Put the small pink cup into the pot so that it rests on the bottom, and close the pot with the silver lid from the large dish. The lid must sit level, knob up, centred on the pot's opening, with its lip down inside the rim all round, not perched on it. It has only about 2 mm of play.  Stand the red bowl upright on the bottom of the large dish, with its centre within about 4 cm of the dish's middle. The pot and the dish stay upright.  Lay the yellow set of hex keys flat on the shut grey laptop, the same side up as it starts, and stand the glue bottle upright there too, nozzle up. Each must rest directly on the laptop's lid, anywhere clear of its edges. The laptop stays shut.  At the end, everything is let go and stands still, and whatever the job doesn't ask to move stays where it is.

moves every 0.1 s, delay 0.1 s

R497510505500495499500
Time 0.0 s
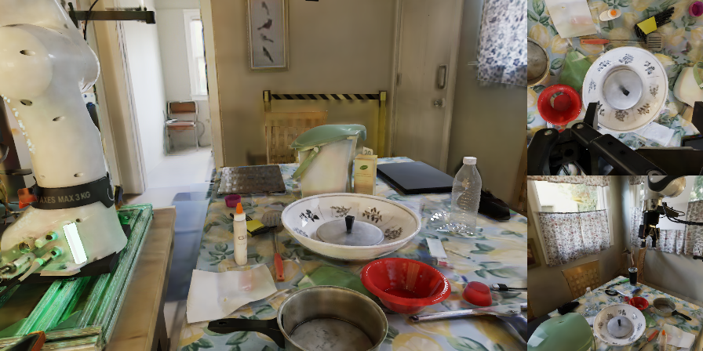C516 R519473417490597522497478597088e407411396

R494519510500491499500
R489537520500482497500
R484551527499475496500
R479564533499469495494
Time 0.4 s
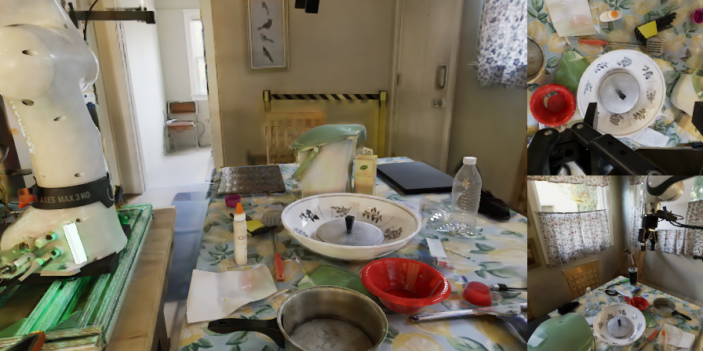C516 R518479420488597521487477597088e407411396

R475571535499465494494
R473574535498463493493
R472574534498462493500
R472573533498462492495
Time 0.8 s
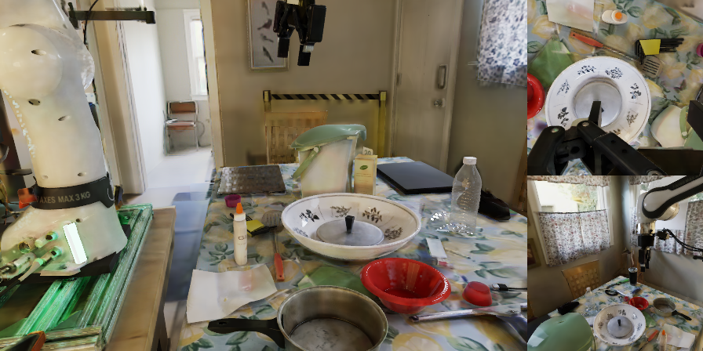C516 R512500432486598517456479587081e406411396

R473572533499461492500
R475573533499461493495
R477574533498461493500
R479576534498461494495
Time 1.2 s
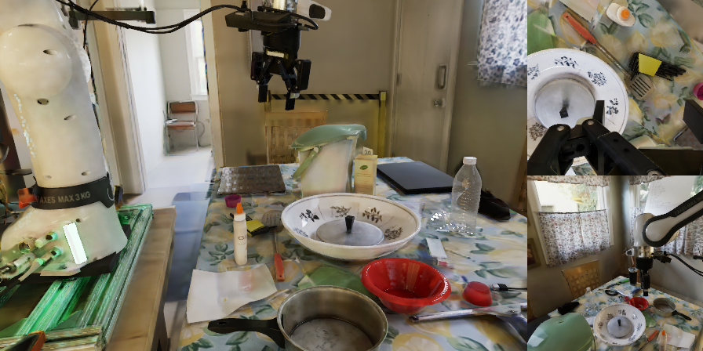C516 R504522444488599511426483565075e408411398

R480576535498461494500
R480577536498461495495
R481577536498461495500
R481577537499461495500
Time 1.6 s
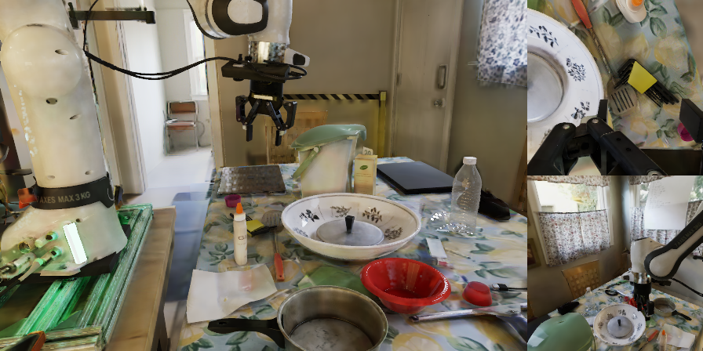C516 R497544455491599506406489533069e418411403

R482578538499461495500
R482578538499461495495
R482579539499461495495
R483576539499464496494
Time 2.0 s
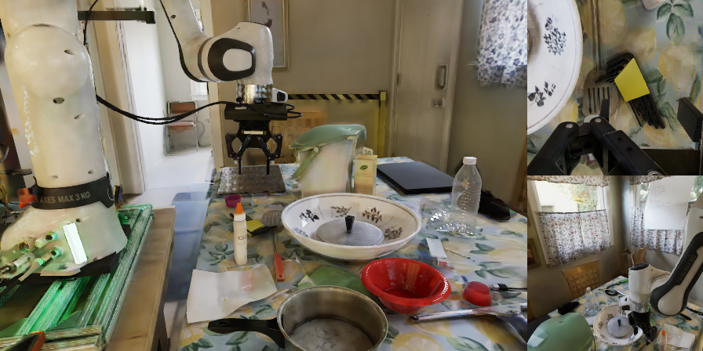C516 R490565466496600501400496496064e433415415

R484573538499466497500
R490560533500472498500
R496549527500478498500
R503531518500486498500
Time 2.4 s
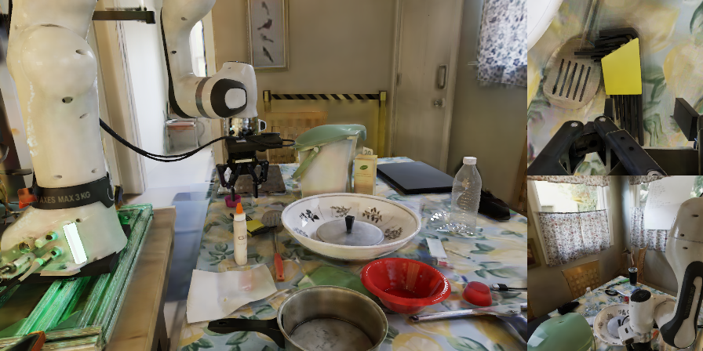C516 R482585476499600500407499464060e446423428

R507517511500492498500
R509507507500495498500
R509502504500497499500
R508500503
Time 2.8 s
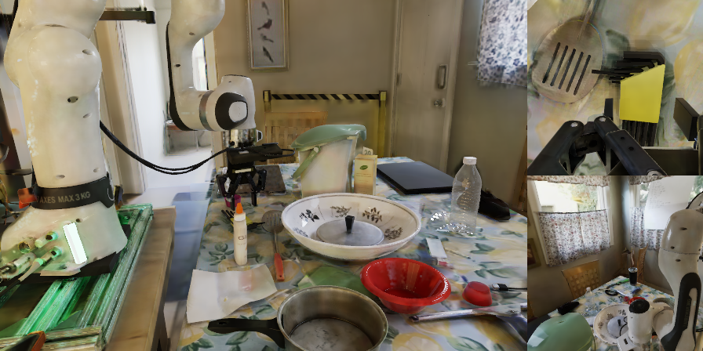C516 R482591479499600499410499457060e450428434

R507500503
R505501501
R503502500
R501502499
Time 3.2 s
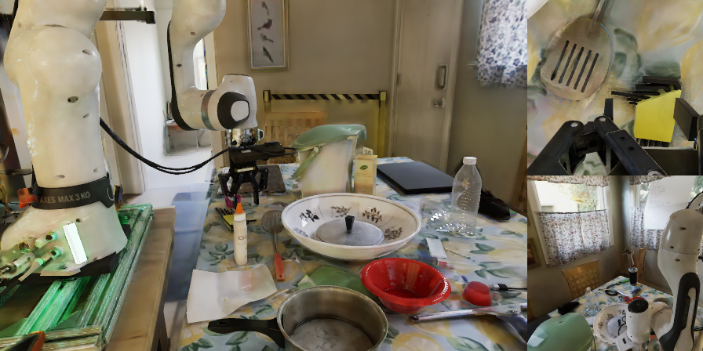C516 R484590479500600500410500456060e450428434

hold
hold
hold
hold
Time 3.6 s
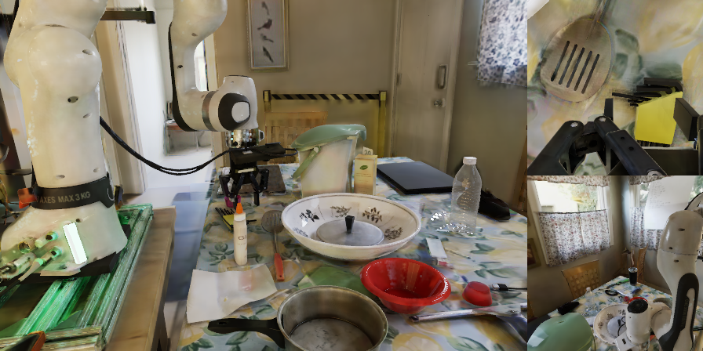C516 R484591479500600500410500455060e450429434

hold
R492500506500502500500
R485501512500503500500
R475503521500506500511
R467504528500509500511
R470509526500509500510
R476514521500508500500
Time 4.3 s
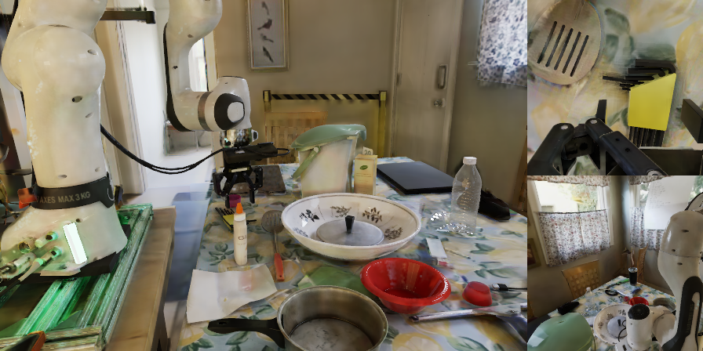C516 R478591484500600499410500457072e449429437

R487523512500507499500
R495530507501506499500
R500533504501506499500
R500533504501505500500
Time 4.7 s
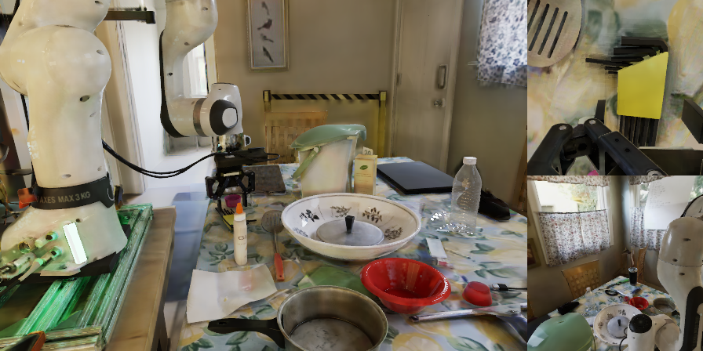C516 R473596487500600498409499459073e448432443

R501524505501504499500
R500514506502504499500
R500506507502504499500
R499501506502504499500
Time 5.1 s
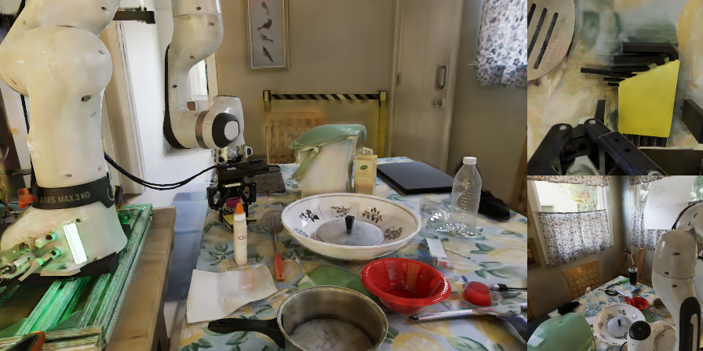C516 R473603487499600498408498460073e451438447

R499499506502504499500
R499499505502504499500
R498500504501503499460
R498500502501502499460
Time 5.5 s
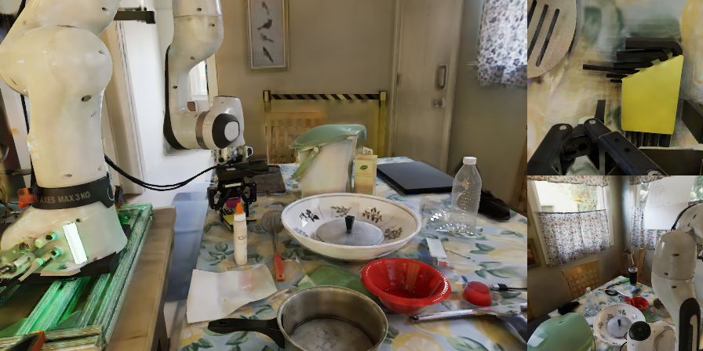C516 R474603488500600499408499462072e451438448

R498501500500501500460
R499501499500501500460
R500501498500501500460
R500501498500500500460
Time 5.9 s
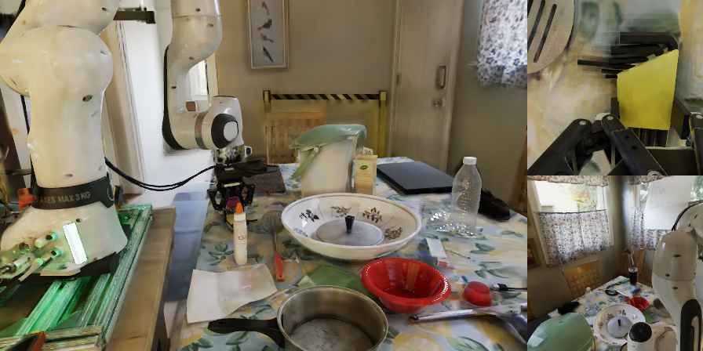C516 R473603489500600499407500463050e450438448

R500489498500501500460
R500477498
R500461506500504500490
R499445514500506500490
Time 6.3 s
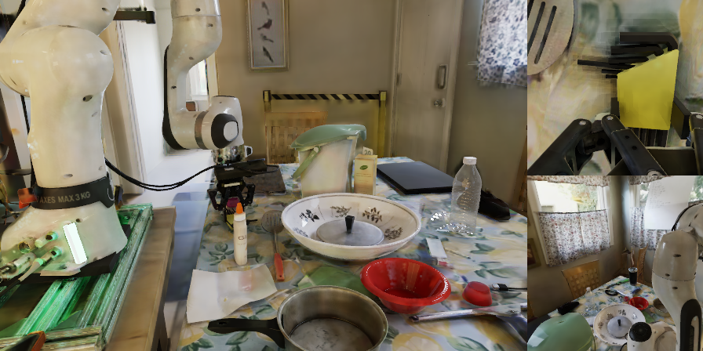C516 R473603489501600499407500464050e449437448

R497439535500509500490
R495439551500510501490
R494451569499509501490
R494465581499509501490
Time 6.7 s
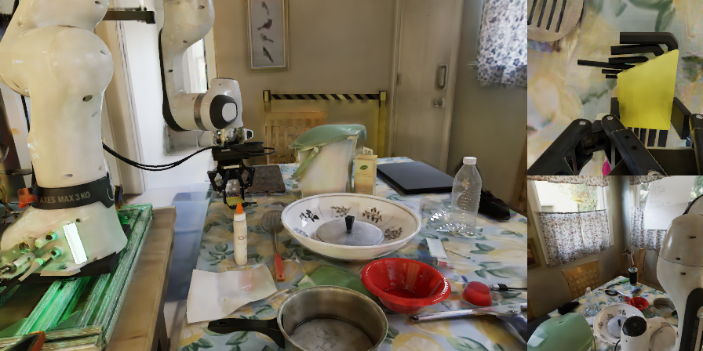C516 R473590499501600500404501473050e445432444

R494480589499508500490
R495492593498508501490
R497502595498507501490
R499507597498507501490
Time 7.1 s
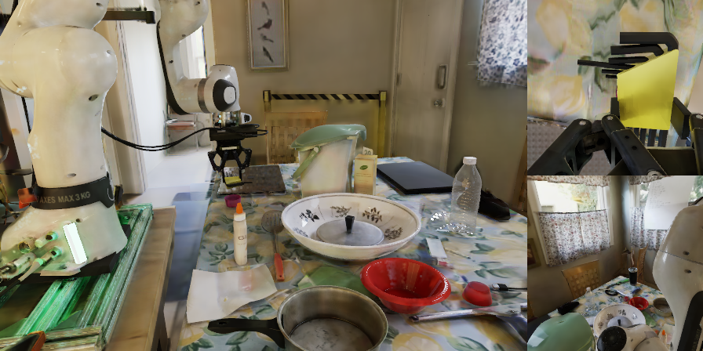C516 R470583523501600501402501481050e441434449

R501511598498507501490
R501512599498507501490
R502513592499508501490
R503514585499508501490
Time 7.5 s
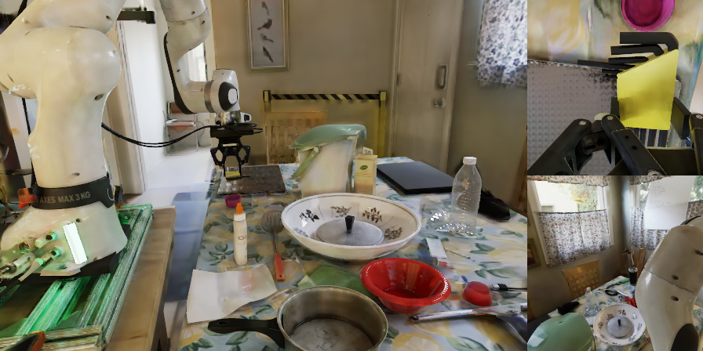C516 R469587548501600500401501487050e441447461

R504516564499508501490
R506517547499508501490
R507518529499506501490
R508518518498504500490
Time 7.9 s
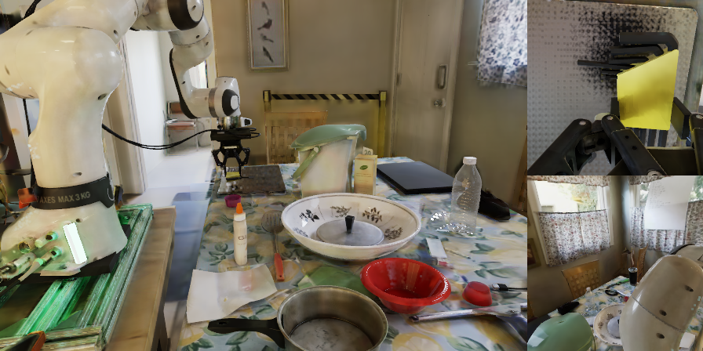C516 R467593565500600500400500495050e440461470

R507512511
R506507509
R505501508
R500500500500500500490
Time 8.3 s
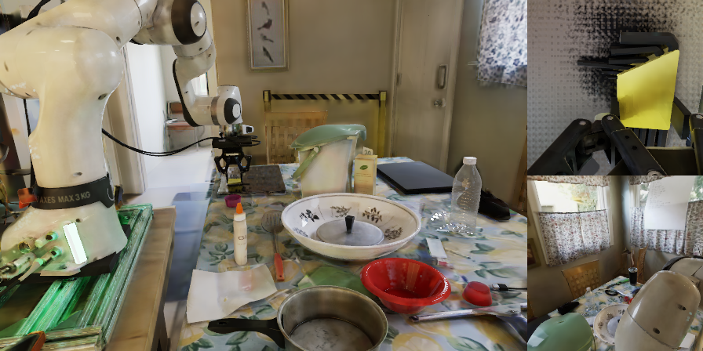C516 R468600567500600500400500497050e441468472

hold
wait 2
R500500500500500500523
R500500500500500500523
R500500500500500500523
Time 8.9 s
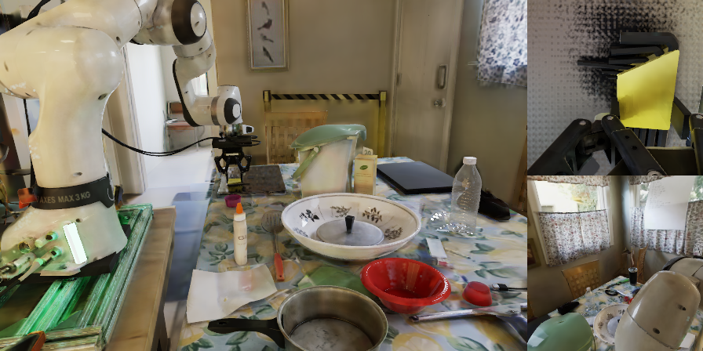C516 R468600567500600500400500497054e441468473

R500499500500500500516
R501497500500500500507
R501496500
R501486500
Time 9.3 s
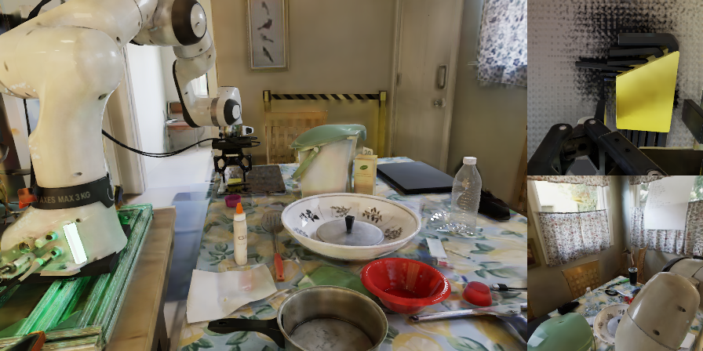C516 R468600567500600500400500497073e441468473

R501475500
R501469492500506500500
R500467483499511500500
R500472458498516501500
R500478437498518501500
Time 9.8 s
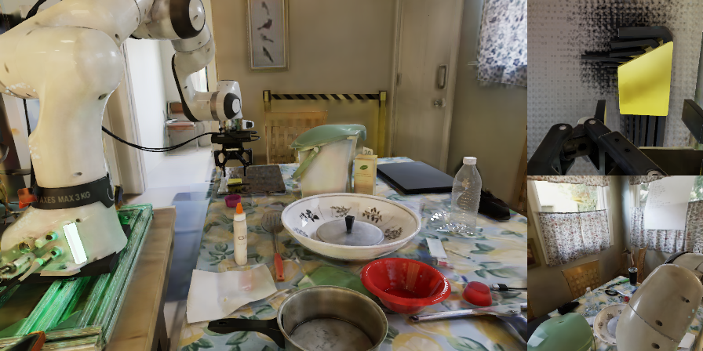C516 R469594567501600502400501503073e440463471

R500485416498519501500
R499489402498520501500
R498490398498521501500
R496490399499521501500
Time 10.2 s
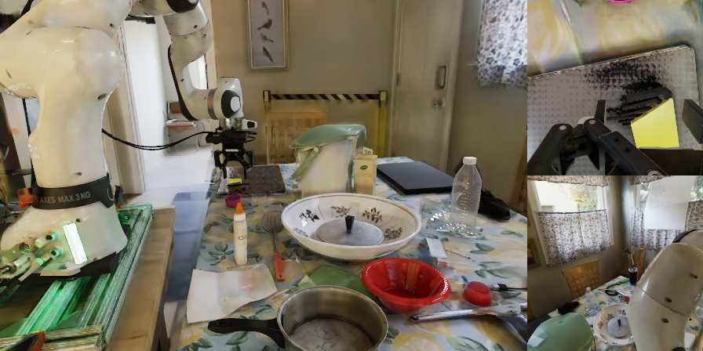C516 R471593549501600500403501523073e440451465

R494489416499518501500
R493488431500514501500
R492488456500509501500
R493489475500505501500
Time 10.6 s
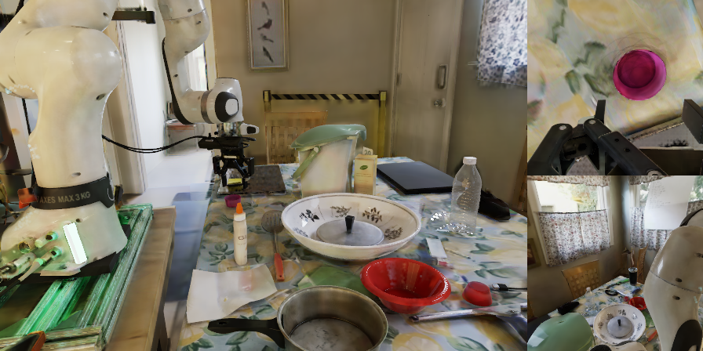C516 R472592526501600499408501539074e439441457

R494491488
R495493494
R496495496
R496495496
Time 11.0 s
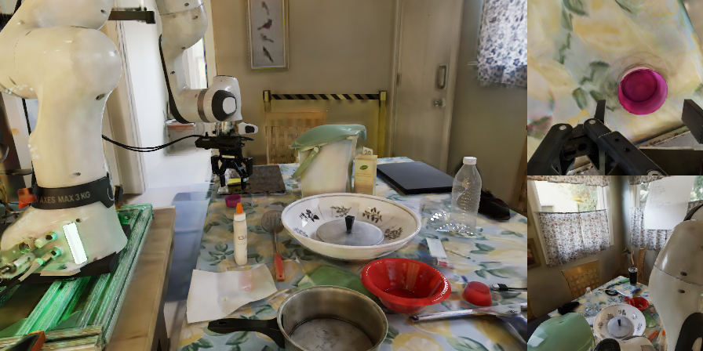C516 R471591522501600499409501542074e439438455

R497496497
R497496498
R498498499
hold
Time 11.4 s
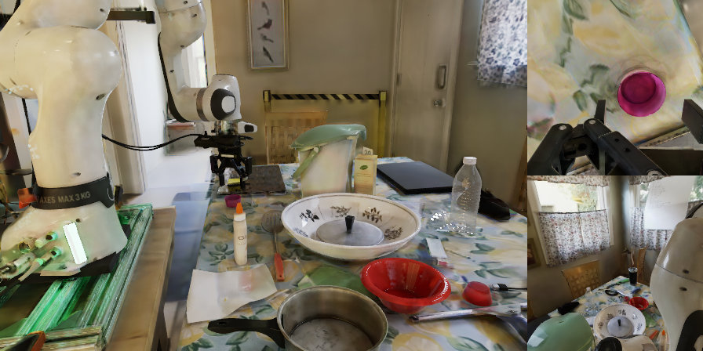C516 R470590521500600499409501542074e438437454

hold
hold
hold
hold
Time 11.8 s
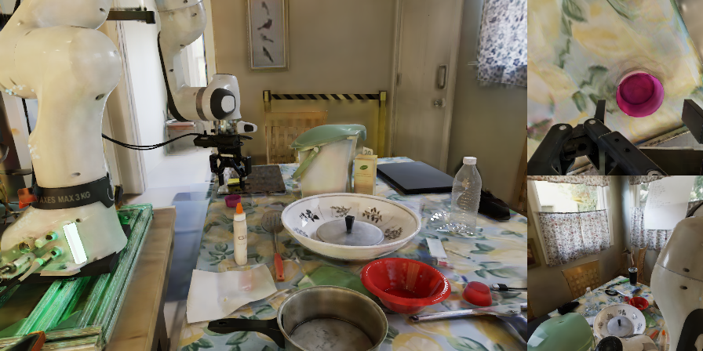C516 R470590521500600499410500543074e439437454

hold
R500509502
R500518503500499500500
R500527504
R501534505
R502536505
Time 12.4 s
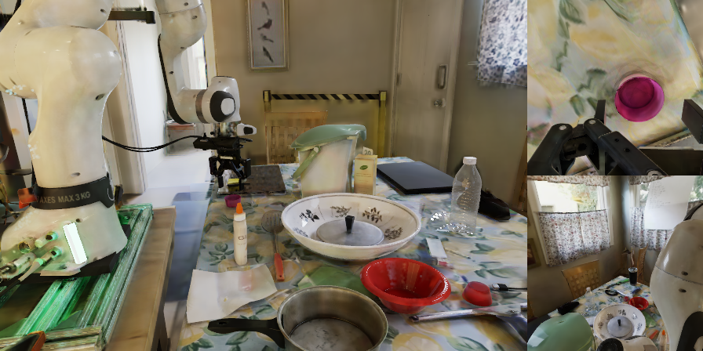C516 R469592520500600499409500542074e439438455

R504535507
R505526508
R505517509
R505510509
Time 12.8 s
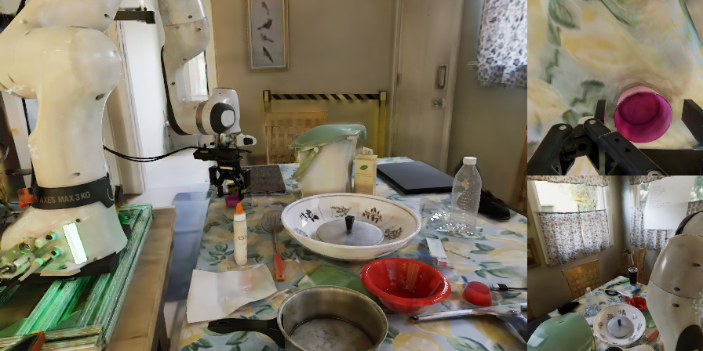C516 R469600520499600499409500542074e441443458

R505506509
R504505507
R502505503
R501504501500499500460
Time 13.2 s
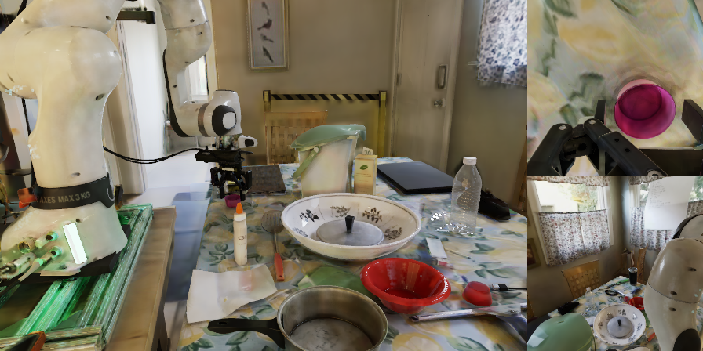C516 R470601522500600499409500542074e441445460

R500502499500499500460
R500500499500499500460
R500499499500499500460
R500499499500499500460
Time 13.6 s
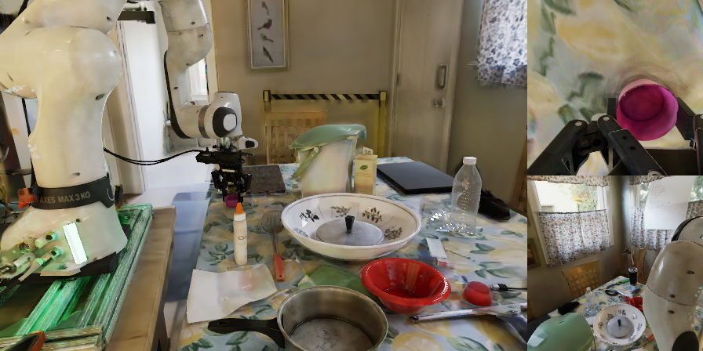C516 R470603522500600499409500542055e442446460

R500499499500499500460
R500487499500500500460
R501476498
R505458491500504500490
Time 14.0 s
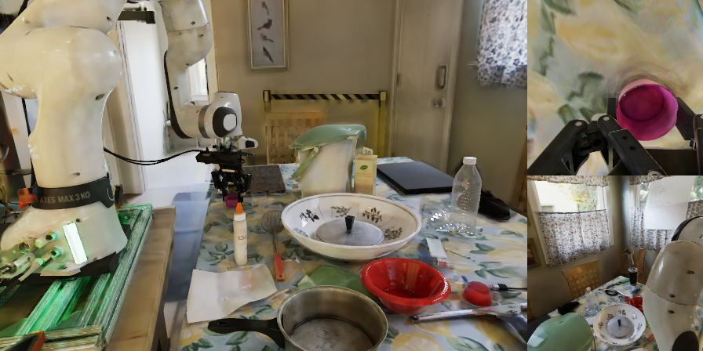C516 R470602523500600499409500542055e442445460

R507443482500508501490
R515437461499511501490
R521436443498514501490
R527446426498515501490
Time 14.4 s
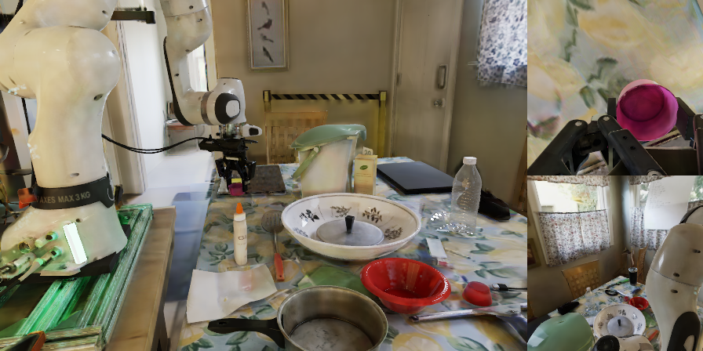C516 R475590521501600501411500546055e441438453

R530456416498515502490
R530467411499515502490
R530475409499513502490
R528480409499513502490
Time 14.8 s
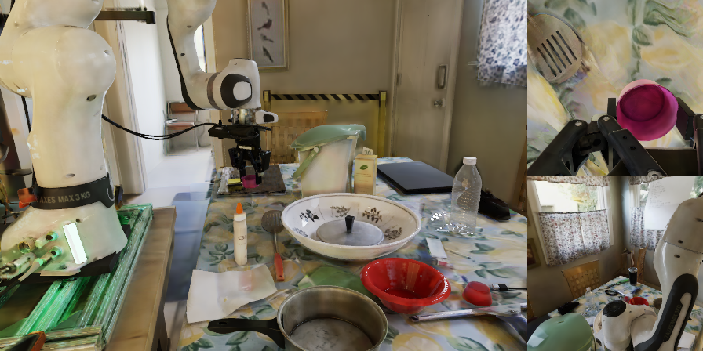C516 R488580500501600500419501559055e442427440

R526482411500513502490
R522483412501513501490
R519483413501513501490
R515483413502513500490
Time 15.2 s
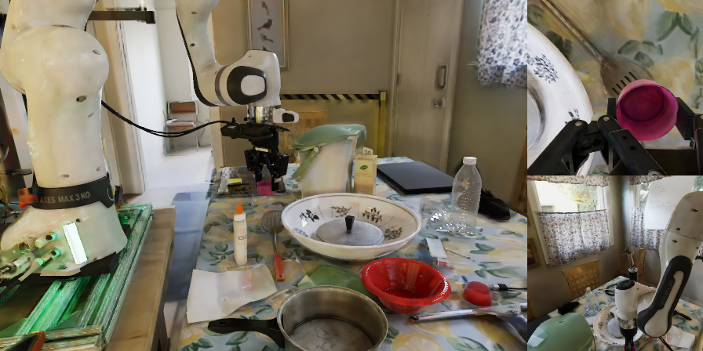C516 R500576474500600498427501568055e443422428

R513483413502512500490
R510483413502512500490
R508483413502511500490
R506483413502511500490
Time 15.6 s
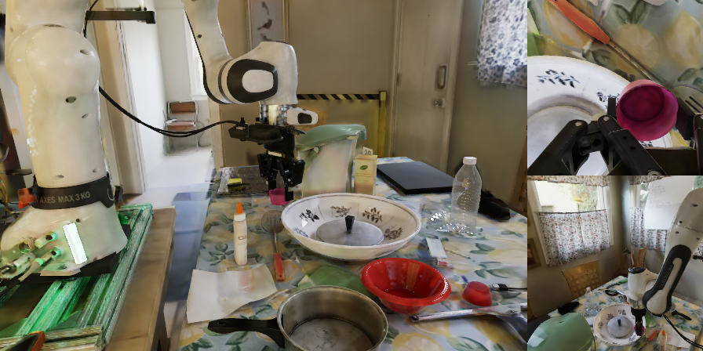C516 R507573447499600498436501577055e443419418

R504484414502510500490
R502484414502510500490
R501485414502509500490
R499486419502508500490
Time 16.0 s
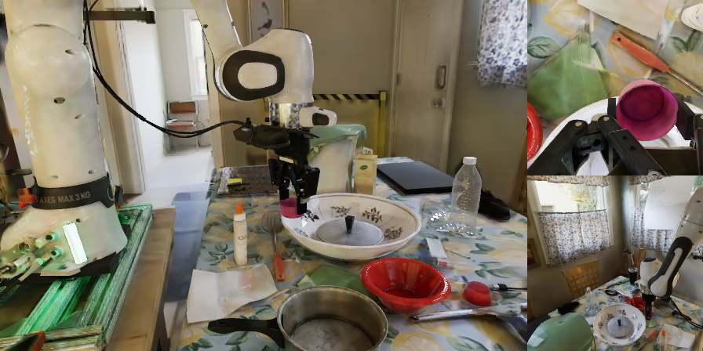C516 R512570420500600498445501584055e441416408

R497486424502508501490
R495488440502506501490
R494490455501505501490
R493492476501503501490
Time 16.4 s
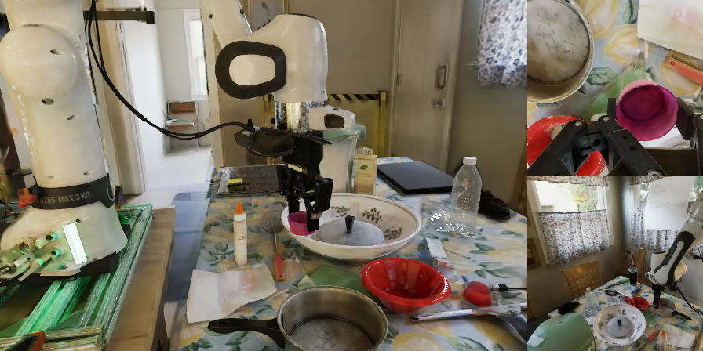C516 R515568396501600499452501588055e439415401

R492494491
R492495500
R492496503
R492496503
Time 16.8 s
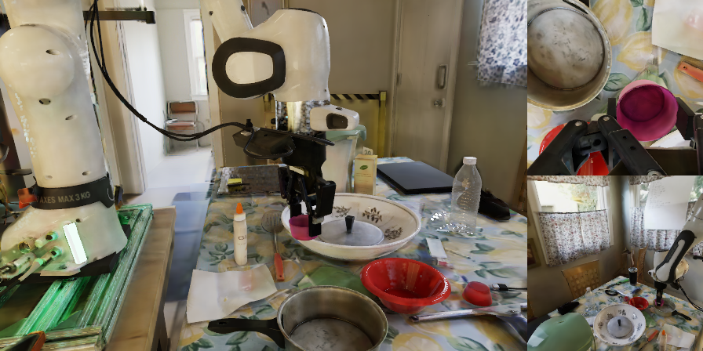C516 R515567392501600498454502589055e439415400

R492496503
R493496503
R495496502
R496498501
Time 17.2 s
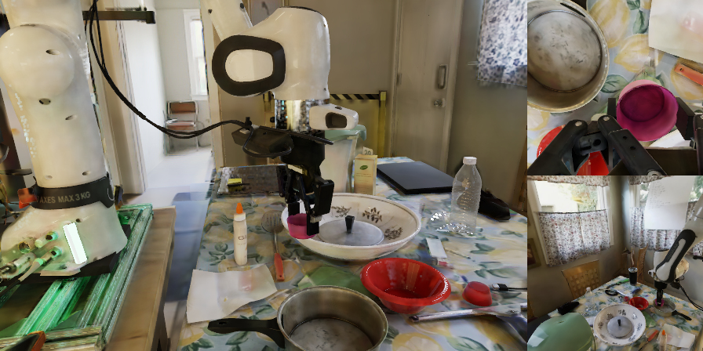C516 R514566392500600499454501589055e438415399

R497499501
hold
hold
hold
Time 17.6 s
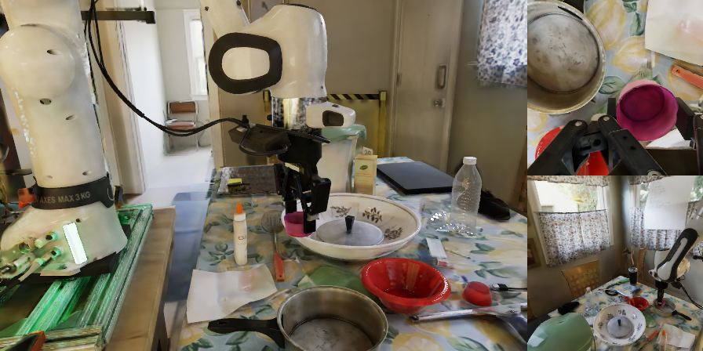C516 R512566392500600500454500589055e436414399

R502501499
R502501499
R502501499
R502501499
R502501499
R502501499
R505506490
R507512482
R513523465
R518532450
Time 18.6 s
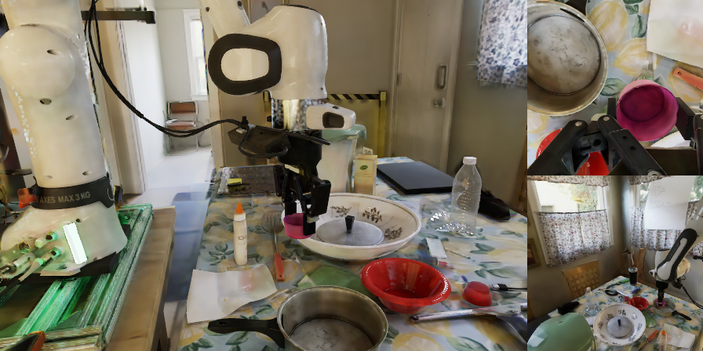C516 R512567390499600500454500589055e438415399

R523542437
R526549431
R525553439
R523556450
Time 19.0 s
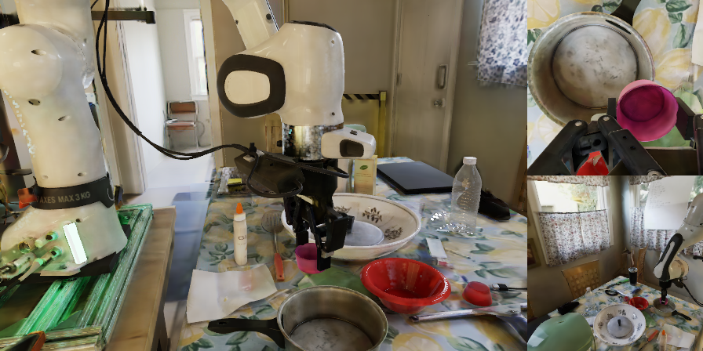C516 R516575373500600500454500589055e450420399

R518554470
R514551485
R511547495
R509544500
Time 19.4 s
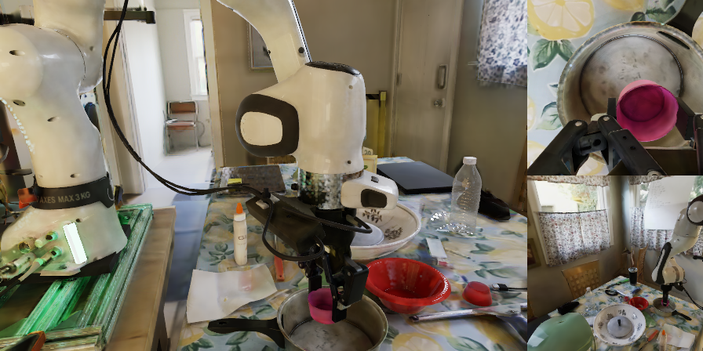C516 R519588363498600499454500589055e464429395

R508537500
R507531499
R507524498
R507518498
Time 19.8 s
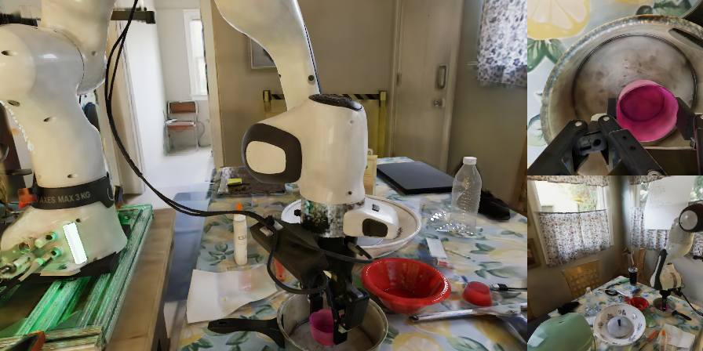C516 R520598364498600499453500588055e471436393

R506512498
R506508499
R505506500
R505505500
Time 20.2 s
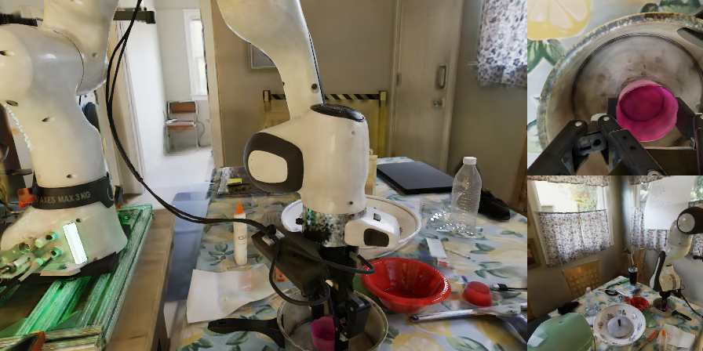C516 R520600363498600499453500588055e473438392

R505505500
R503505499
R502504499
R501503499
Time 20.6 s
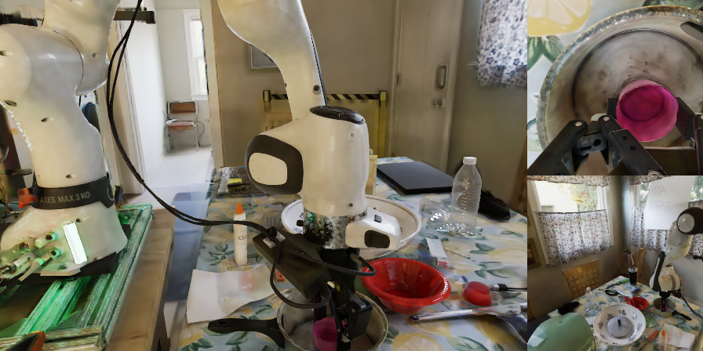C516 R521601363499600500454500589055e474439391

hold
hold
hold
R500501500500500501520
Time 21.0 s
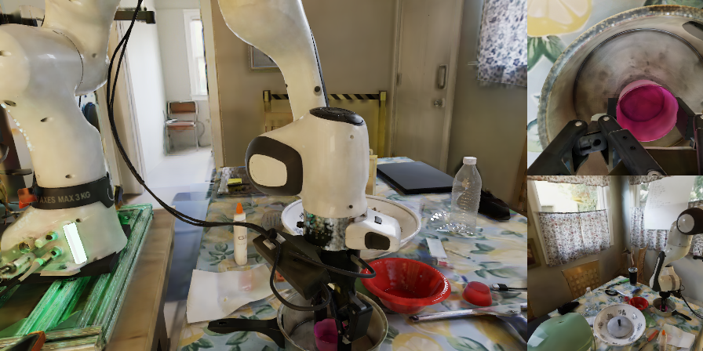C516 R521601363500600500454500589055e474439391

R500501500500500501520
R500501500500500501520
R499500501500500501513
R499498501
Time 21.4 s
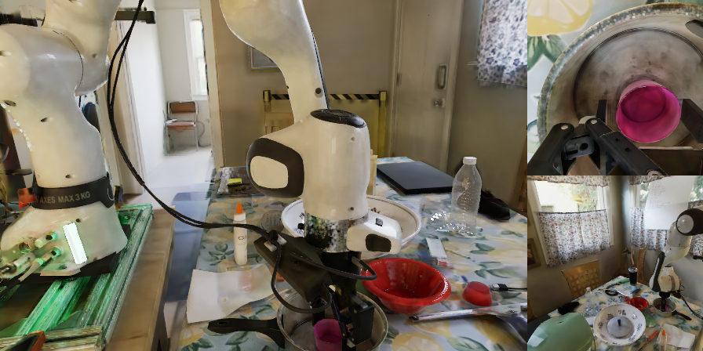C516 R522602363499600500454500589073e474440391

R499497501
R499486501
R499475501
R499463502
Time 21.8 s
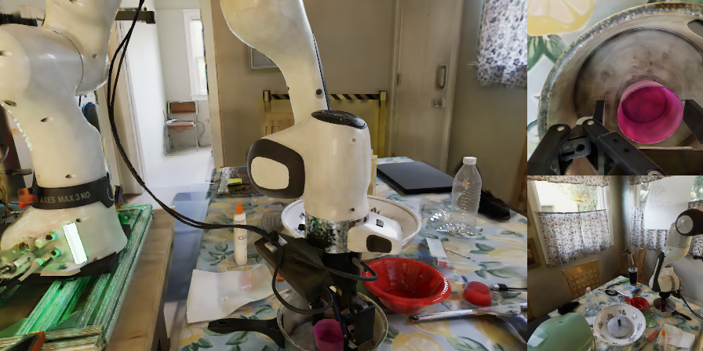C516 R522602363499600499454500589076e474439392

R498452503
R496449508501508500500
R493449513501516500500
R495455531501523501494
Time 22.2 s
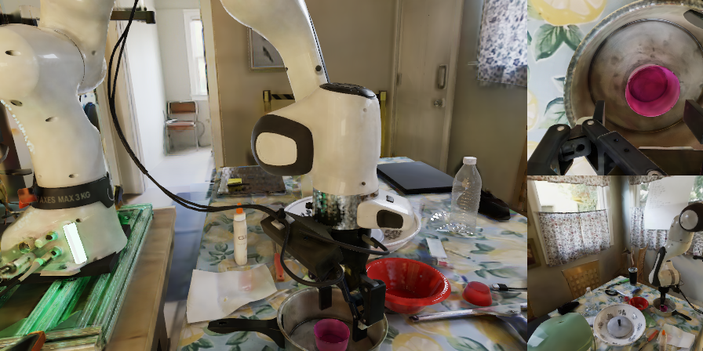C516 R525592362500600499456501590076e469434395

R499461546501528501494
R505470565501529501493
R509478577501529501500
R511487582500527502500
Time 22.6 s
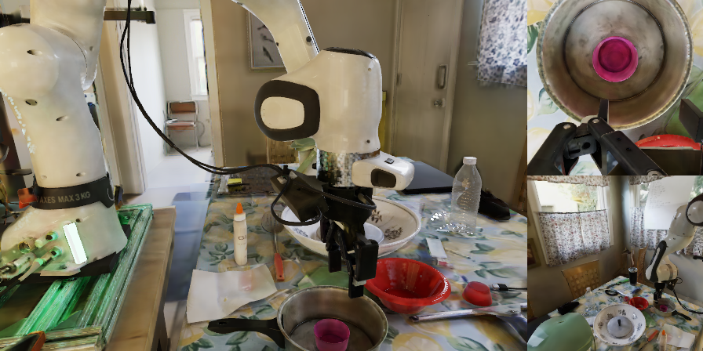C516 R529582375500600500479500598068e462428403

R512492581500525502500
R515496578500524502495
R519499575499525502495
R522502573499527502494
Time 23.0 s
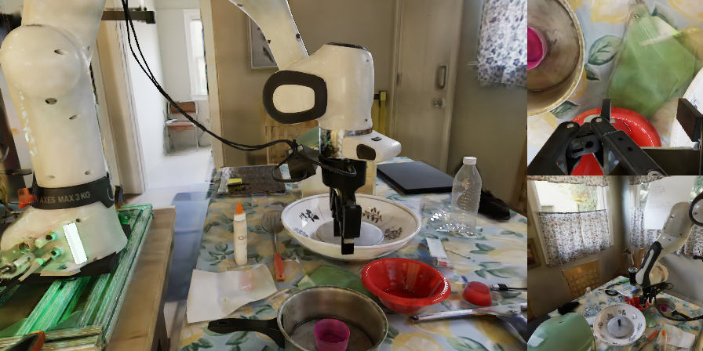C516 R534579401501600501502499600063e459427414

R524506573499528502500
R525508574498529502495
R526510574498529502500
R525510570499528502495
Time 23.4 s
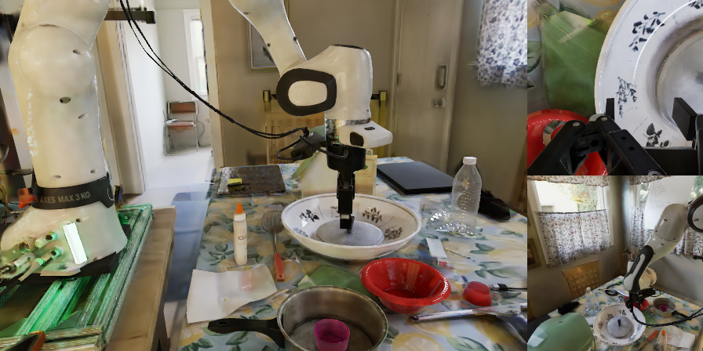C516 R540579425500600501527499596057e460430424

R524509566499527502500
R521508551499523502500
R518507538498519502500
R512506520498513502500
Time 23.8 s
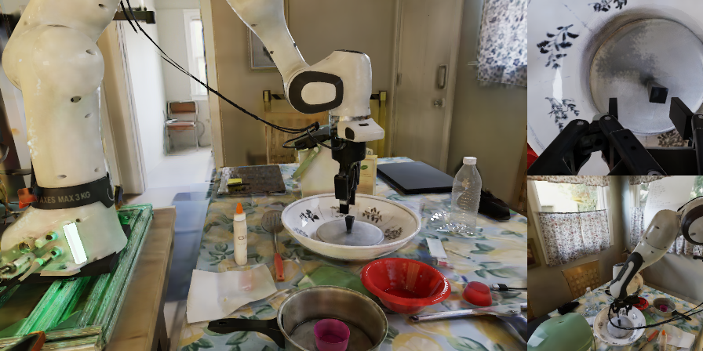C516 R546580446500600501547499588053e461436434

R507505507499509502500
R503503499499506502500
R500502496499505502500
R499501497499504502500
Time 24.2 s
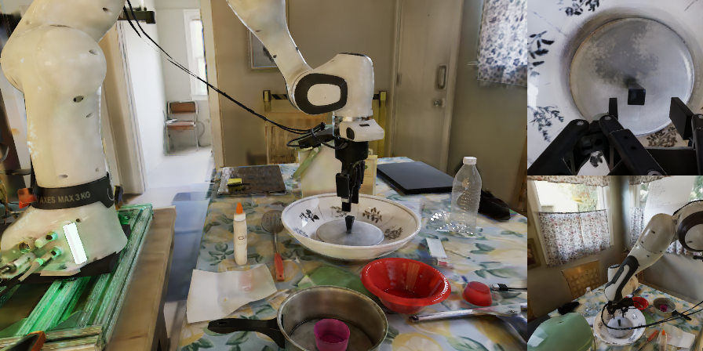C516 R549582450500600501553499585053e462439437

R499500499500504501500
R499500500500503501500
hold
hold
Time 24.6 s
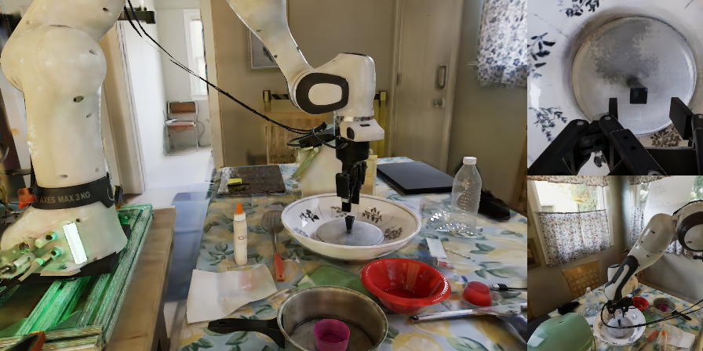C516 R549582450499600500555500583053e462439437

hold
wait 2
R500509500
R500517500500501500500
R500525500
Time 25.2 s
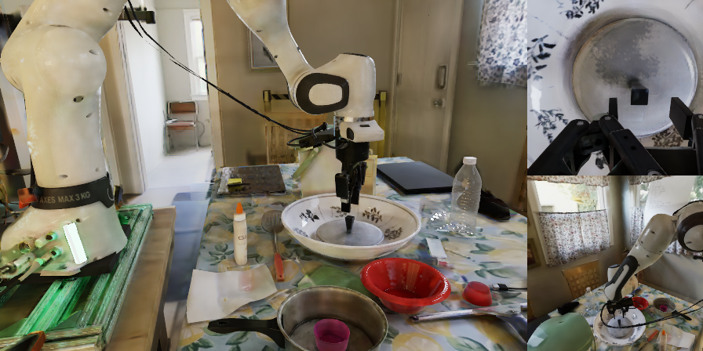C516 R548582449499600500556501583053e462440437

R501530501
R503530501
R505528501
R506519501
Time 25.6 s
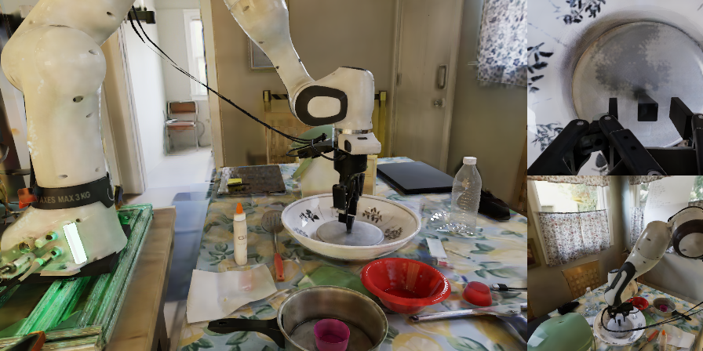C516 R547590449497600499558502582053e465444440

R506511501501499498500
R506504501502498498500
R506500502502498498500
R505499502502498498500
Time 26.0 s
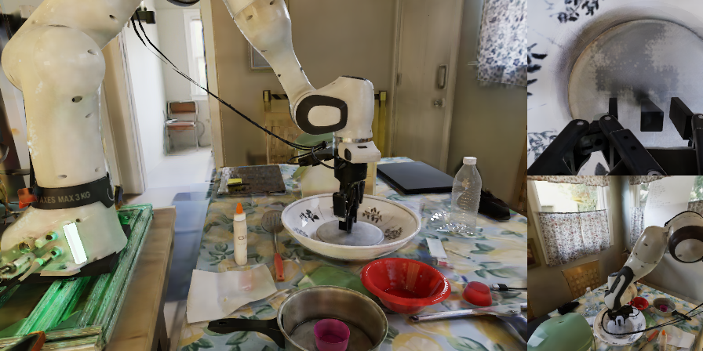C516 R547594449497600498558503581053e467447441

R504500501502498498500
R503500501502498498460
R501500500501498499460
R499500499501499499460
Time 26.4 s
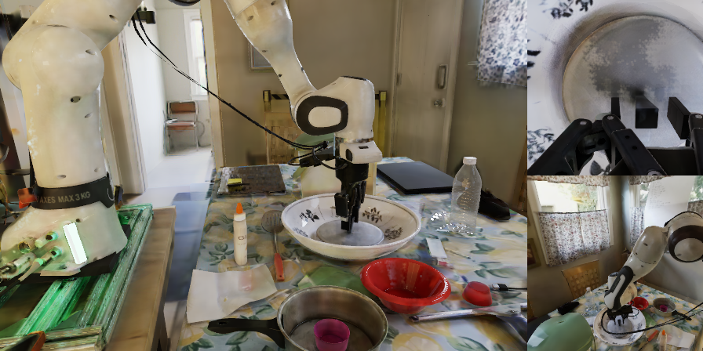C516 R549594450499600500557501582045e467447440

R498499500500499500460
R498499500500500500470
R497499500500500500480
R497499500500500500481
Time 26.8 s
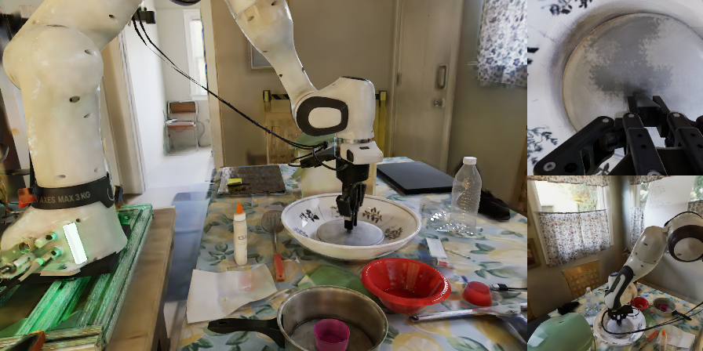C516 R549594450499600500557500582020e467446439

R497499500500500500481
R497489500
R497478500
R497461497500494500490
R496445494500488501490
R490435482500481502490
R485430471501477503490
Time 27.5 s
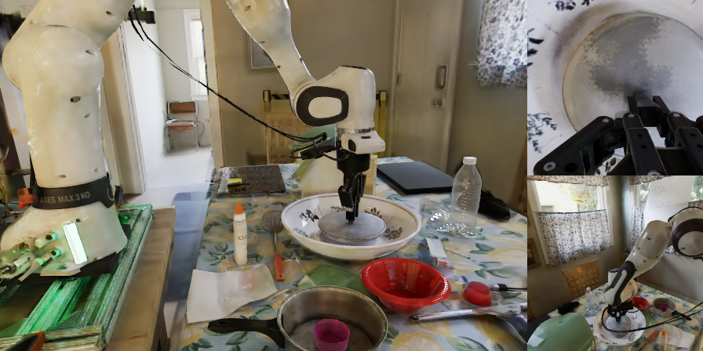C516 R550586450501600501551499586020e465442437

R477437453501475504490
R471446439501474504490
R466461426501474504490
R463472420501475504490
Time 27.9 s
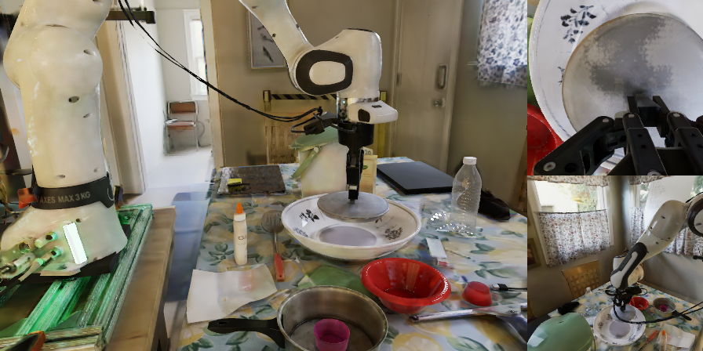C516 R547569438499600502529498596020e458430427

R462484418500477504490
R462491418500478503490
R464497419500480503490
R466500420501481502490
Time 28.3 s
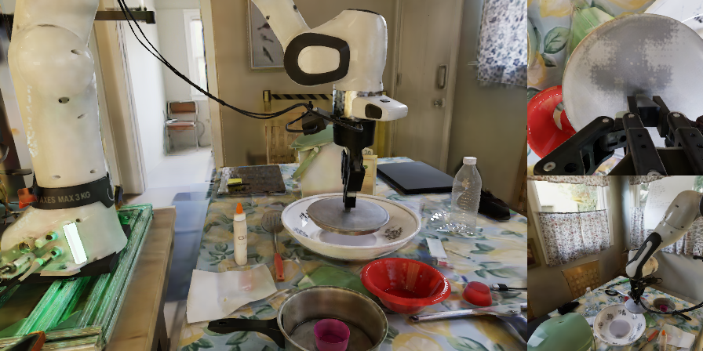C516 R538566414495600503506497600020e453423414

R469502420501482501490
R470503420500483500490
R471505420500483500490
R472506421500482500490
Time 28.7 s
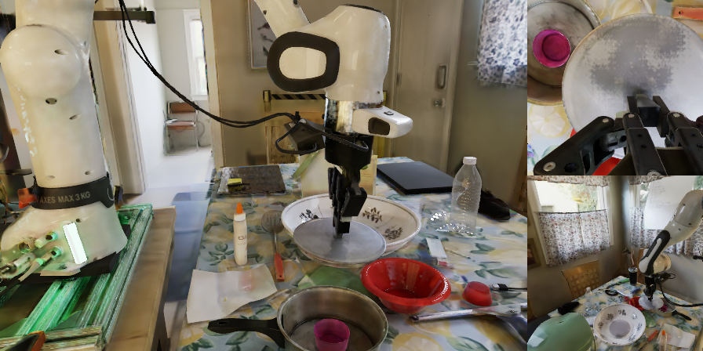C516 R529568389493600504489495599020e452421406

R476509429500481501490
R479510437500480501490
R487514455500480501490
R493518469499481501490
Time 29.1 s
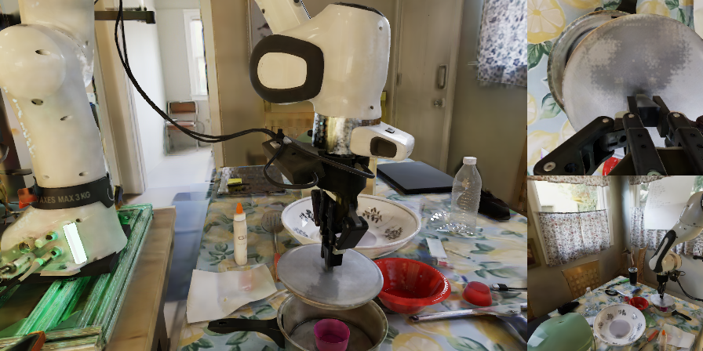C516 R521570369492600504470494595020e452421399

R499521484499487501490
R502523493499492501490
R504518496499496501490
R506512495
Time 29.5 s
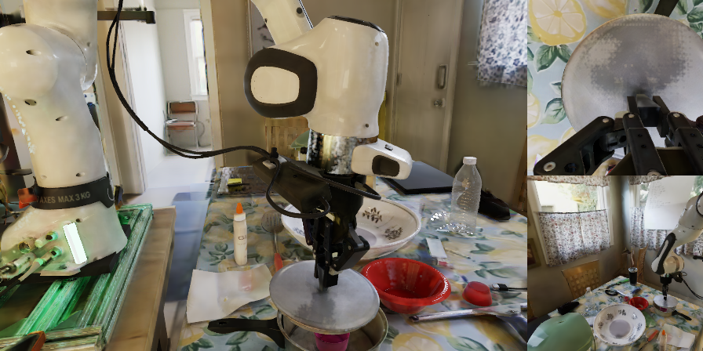C516 R519575364491600504458493590020e455423398

R507506494
R508502493
R508501493
R508501493
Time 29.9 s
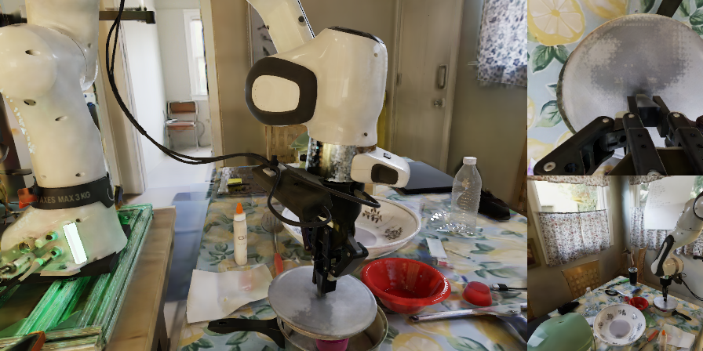C516 R518577365491600503457493590020e457424398

R507501494
R504502497
R502502499
hold
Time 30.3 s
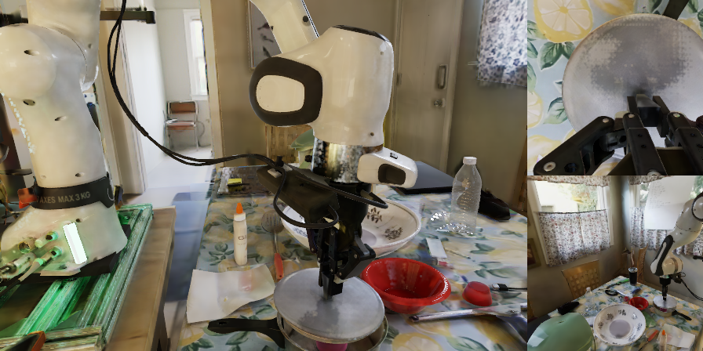C516 R520577363491600502457494590020e458425398

hold
R499499501
R499498501
R499498501
R499498501
R499498501
R499498501
R499498501
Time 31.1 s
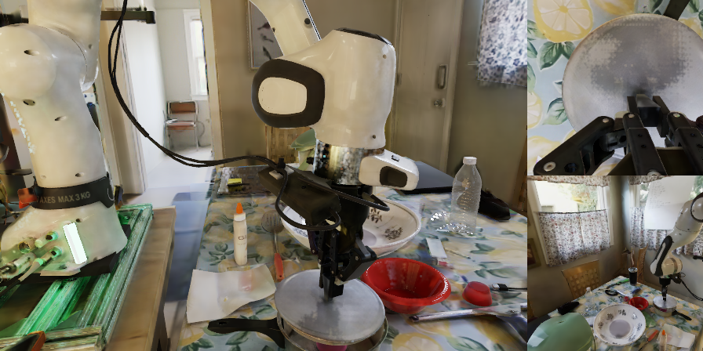C516 R520578363491600502457494590020e459425398

R499503501
R499508502
R499512502
R499515501
R501515498
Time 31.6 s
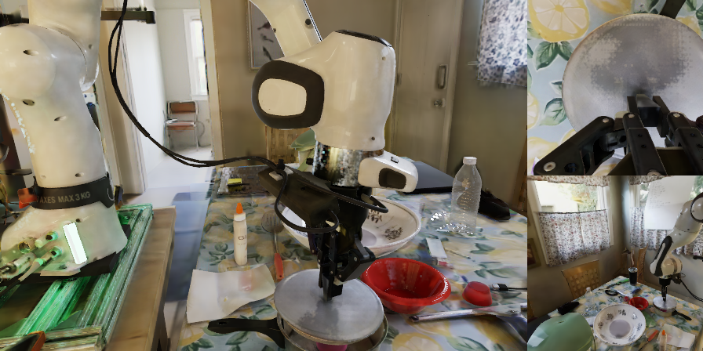C516 R520579364490599504458493590020e460425398

R504514496
R507512494498500498490
R508511494498500497490
R507510495497500496490
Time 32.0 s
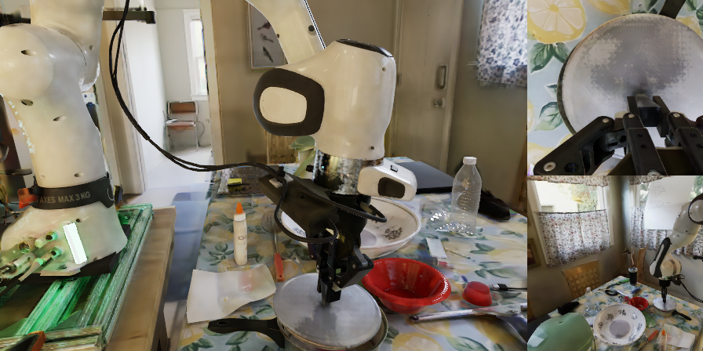C516 R520581364490599504458492590020e461427398

R505510496497499496490
R503509496497499496490
R501509497497499496490
R499509497497499496490
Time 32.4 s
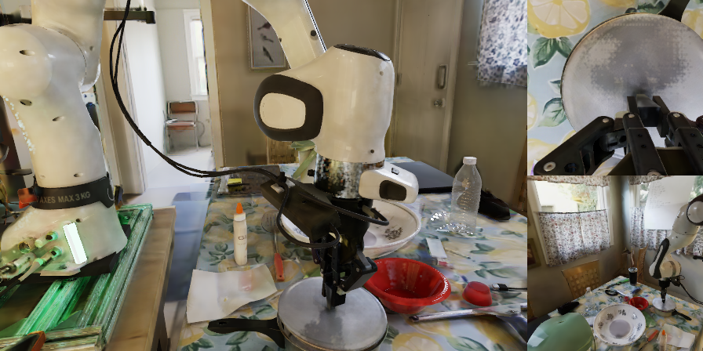C516 R522583364493600503458494591020e463428398

R497508498497499496490
R496508498497499495490
R496508499497499495490
R496507499497499496490
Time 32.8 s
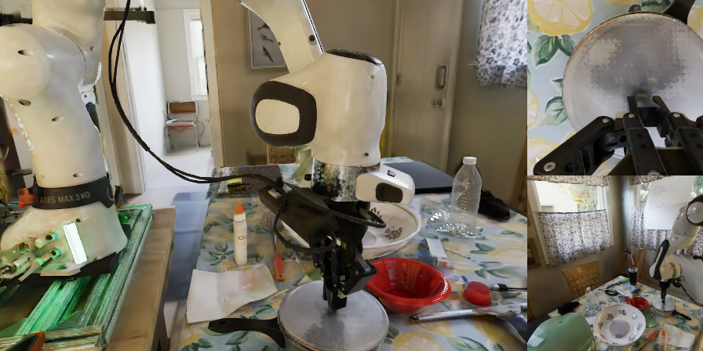C516 R522584363496600502458496591020e463428397

R496506499497499496490
R497505498498499497490
R497504498
R496504499
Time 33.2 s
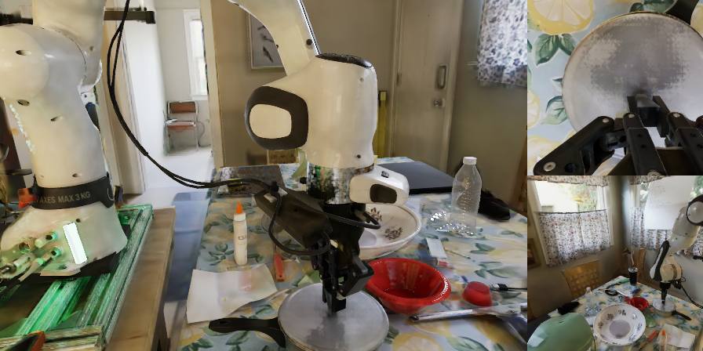C516 R522585363498600501458498591020e463428397

R496504499
R496504499
R496503499
R496503499
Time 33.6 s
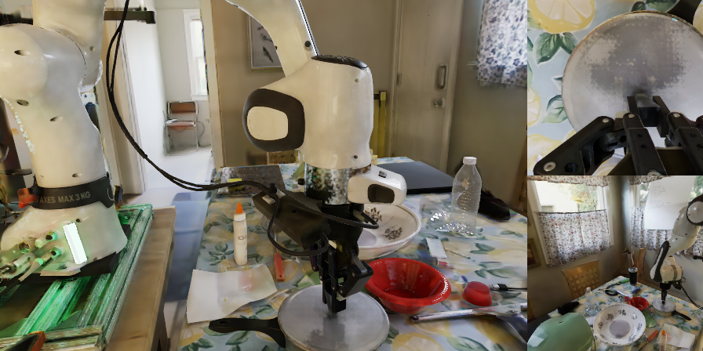C516 R522585363500600500457500590020e463428397

R496503499
R496503499
R496503499
R496503499
R496503499
R496503499
R496502499499500501528
R496502499499500501528
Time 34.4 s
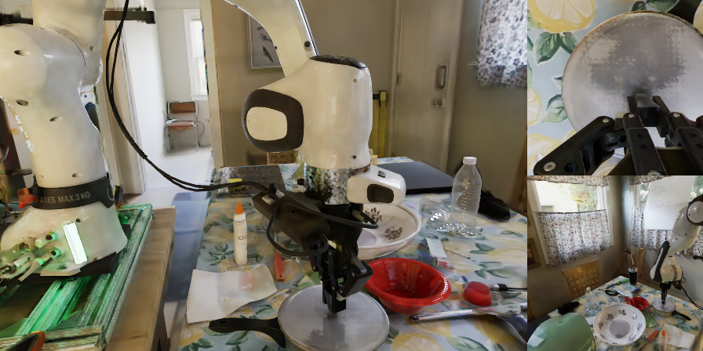C516 R522585363500600500457500590020e463428397

R496502499499500501527
R499501498499500500518
R502499498499500500510
R503498499
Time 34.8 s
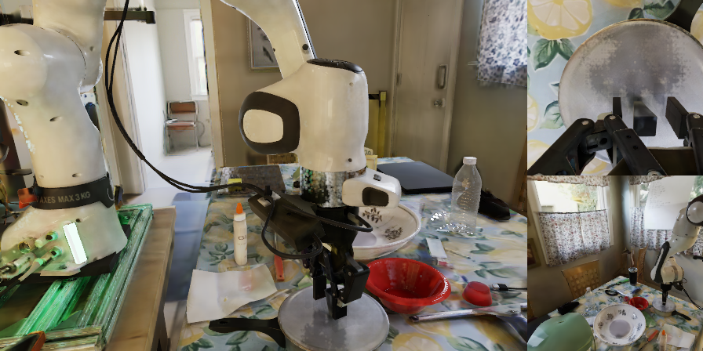C516 R520586363499600500457500590047e463428397

R503488499
R503477499
R506470501503501501500
R506466504507504502500
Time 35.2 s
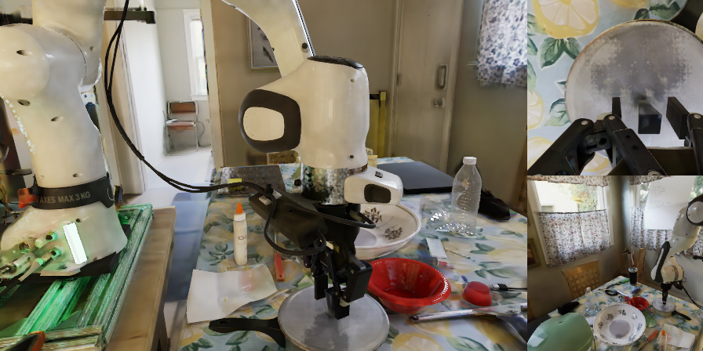C516 R521584362500600498456501590048e463428397

R520469507512506504500
R533474506515507506500
R555484505516508507500
R572494504517508507500
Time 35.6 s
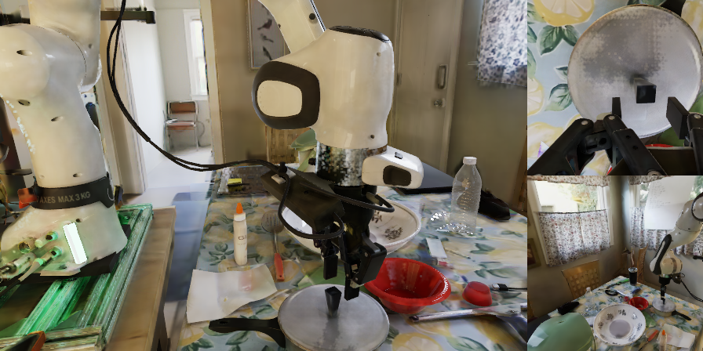C516 R526576363497600508458491590048e460426396

R585506505517508508500
R591517506518508509500
R585527508518508509500
R577533510519508510500
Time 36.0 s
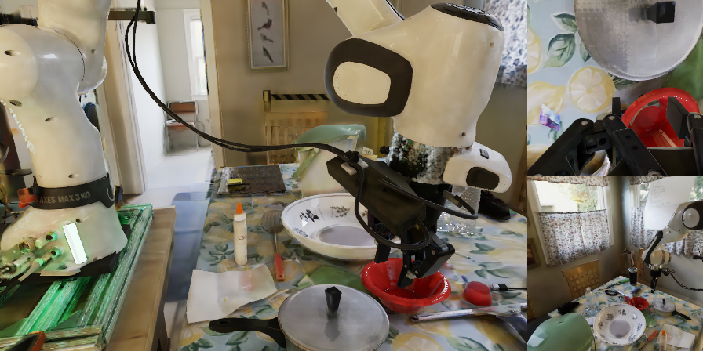C516 R547574365493597525464474590048e469435392

R557535512518508509500
R541534513517508509500
R526523509513506506500
R518511506508505504500
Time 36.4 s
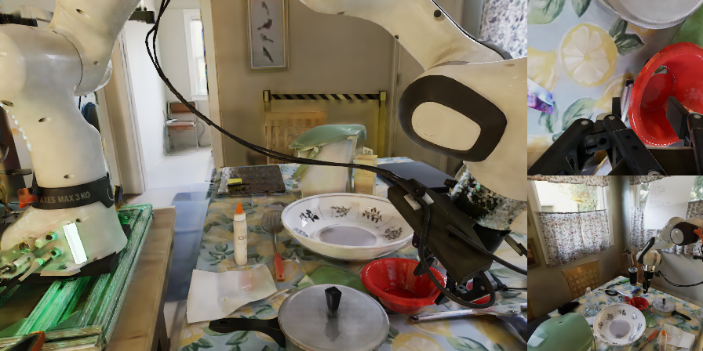C516 R560584368487591540471458586048e482451385

R513501504505504503500
R511494505504503502500
R509493506503503502500
R507494505503503502500
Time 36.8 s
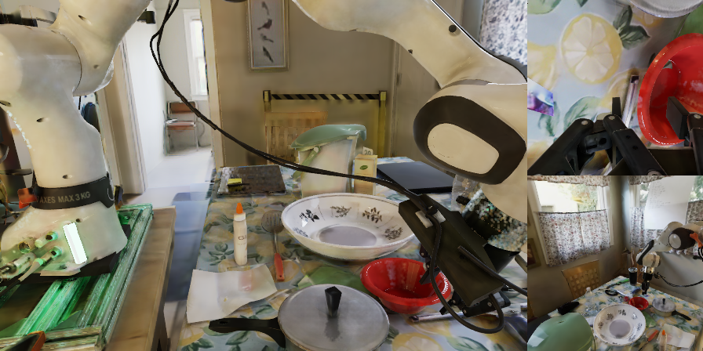C516 R563586368487589543472455585048e484457383

R505497503502503502500
R503499502
hold
hold
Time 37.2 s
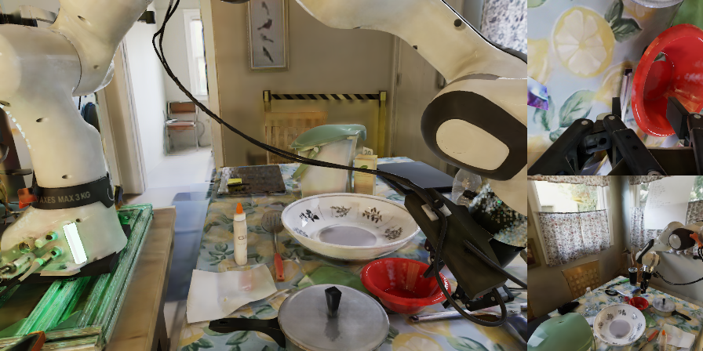C516 R564585369486588546475453584048e485458382

hold
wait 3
R499507503
R498514507
R497522511
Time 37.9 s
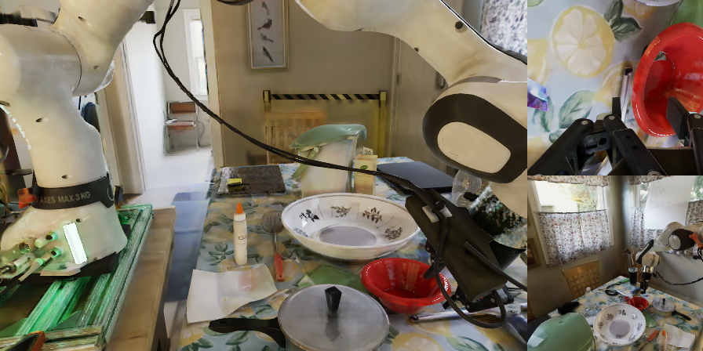C516 R564586370486588546476452584048e485459382

R496528513
R497529512
R497527510
R497518506
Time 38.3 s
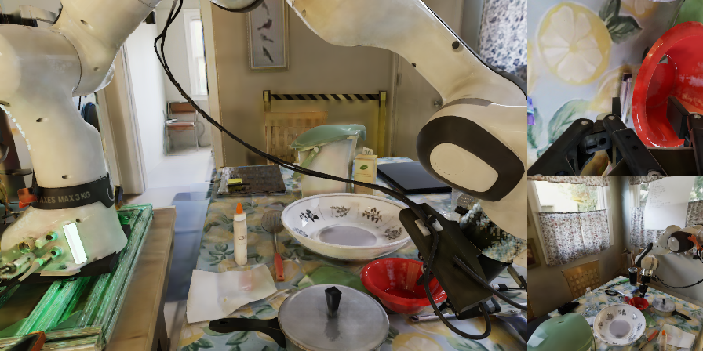C516 R564592374485587547477451584048e486461382

R498511502
R499505500
R500502499
R500502499
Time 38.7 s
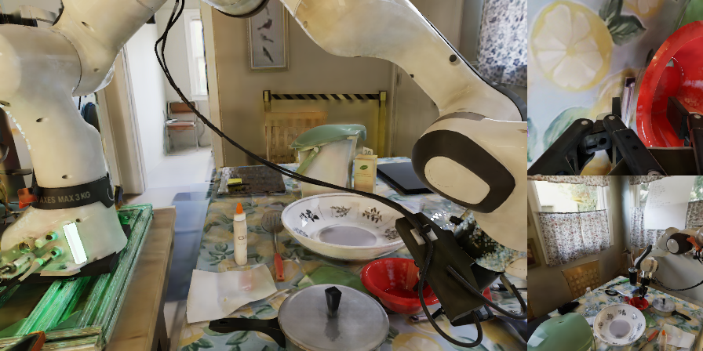C516 R563595375485587547477450584048e487463383

R500502499
R498502500498499498460
R497501500499499499460
R496500500500499499460
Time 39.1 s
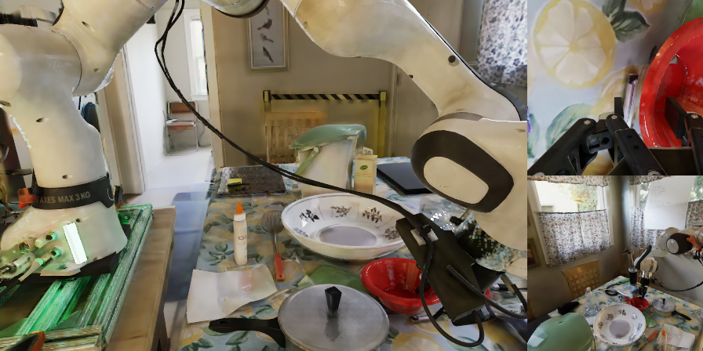C516 R564596375486588546477452585039e487463383

R496498499500499500466
R497497498500499500476
R498496499500499500485
R498497499500499500487
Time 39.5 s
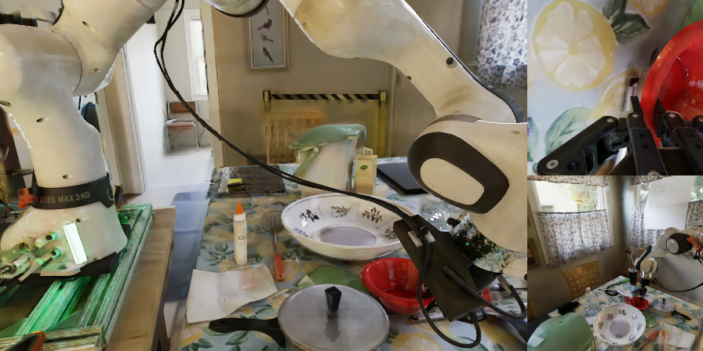C516 R563596375486588546476452585014e487463383

R499498500500499500487
R499488498500500500487
R499477495
R499462496
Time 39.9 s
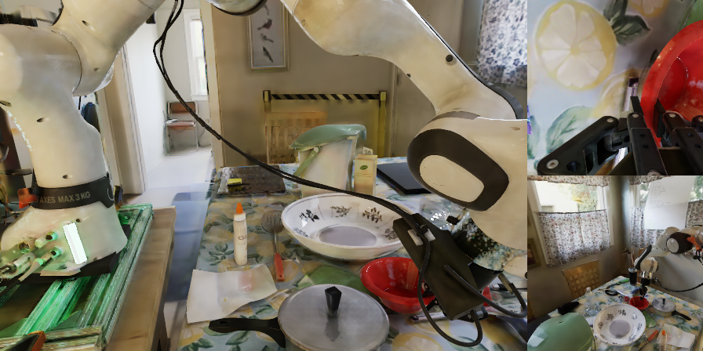C516 R563595374487588545475453585014e487461384

R498450499
R494445513
R490445526
R484455548500500503490
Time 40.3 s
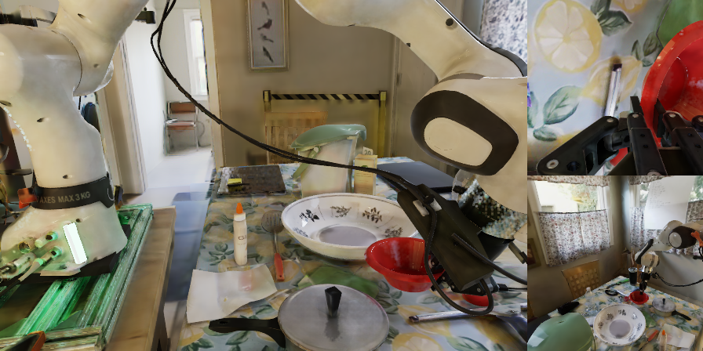C516 R565582375489588546474453584014e483454385

R480464566499500504490
R477479580498501504490
R477490586498502503490
R478499588498503503490
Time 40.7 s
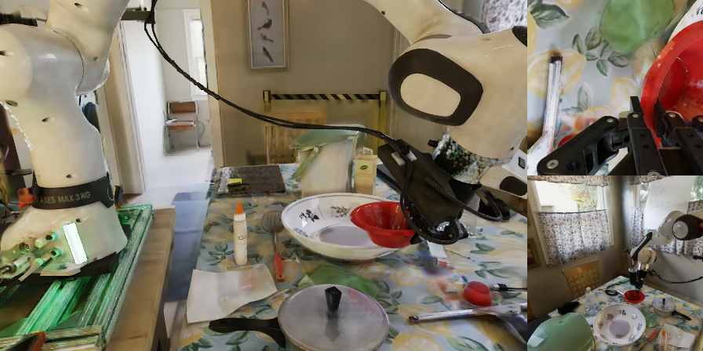C516 R561572393487588547472452583014e478443392

R478504588499503502490
R481510584499503502490
R483515581499504501490
R487523565499504501490
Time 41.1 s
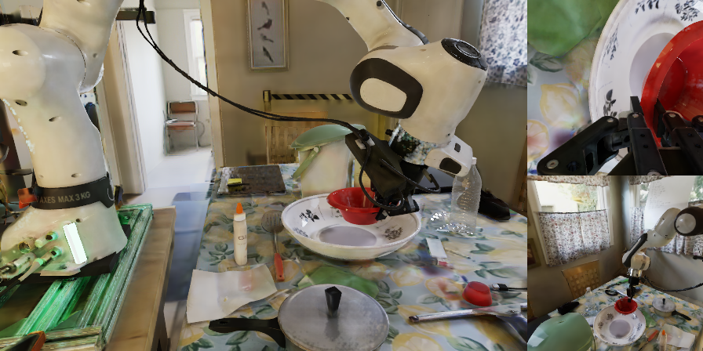C516 R555574421485588546472452583014e474438402

R491530551499504501490
R497532529499504501490
R502535513499504501490
R506534504500504501490
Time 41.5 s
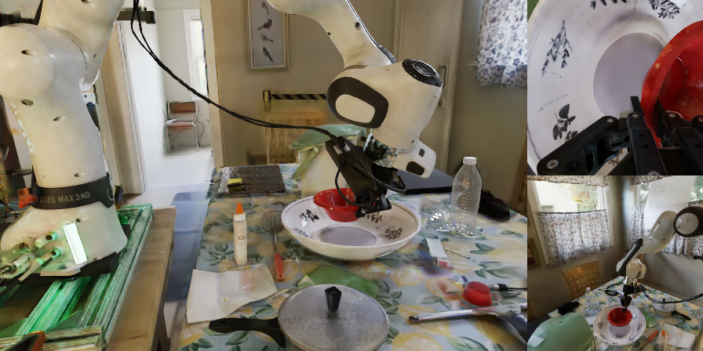C516 R550580437486588545472453584014e474439407

R508533501500503501490
R510527502
R512522504
R514518505
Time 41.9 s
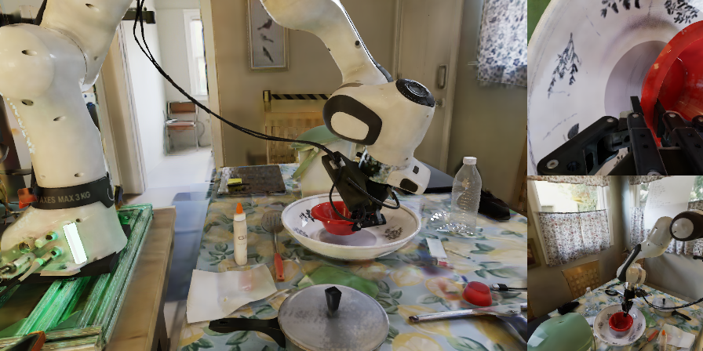C516 R548588436485589544475454585014e477443408

R515515505
R514512505
R514509505
R514507505
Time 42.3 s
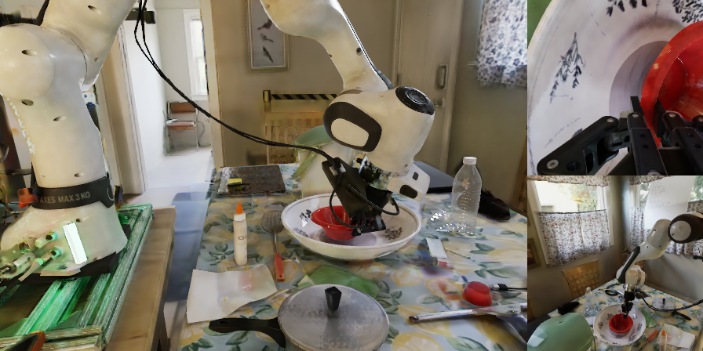C516 R548591436485589544475454585014e479445409

R514506505
R513506504
R513506504
R511506503
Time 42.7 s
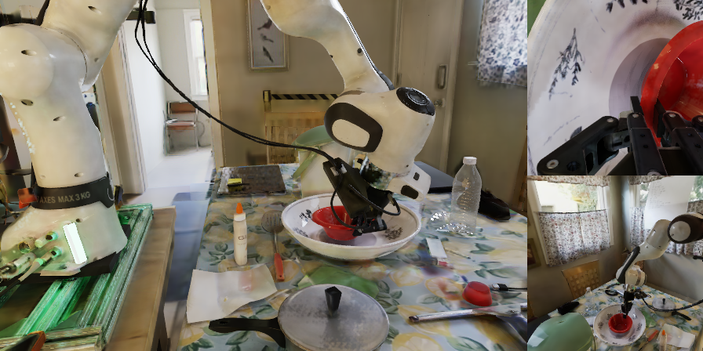C516 R549591436486589544475454585014e479446408

R508505502
R504504502
R501501501
hold
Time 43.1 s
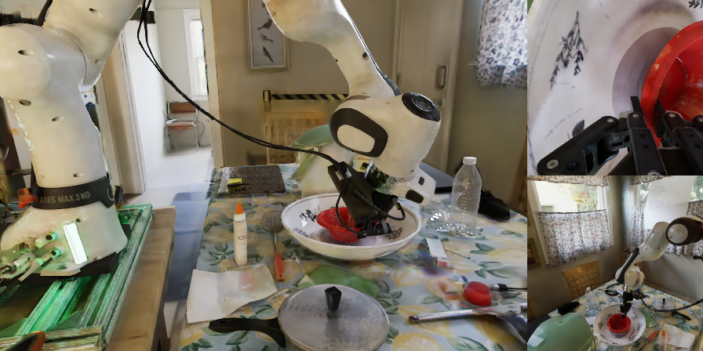C516 R552593437486588546476452585014e481448407

R499498500
R498497500
R498498500
R498498500
R498498500
R498498500
R498498500
R498498500
R498498500500500500523
R498498500500500500523
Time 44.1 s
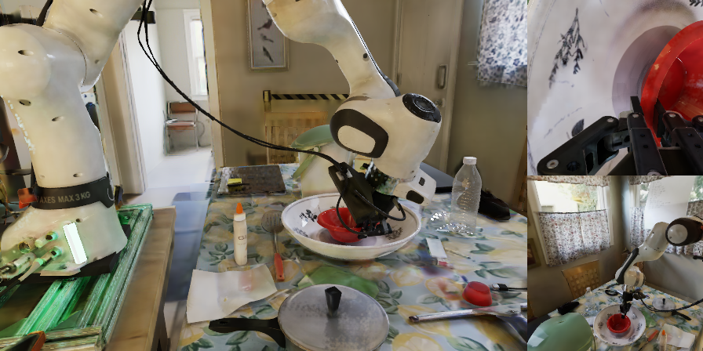C516 R552593437487588546475452584014e481448407

R498498500500500500522
R497498500500500500513
R497499500
R497499500
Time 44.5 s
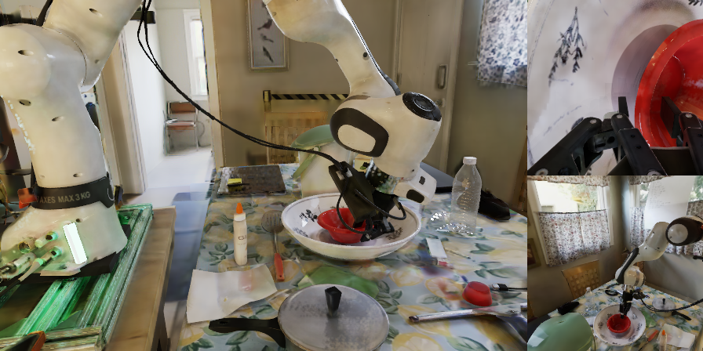C516 R552593437487588546475452584037e481448407

R499490494
R502480489
R501473485497500501505
R498470483494499502505
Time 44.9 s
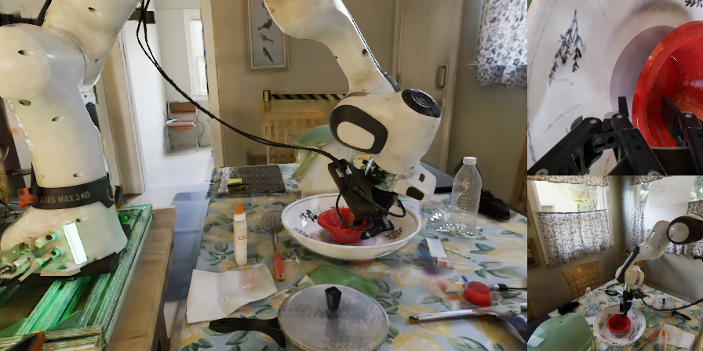C516 R552590436487588546475453584037e480446407

R479471485488499504512
R462473488484500506509
R437475494481500507514
R421474497481500506507
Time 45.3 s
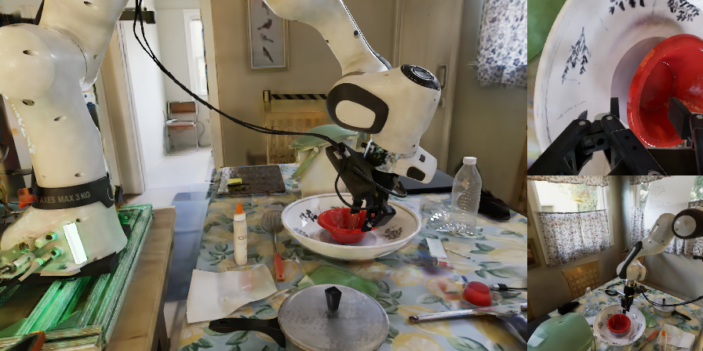C516 R548583433485591538474459587052e473439409

R411475497480501505513
R405475497480501504508
R404475496479502503515
R405475496479502502509
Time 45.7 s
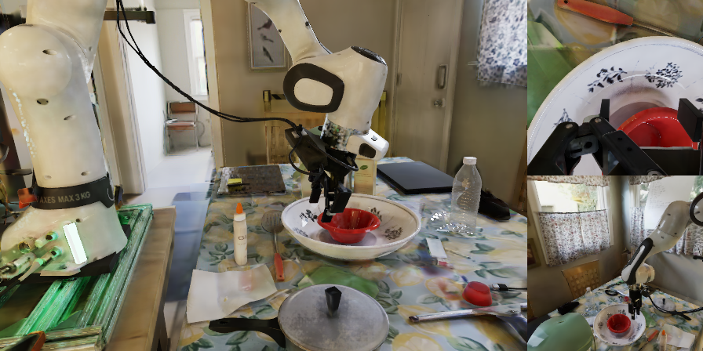C516 R523577434478595521474473593068e459427413

R410476496479502502514
R416476497480502501508
R434479497484502500510
R450482496487502499500
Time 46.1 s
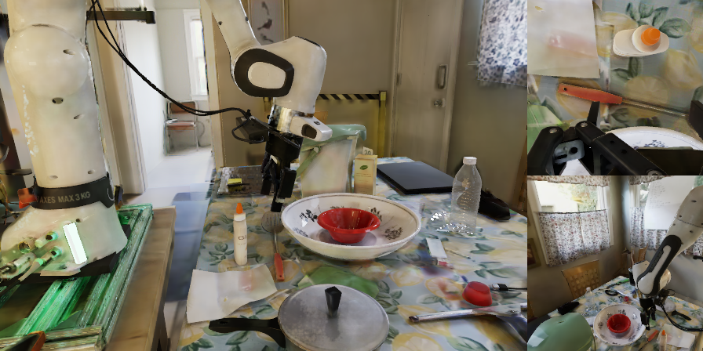C516 R496572434473596502474491596084e442417412

R472487495492502499500
R488491495495503499500
R499494496496503499500
R503496496496502499500
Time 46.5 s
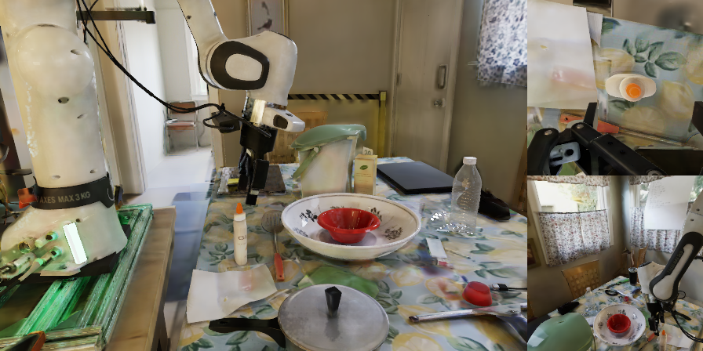C516 R485569434474596496474497597088e434414408

R505497496496502500500
R505497497497502500500
R505497498
R505497499
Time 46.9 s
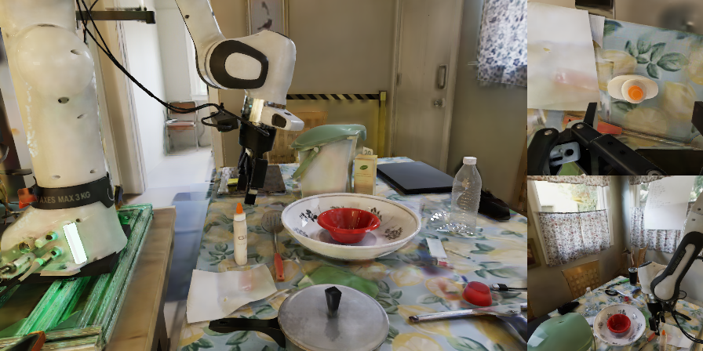C516 R485568434474596495475499597088e433414408

R505498499
R504499500
R502500500
hold
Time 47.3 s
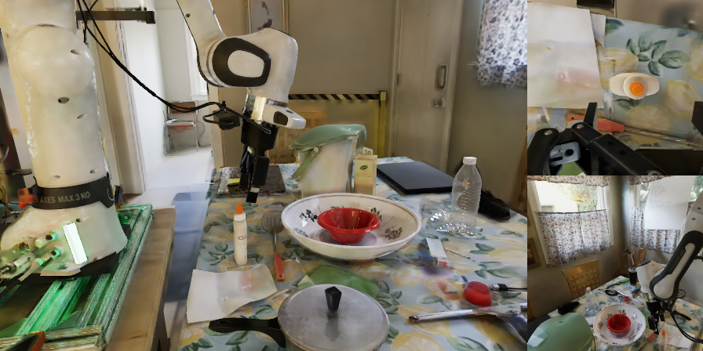C516 R486567434474596494476500597088e433414408

hold
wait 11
R499510500500501499500
R496519499500503499500
R494529499
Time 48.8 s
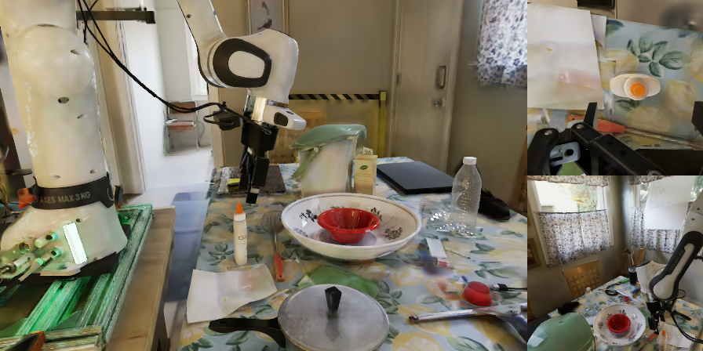C516 R486568433474596493476500597088e434414409

R491535499
R489537499
R488537500
R489534500
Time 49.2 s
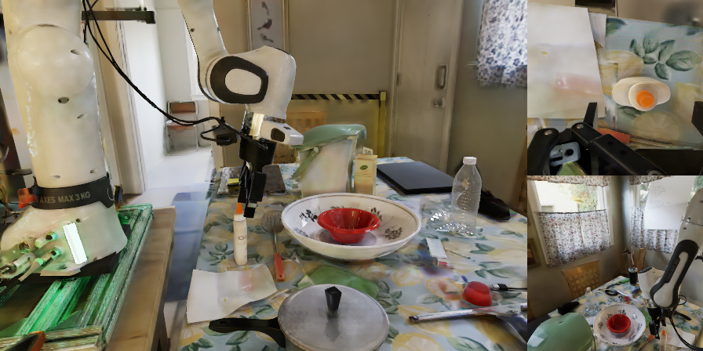C516 R484577432474596493479501598088e440417413

R490532500
R494522500
R496513500
R499506500
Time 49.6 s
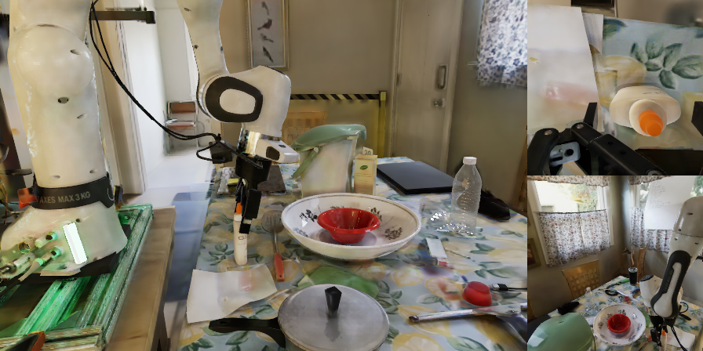C516 R481585432473596493479502598088e446420418

R501501501
R501500502
R501500502
R500500502502499499460
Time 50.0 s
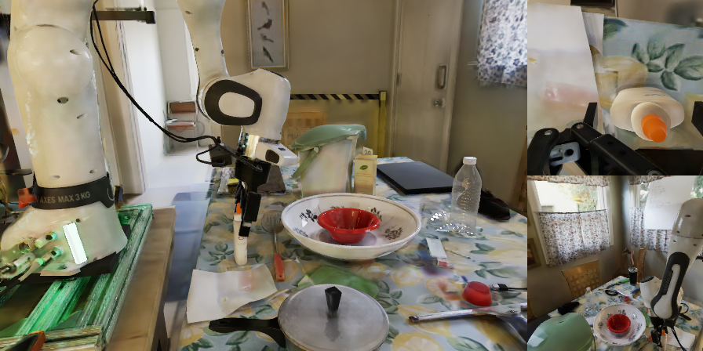C516 R481586432474596493479501598088e447421419

R499500500501500500460
R498500499501500500460
R498500499500500500460
R498500499500500500460
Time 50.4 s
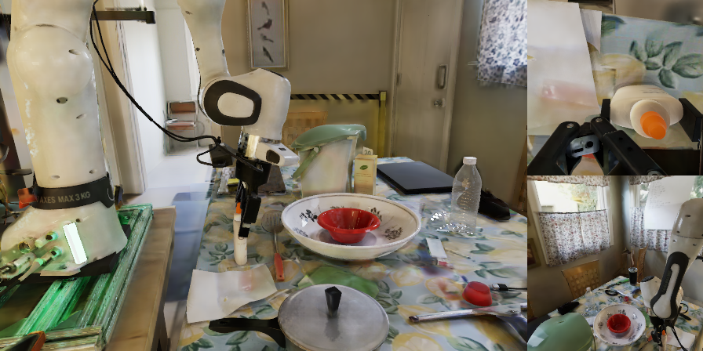C516 R482586432474596494479500598063e448421418

R498500499500500500460
R498500499500500500460
R498500499500500500460
R498492500
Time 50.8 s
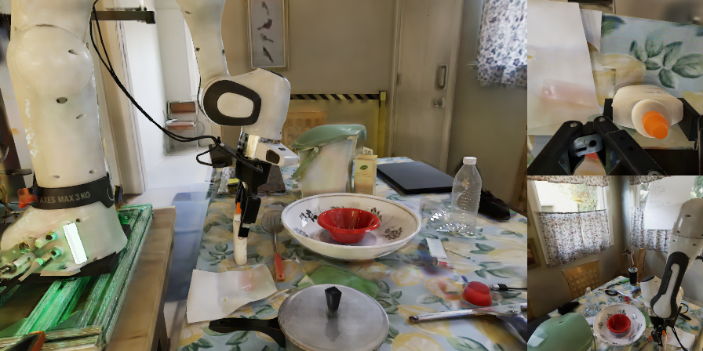C516 R482586432474596495479500598061e447421418

R498484500
R499479509
R502474519
R504472541
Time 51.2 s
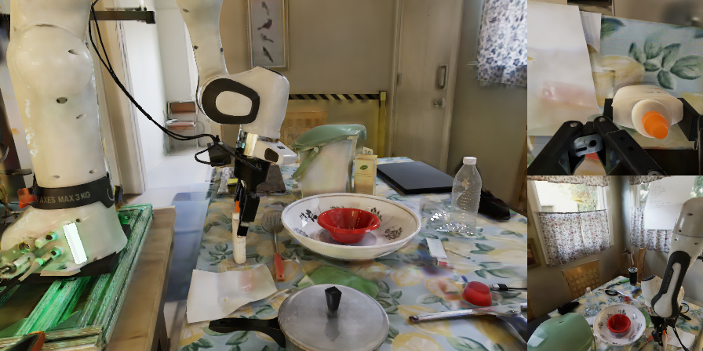C516 R481585433474597495479499598061e446420418

R506472559
R509475578
R511478588
R512482593497502501490
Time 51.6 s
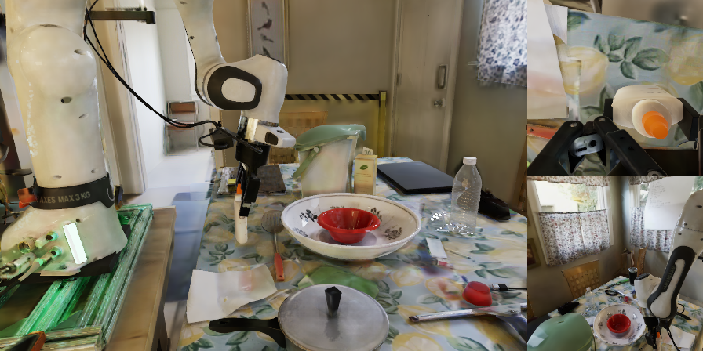C516 R482578448475597496477498597061e442418419

R512486594497502502490
R513491594497503502490
R514494594497503502490
R515496594497503502490
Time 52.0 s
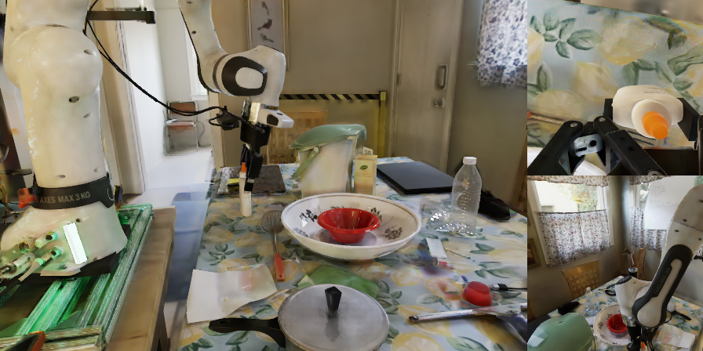C516 R484573475476597496476498597061e442421426

R515496595497503502490
R515496596496503502490
R515496596496503502490
R516497597496503502490
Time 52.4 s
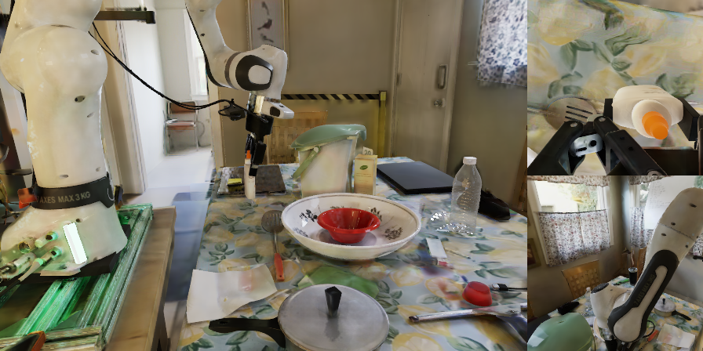C516 R486571501475597497476497597061e446427436

R517498596495502501490
R518499596495502500490
R519501596495502500490
R519503593495502499490
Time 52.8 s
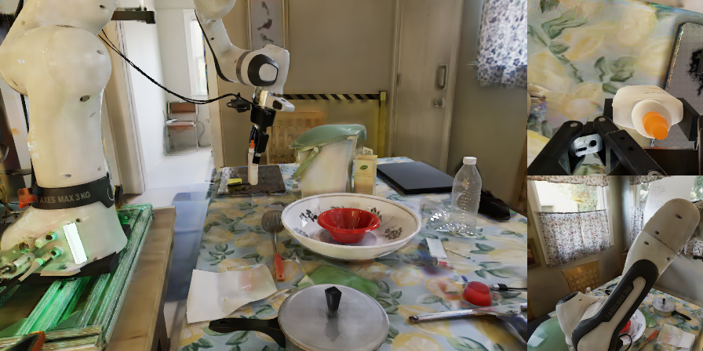C516 R488569528473596498477496597061e450438448

R519506590495502499490
R517510575495502499490
R515513562495502498490
R513518541495502498490
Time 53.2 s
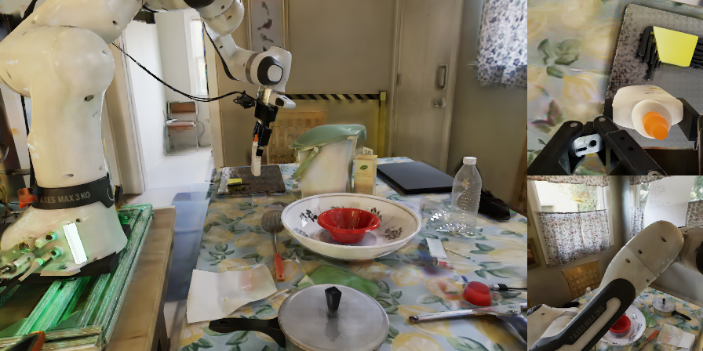C516 R490569551472596498477495597061e453454459

R511521525495502498490
R509522514495502497490
R507522508495502497490
R506516505495502497490
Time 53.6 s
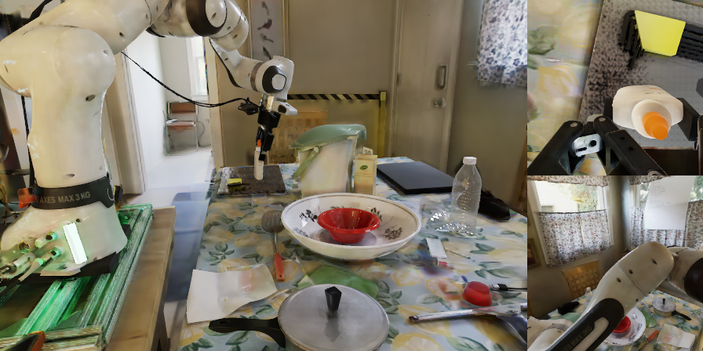C516 R492576558472596498477496597061e455465464

R505511505495502497490
R505506505496502497490
R504504505496502496490
R504504504496502496490
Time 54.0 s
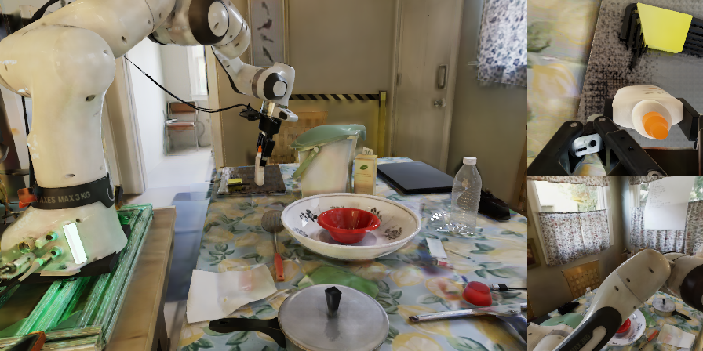C516 R493581559471596497477496597061e456470465

R504505504496502496490
R504503504496502496490
R504502505496502496490
R504501505496501496490
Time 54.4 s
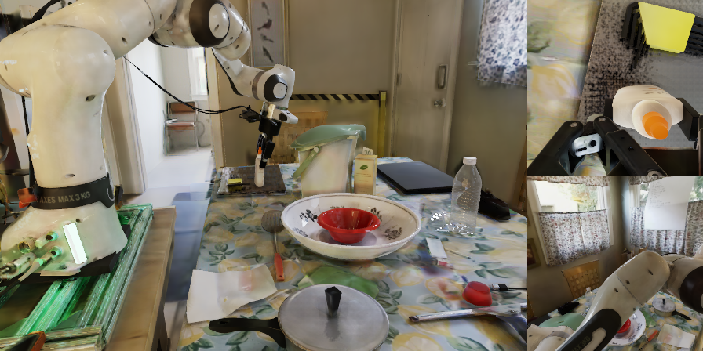C516 R492582558471596497478496597061e456470466

R504501504496501496490
R503501504496501496490
R503501504496501496490
R503501503497501497490
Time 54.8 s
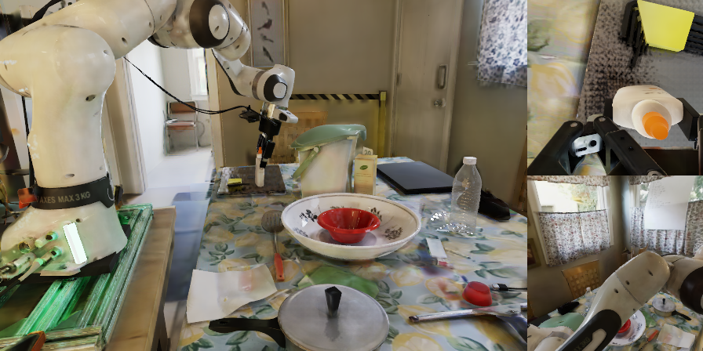C516 R493582559472596496478497597061e456471466

R503500503498501498490
R504500502
R504500501
R503500500
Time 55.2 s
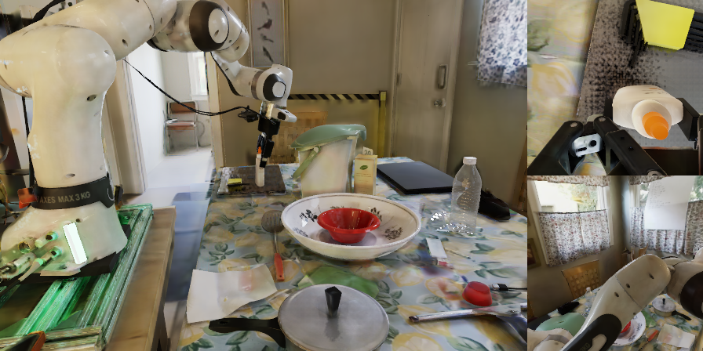C516 R493582560474596494478500598061e455473467

R502500499
hold
hold
hold
R500500499500500500527
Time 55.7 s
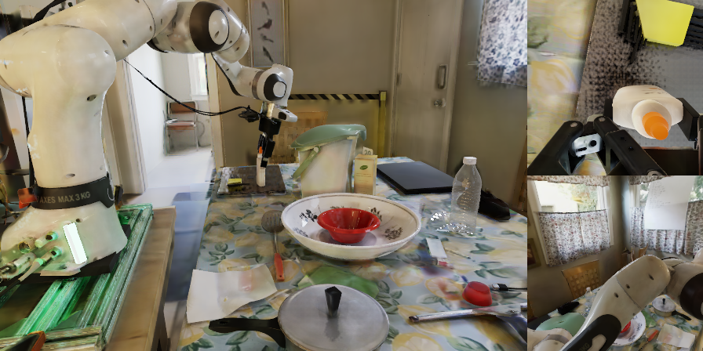C516 R494582560474596494479500598061e455473467

R500500499500500500527
R499500499500500500527
R498499500500500500519
R497498501500500500510
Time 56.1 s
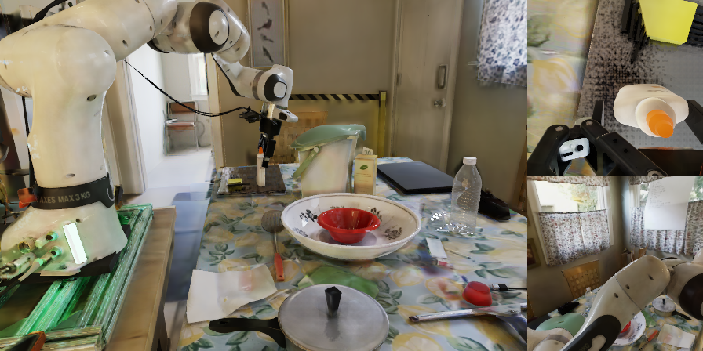C516 R494583559474596494479501598082e455474467

R497497501
R501486501
R505474502
R510459502
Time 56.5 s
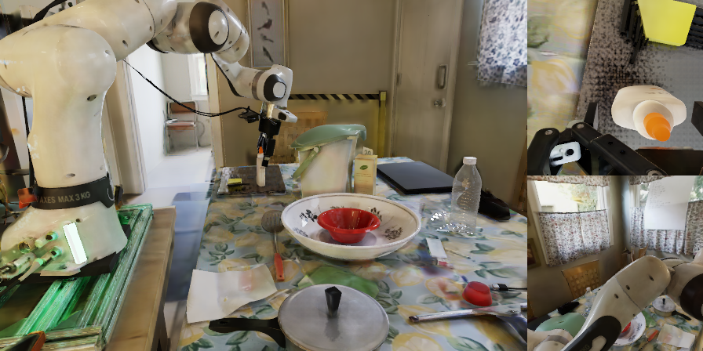C516 R494582560474596494478500598088e455473467

R512449501
R512441500
R512439499
R510443498
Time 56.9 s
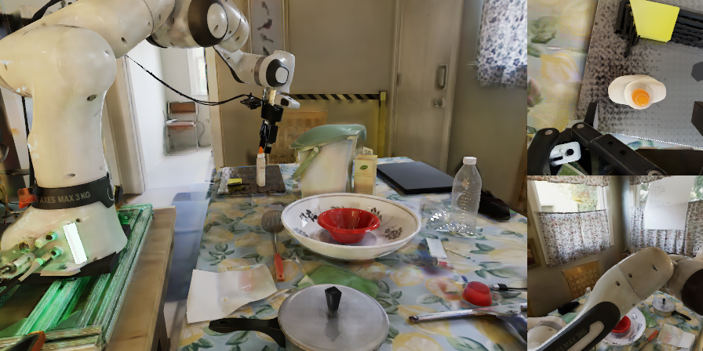C516 R497569561475597494478500598088e455470466

R508449498
R505467497
R503482497
R502493496
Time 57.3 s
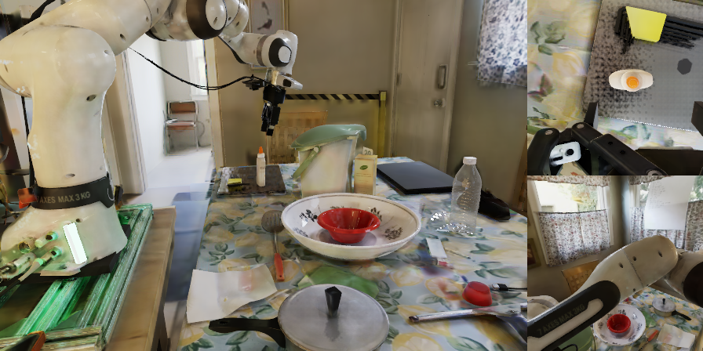C516 R499555562475597495479500598088e455467465

R501498496
R501498496
R501498497
R501498497
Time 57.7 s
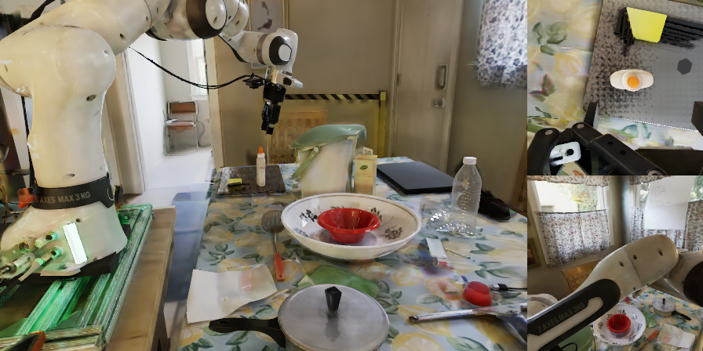C516 R499555561475597494479500598088e455466465

R501498499
hold
R499498501
R499499501
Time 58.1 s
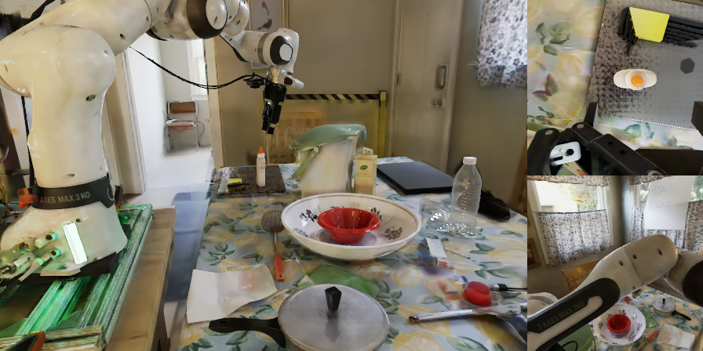C516 R500554561474596494479501598088e455466465

hold
hold
hold
hold
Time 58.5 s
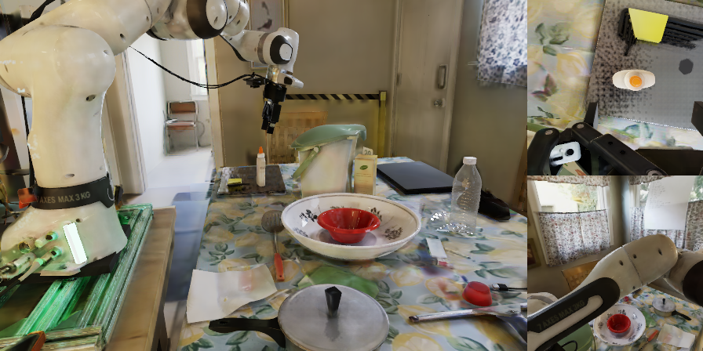C516 R499554561474596494479501598088e455466464

hold
hold
hold
hold
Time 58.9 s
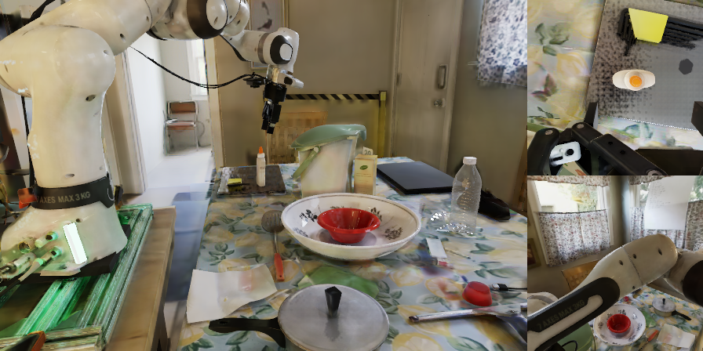C516 R499554561474596494479500598088e455466464

hold
hold
hold
hold
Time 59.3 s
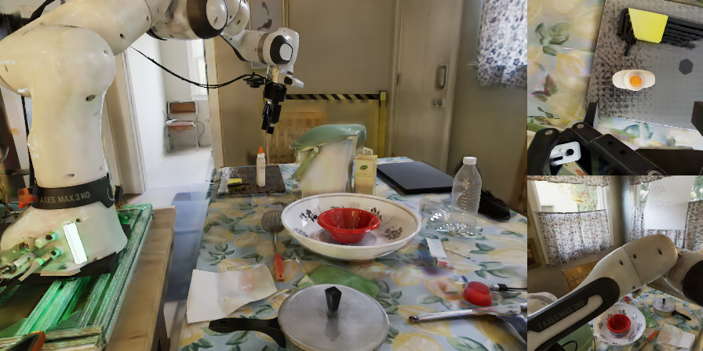C516 R499554561474596494479500598088e455466464

hold
hold
hold
hold
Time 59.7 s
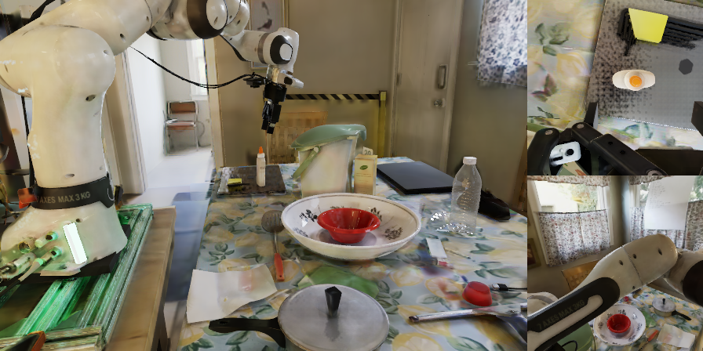C516 R499554561474596494479500598088e455466464

done
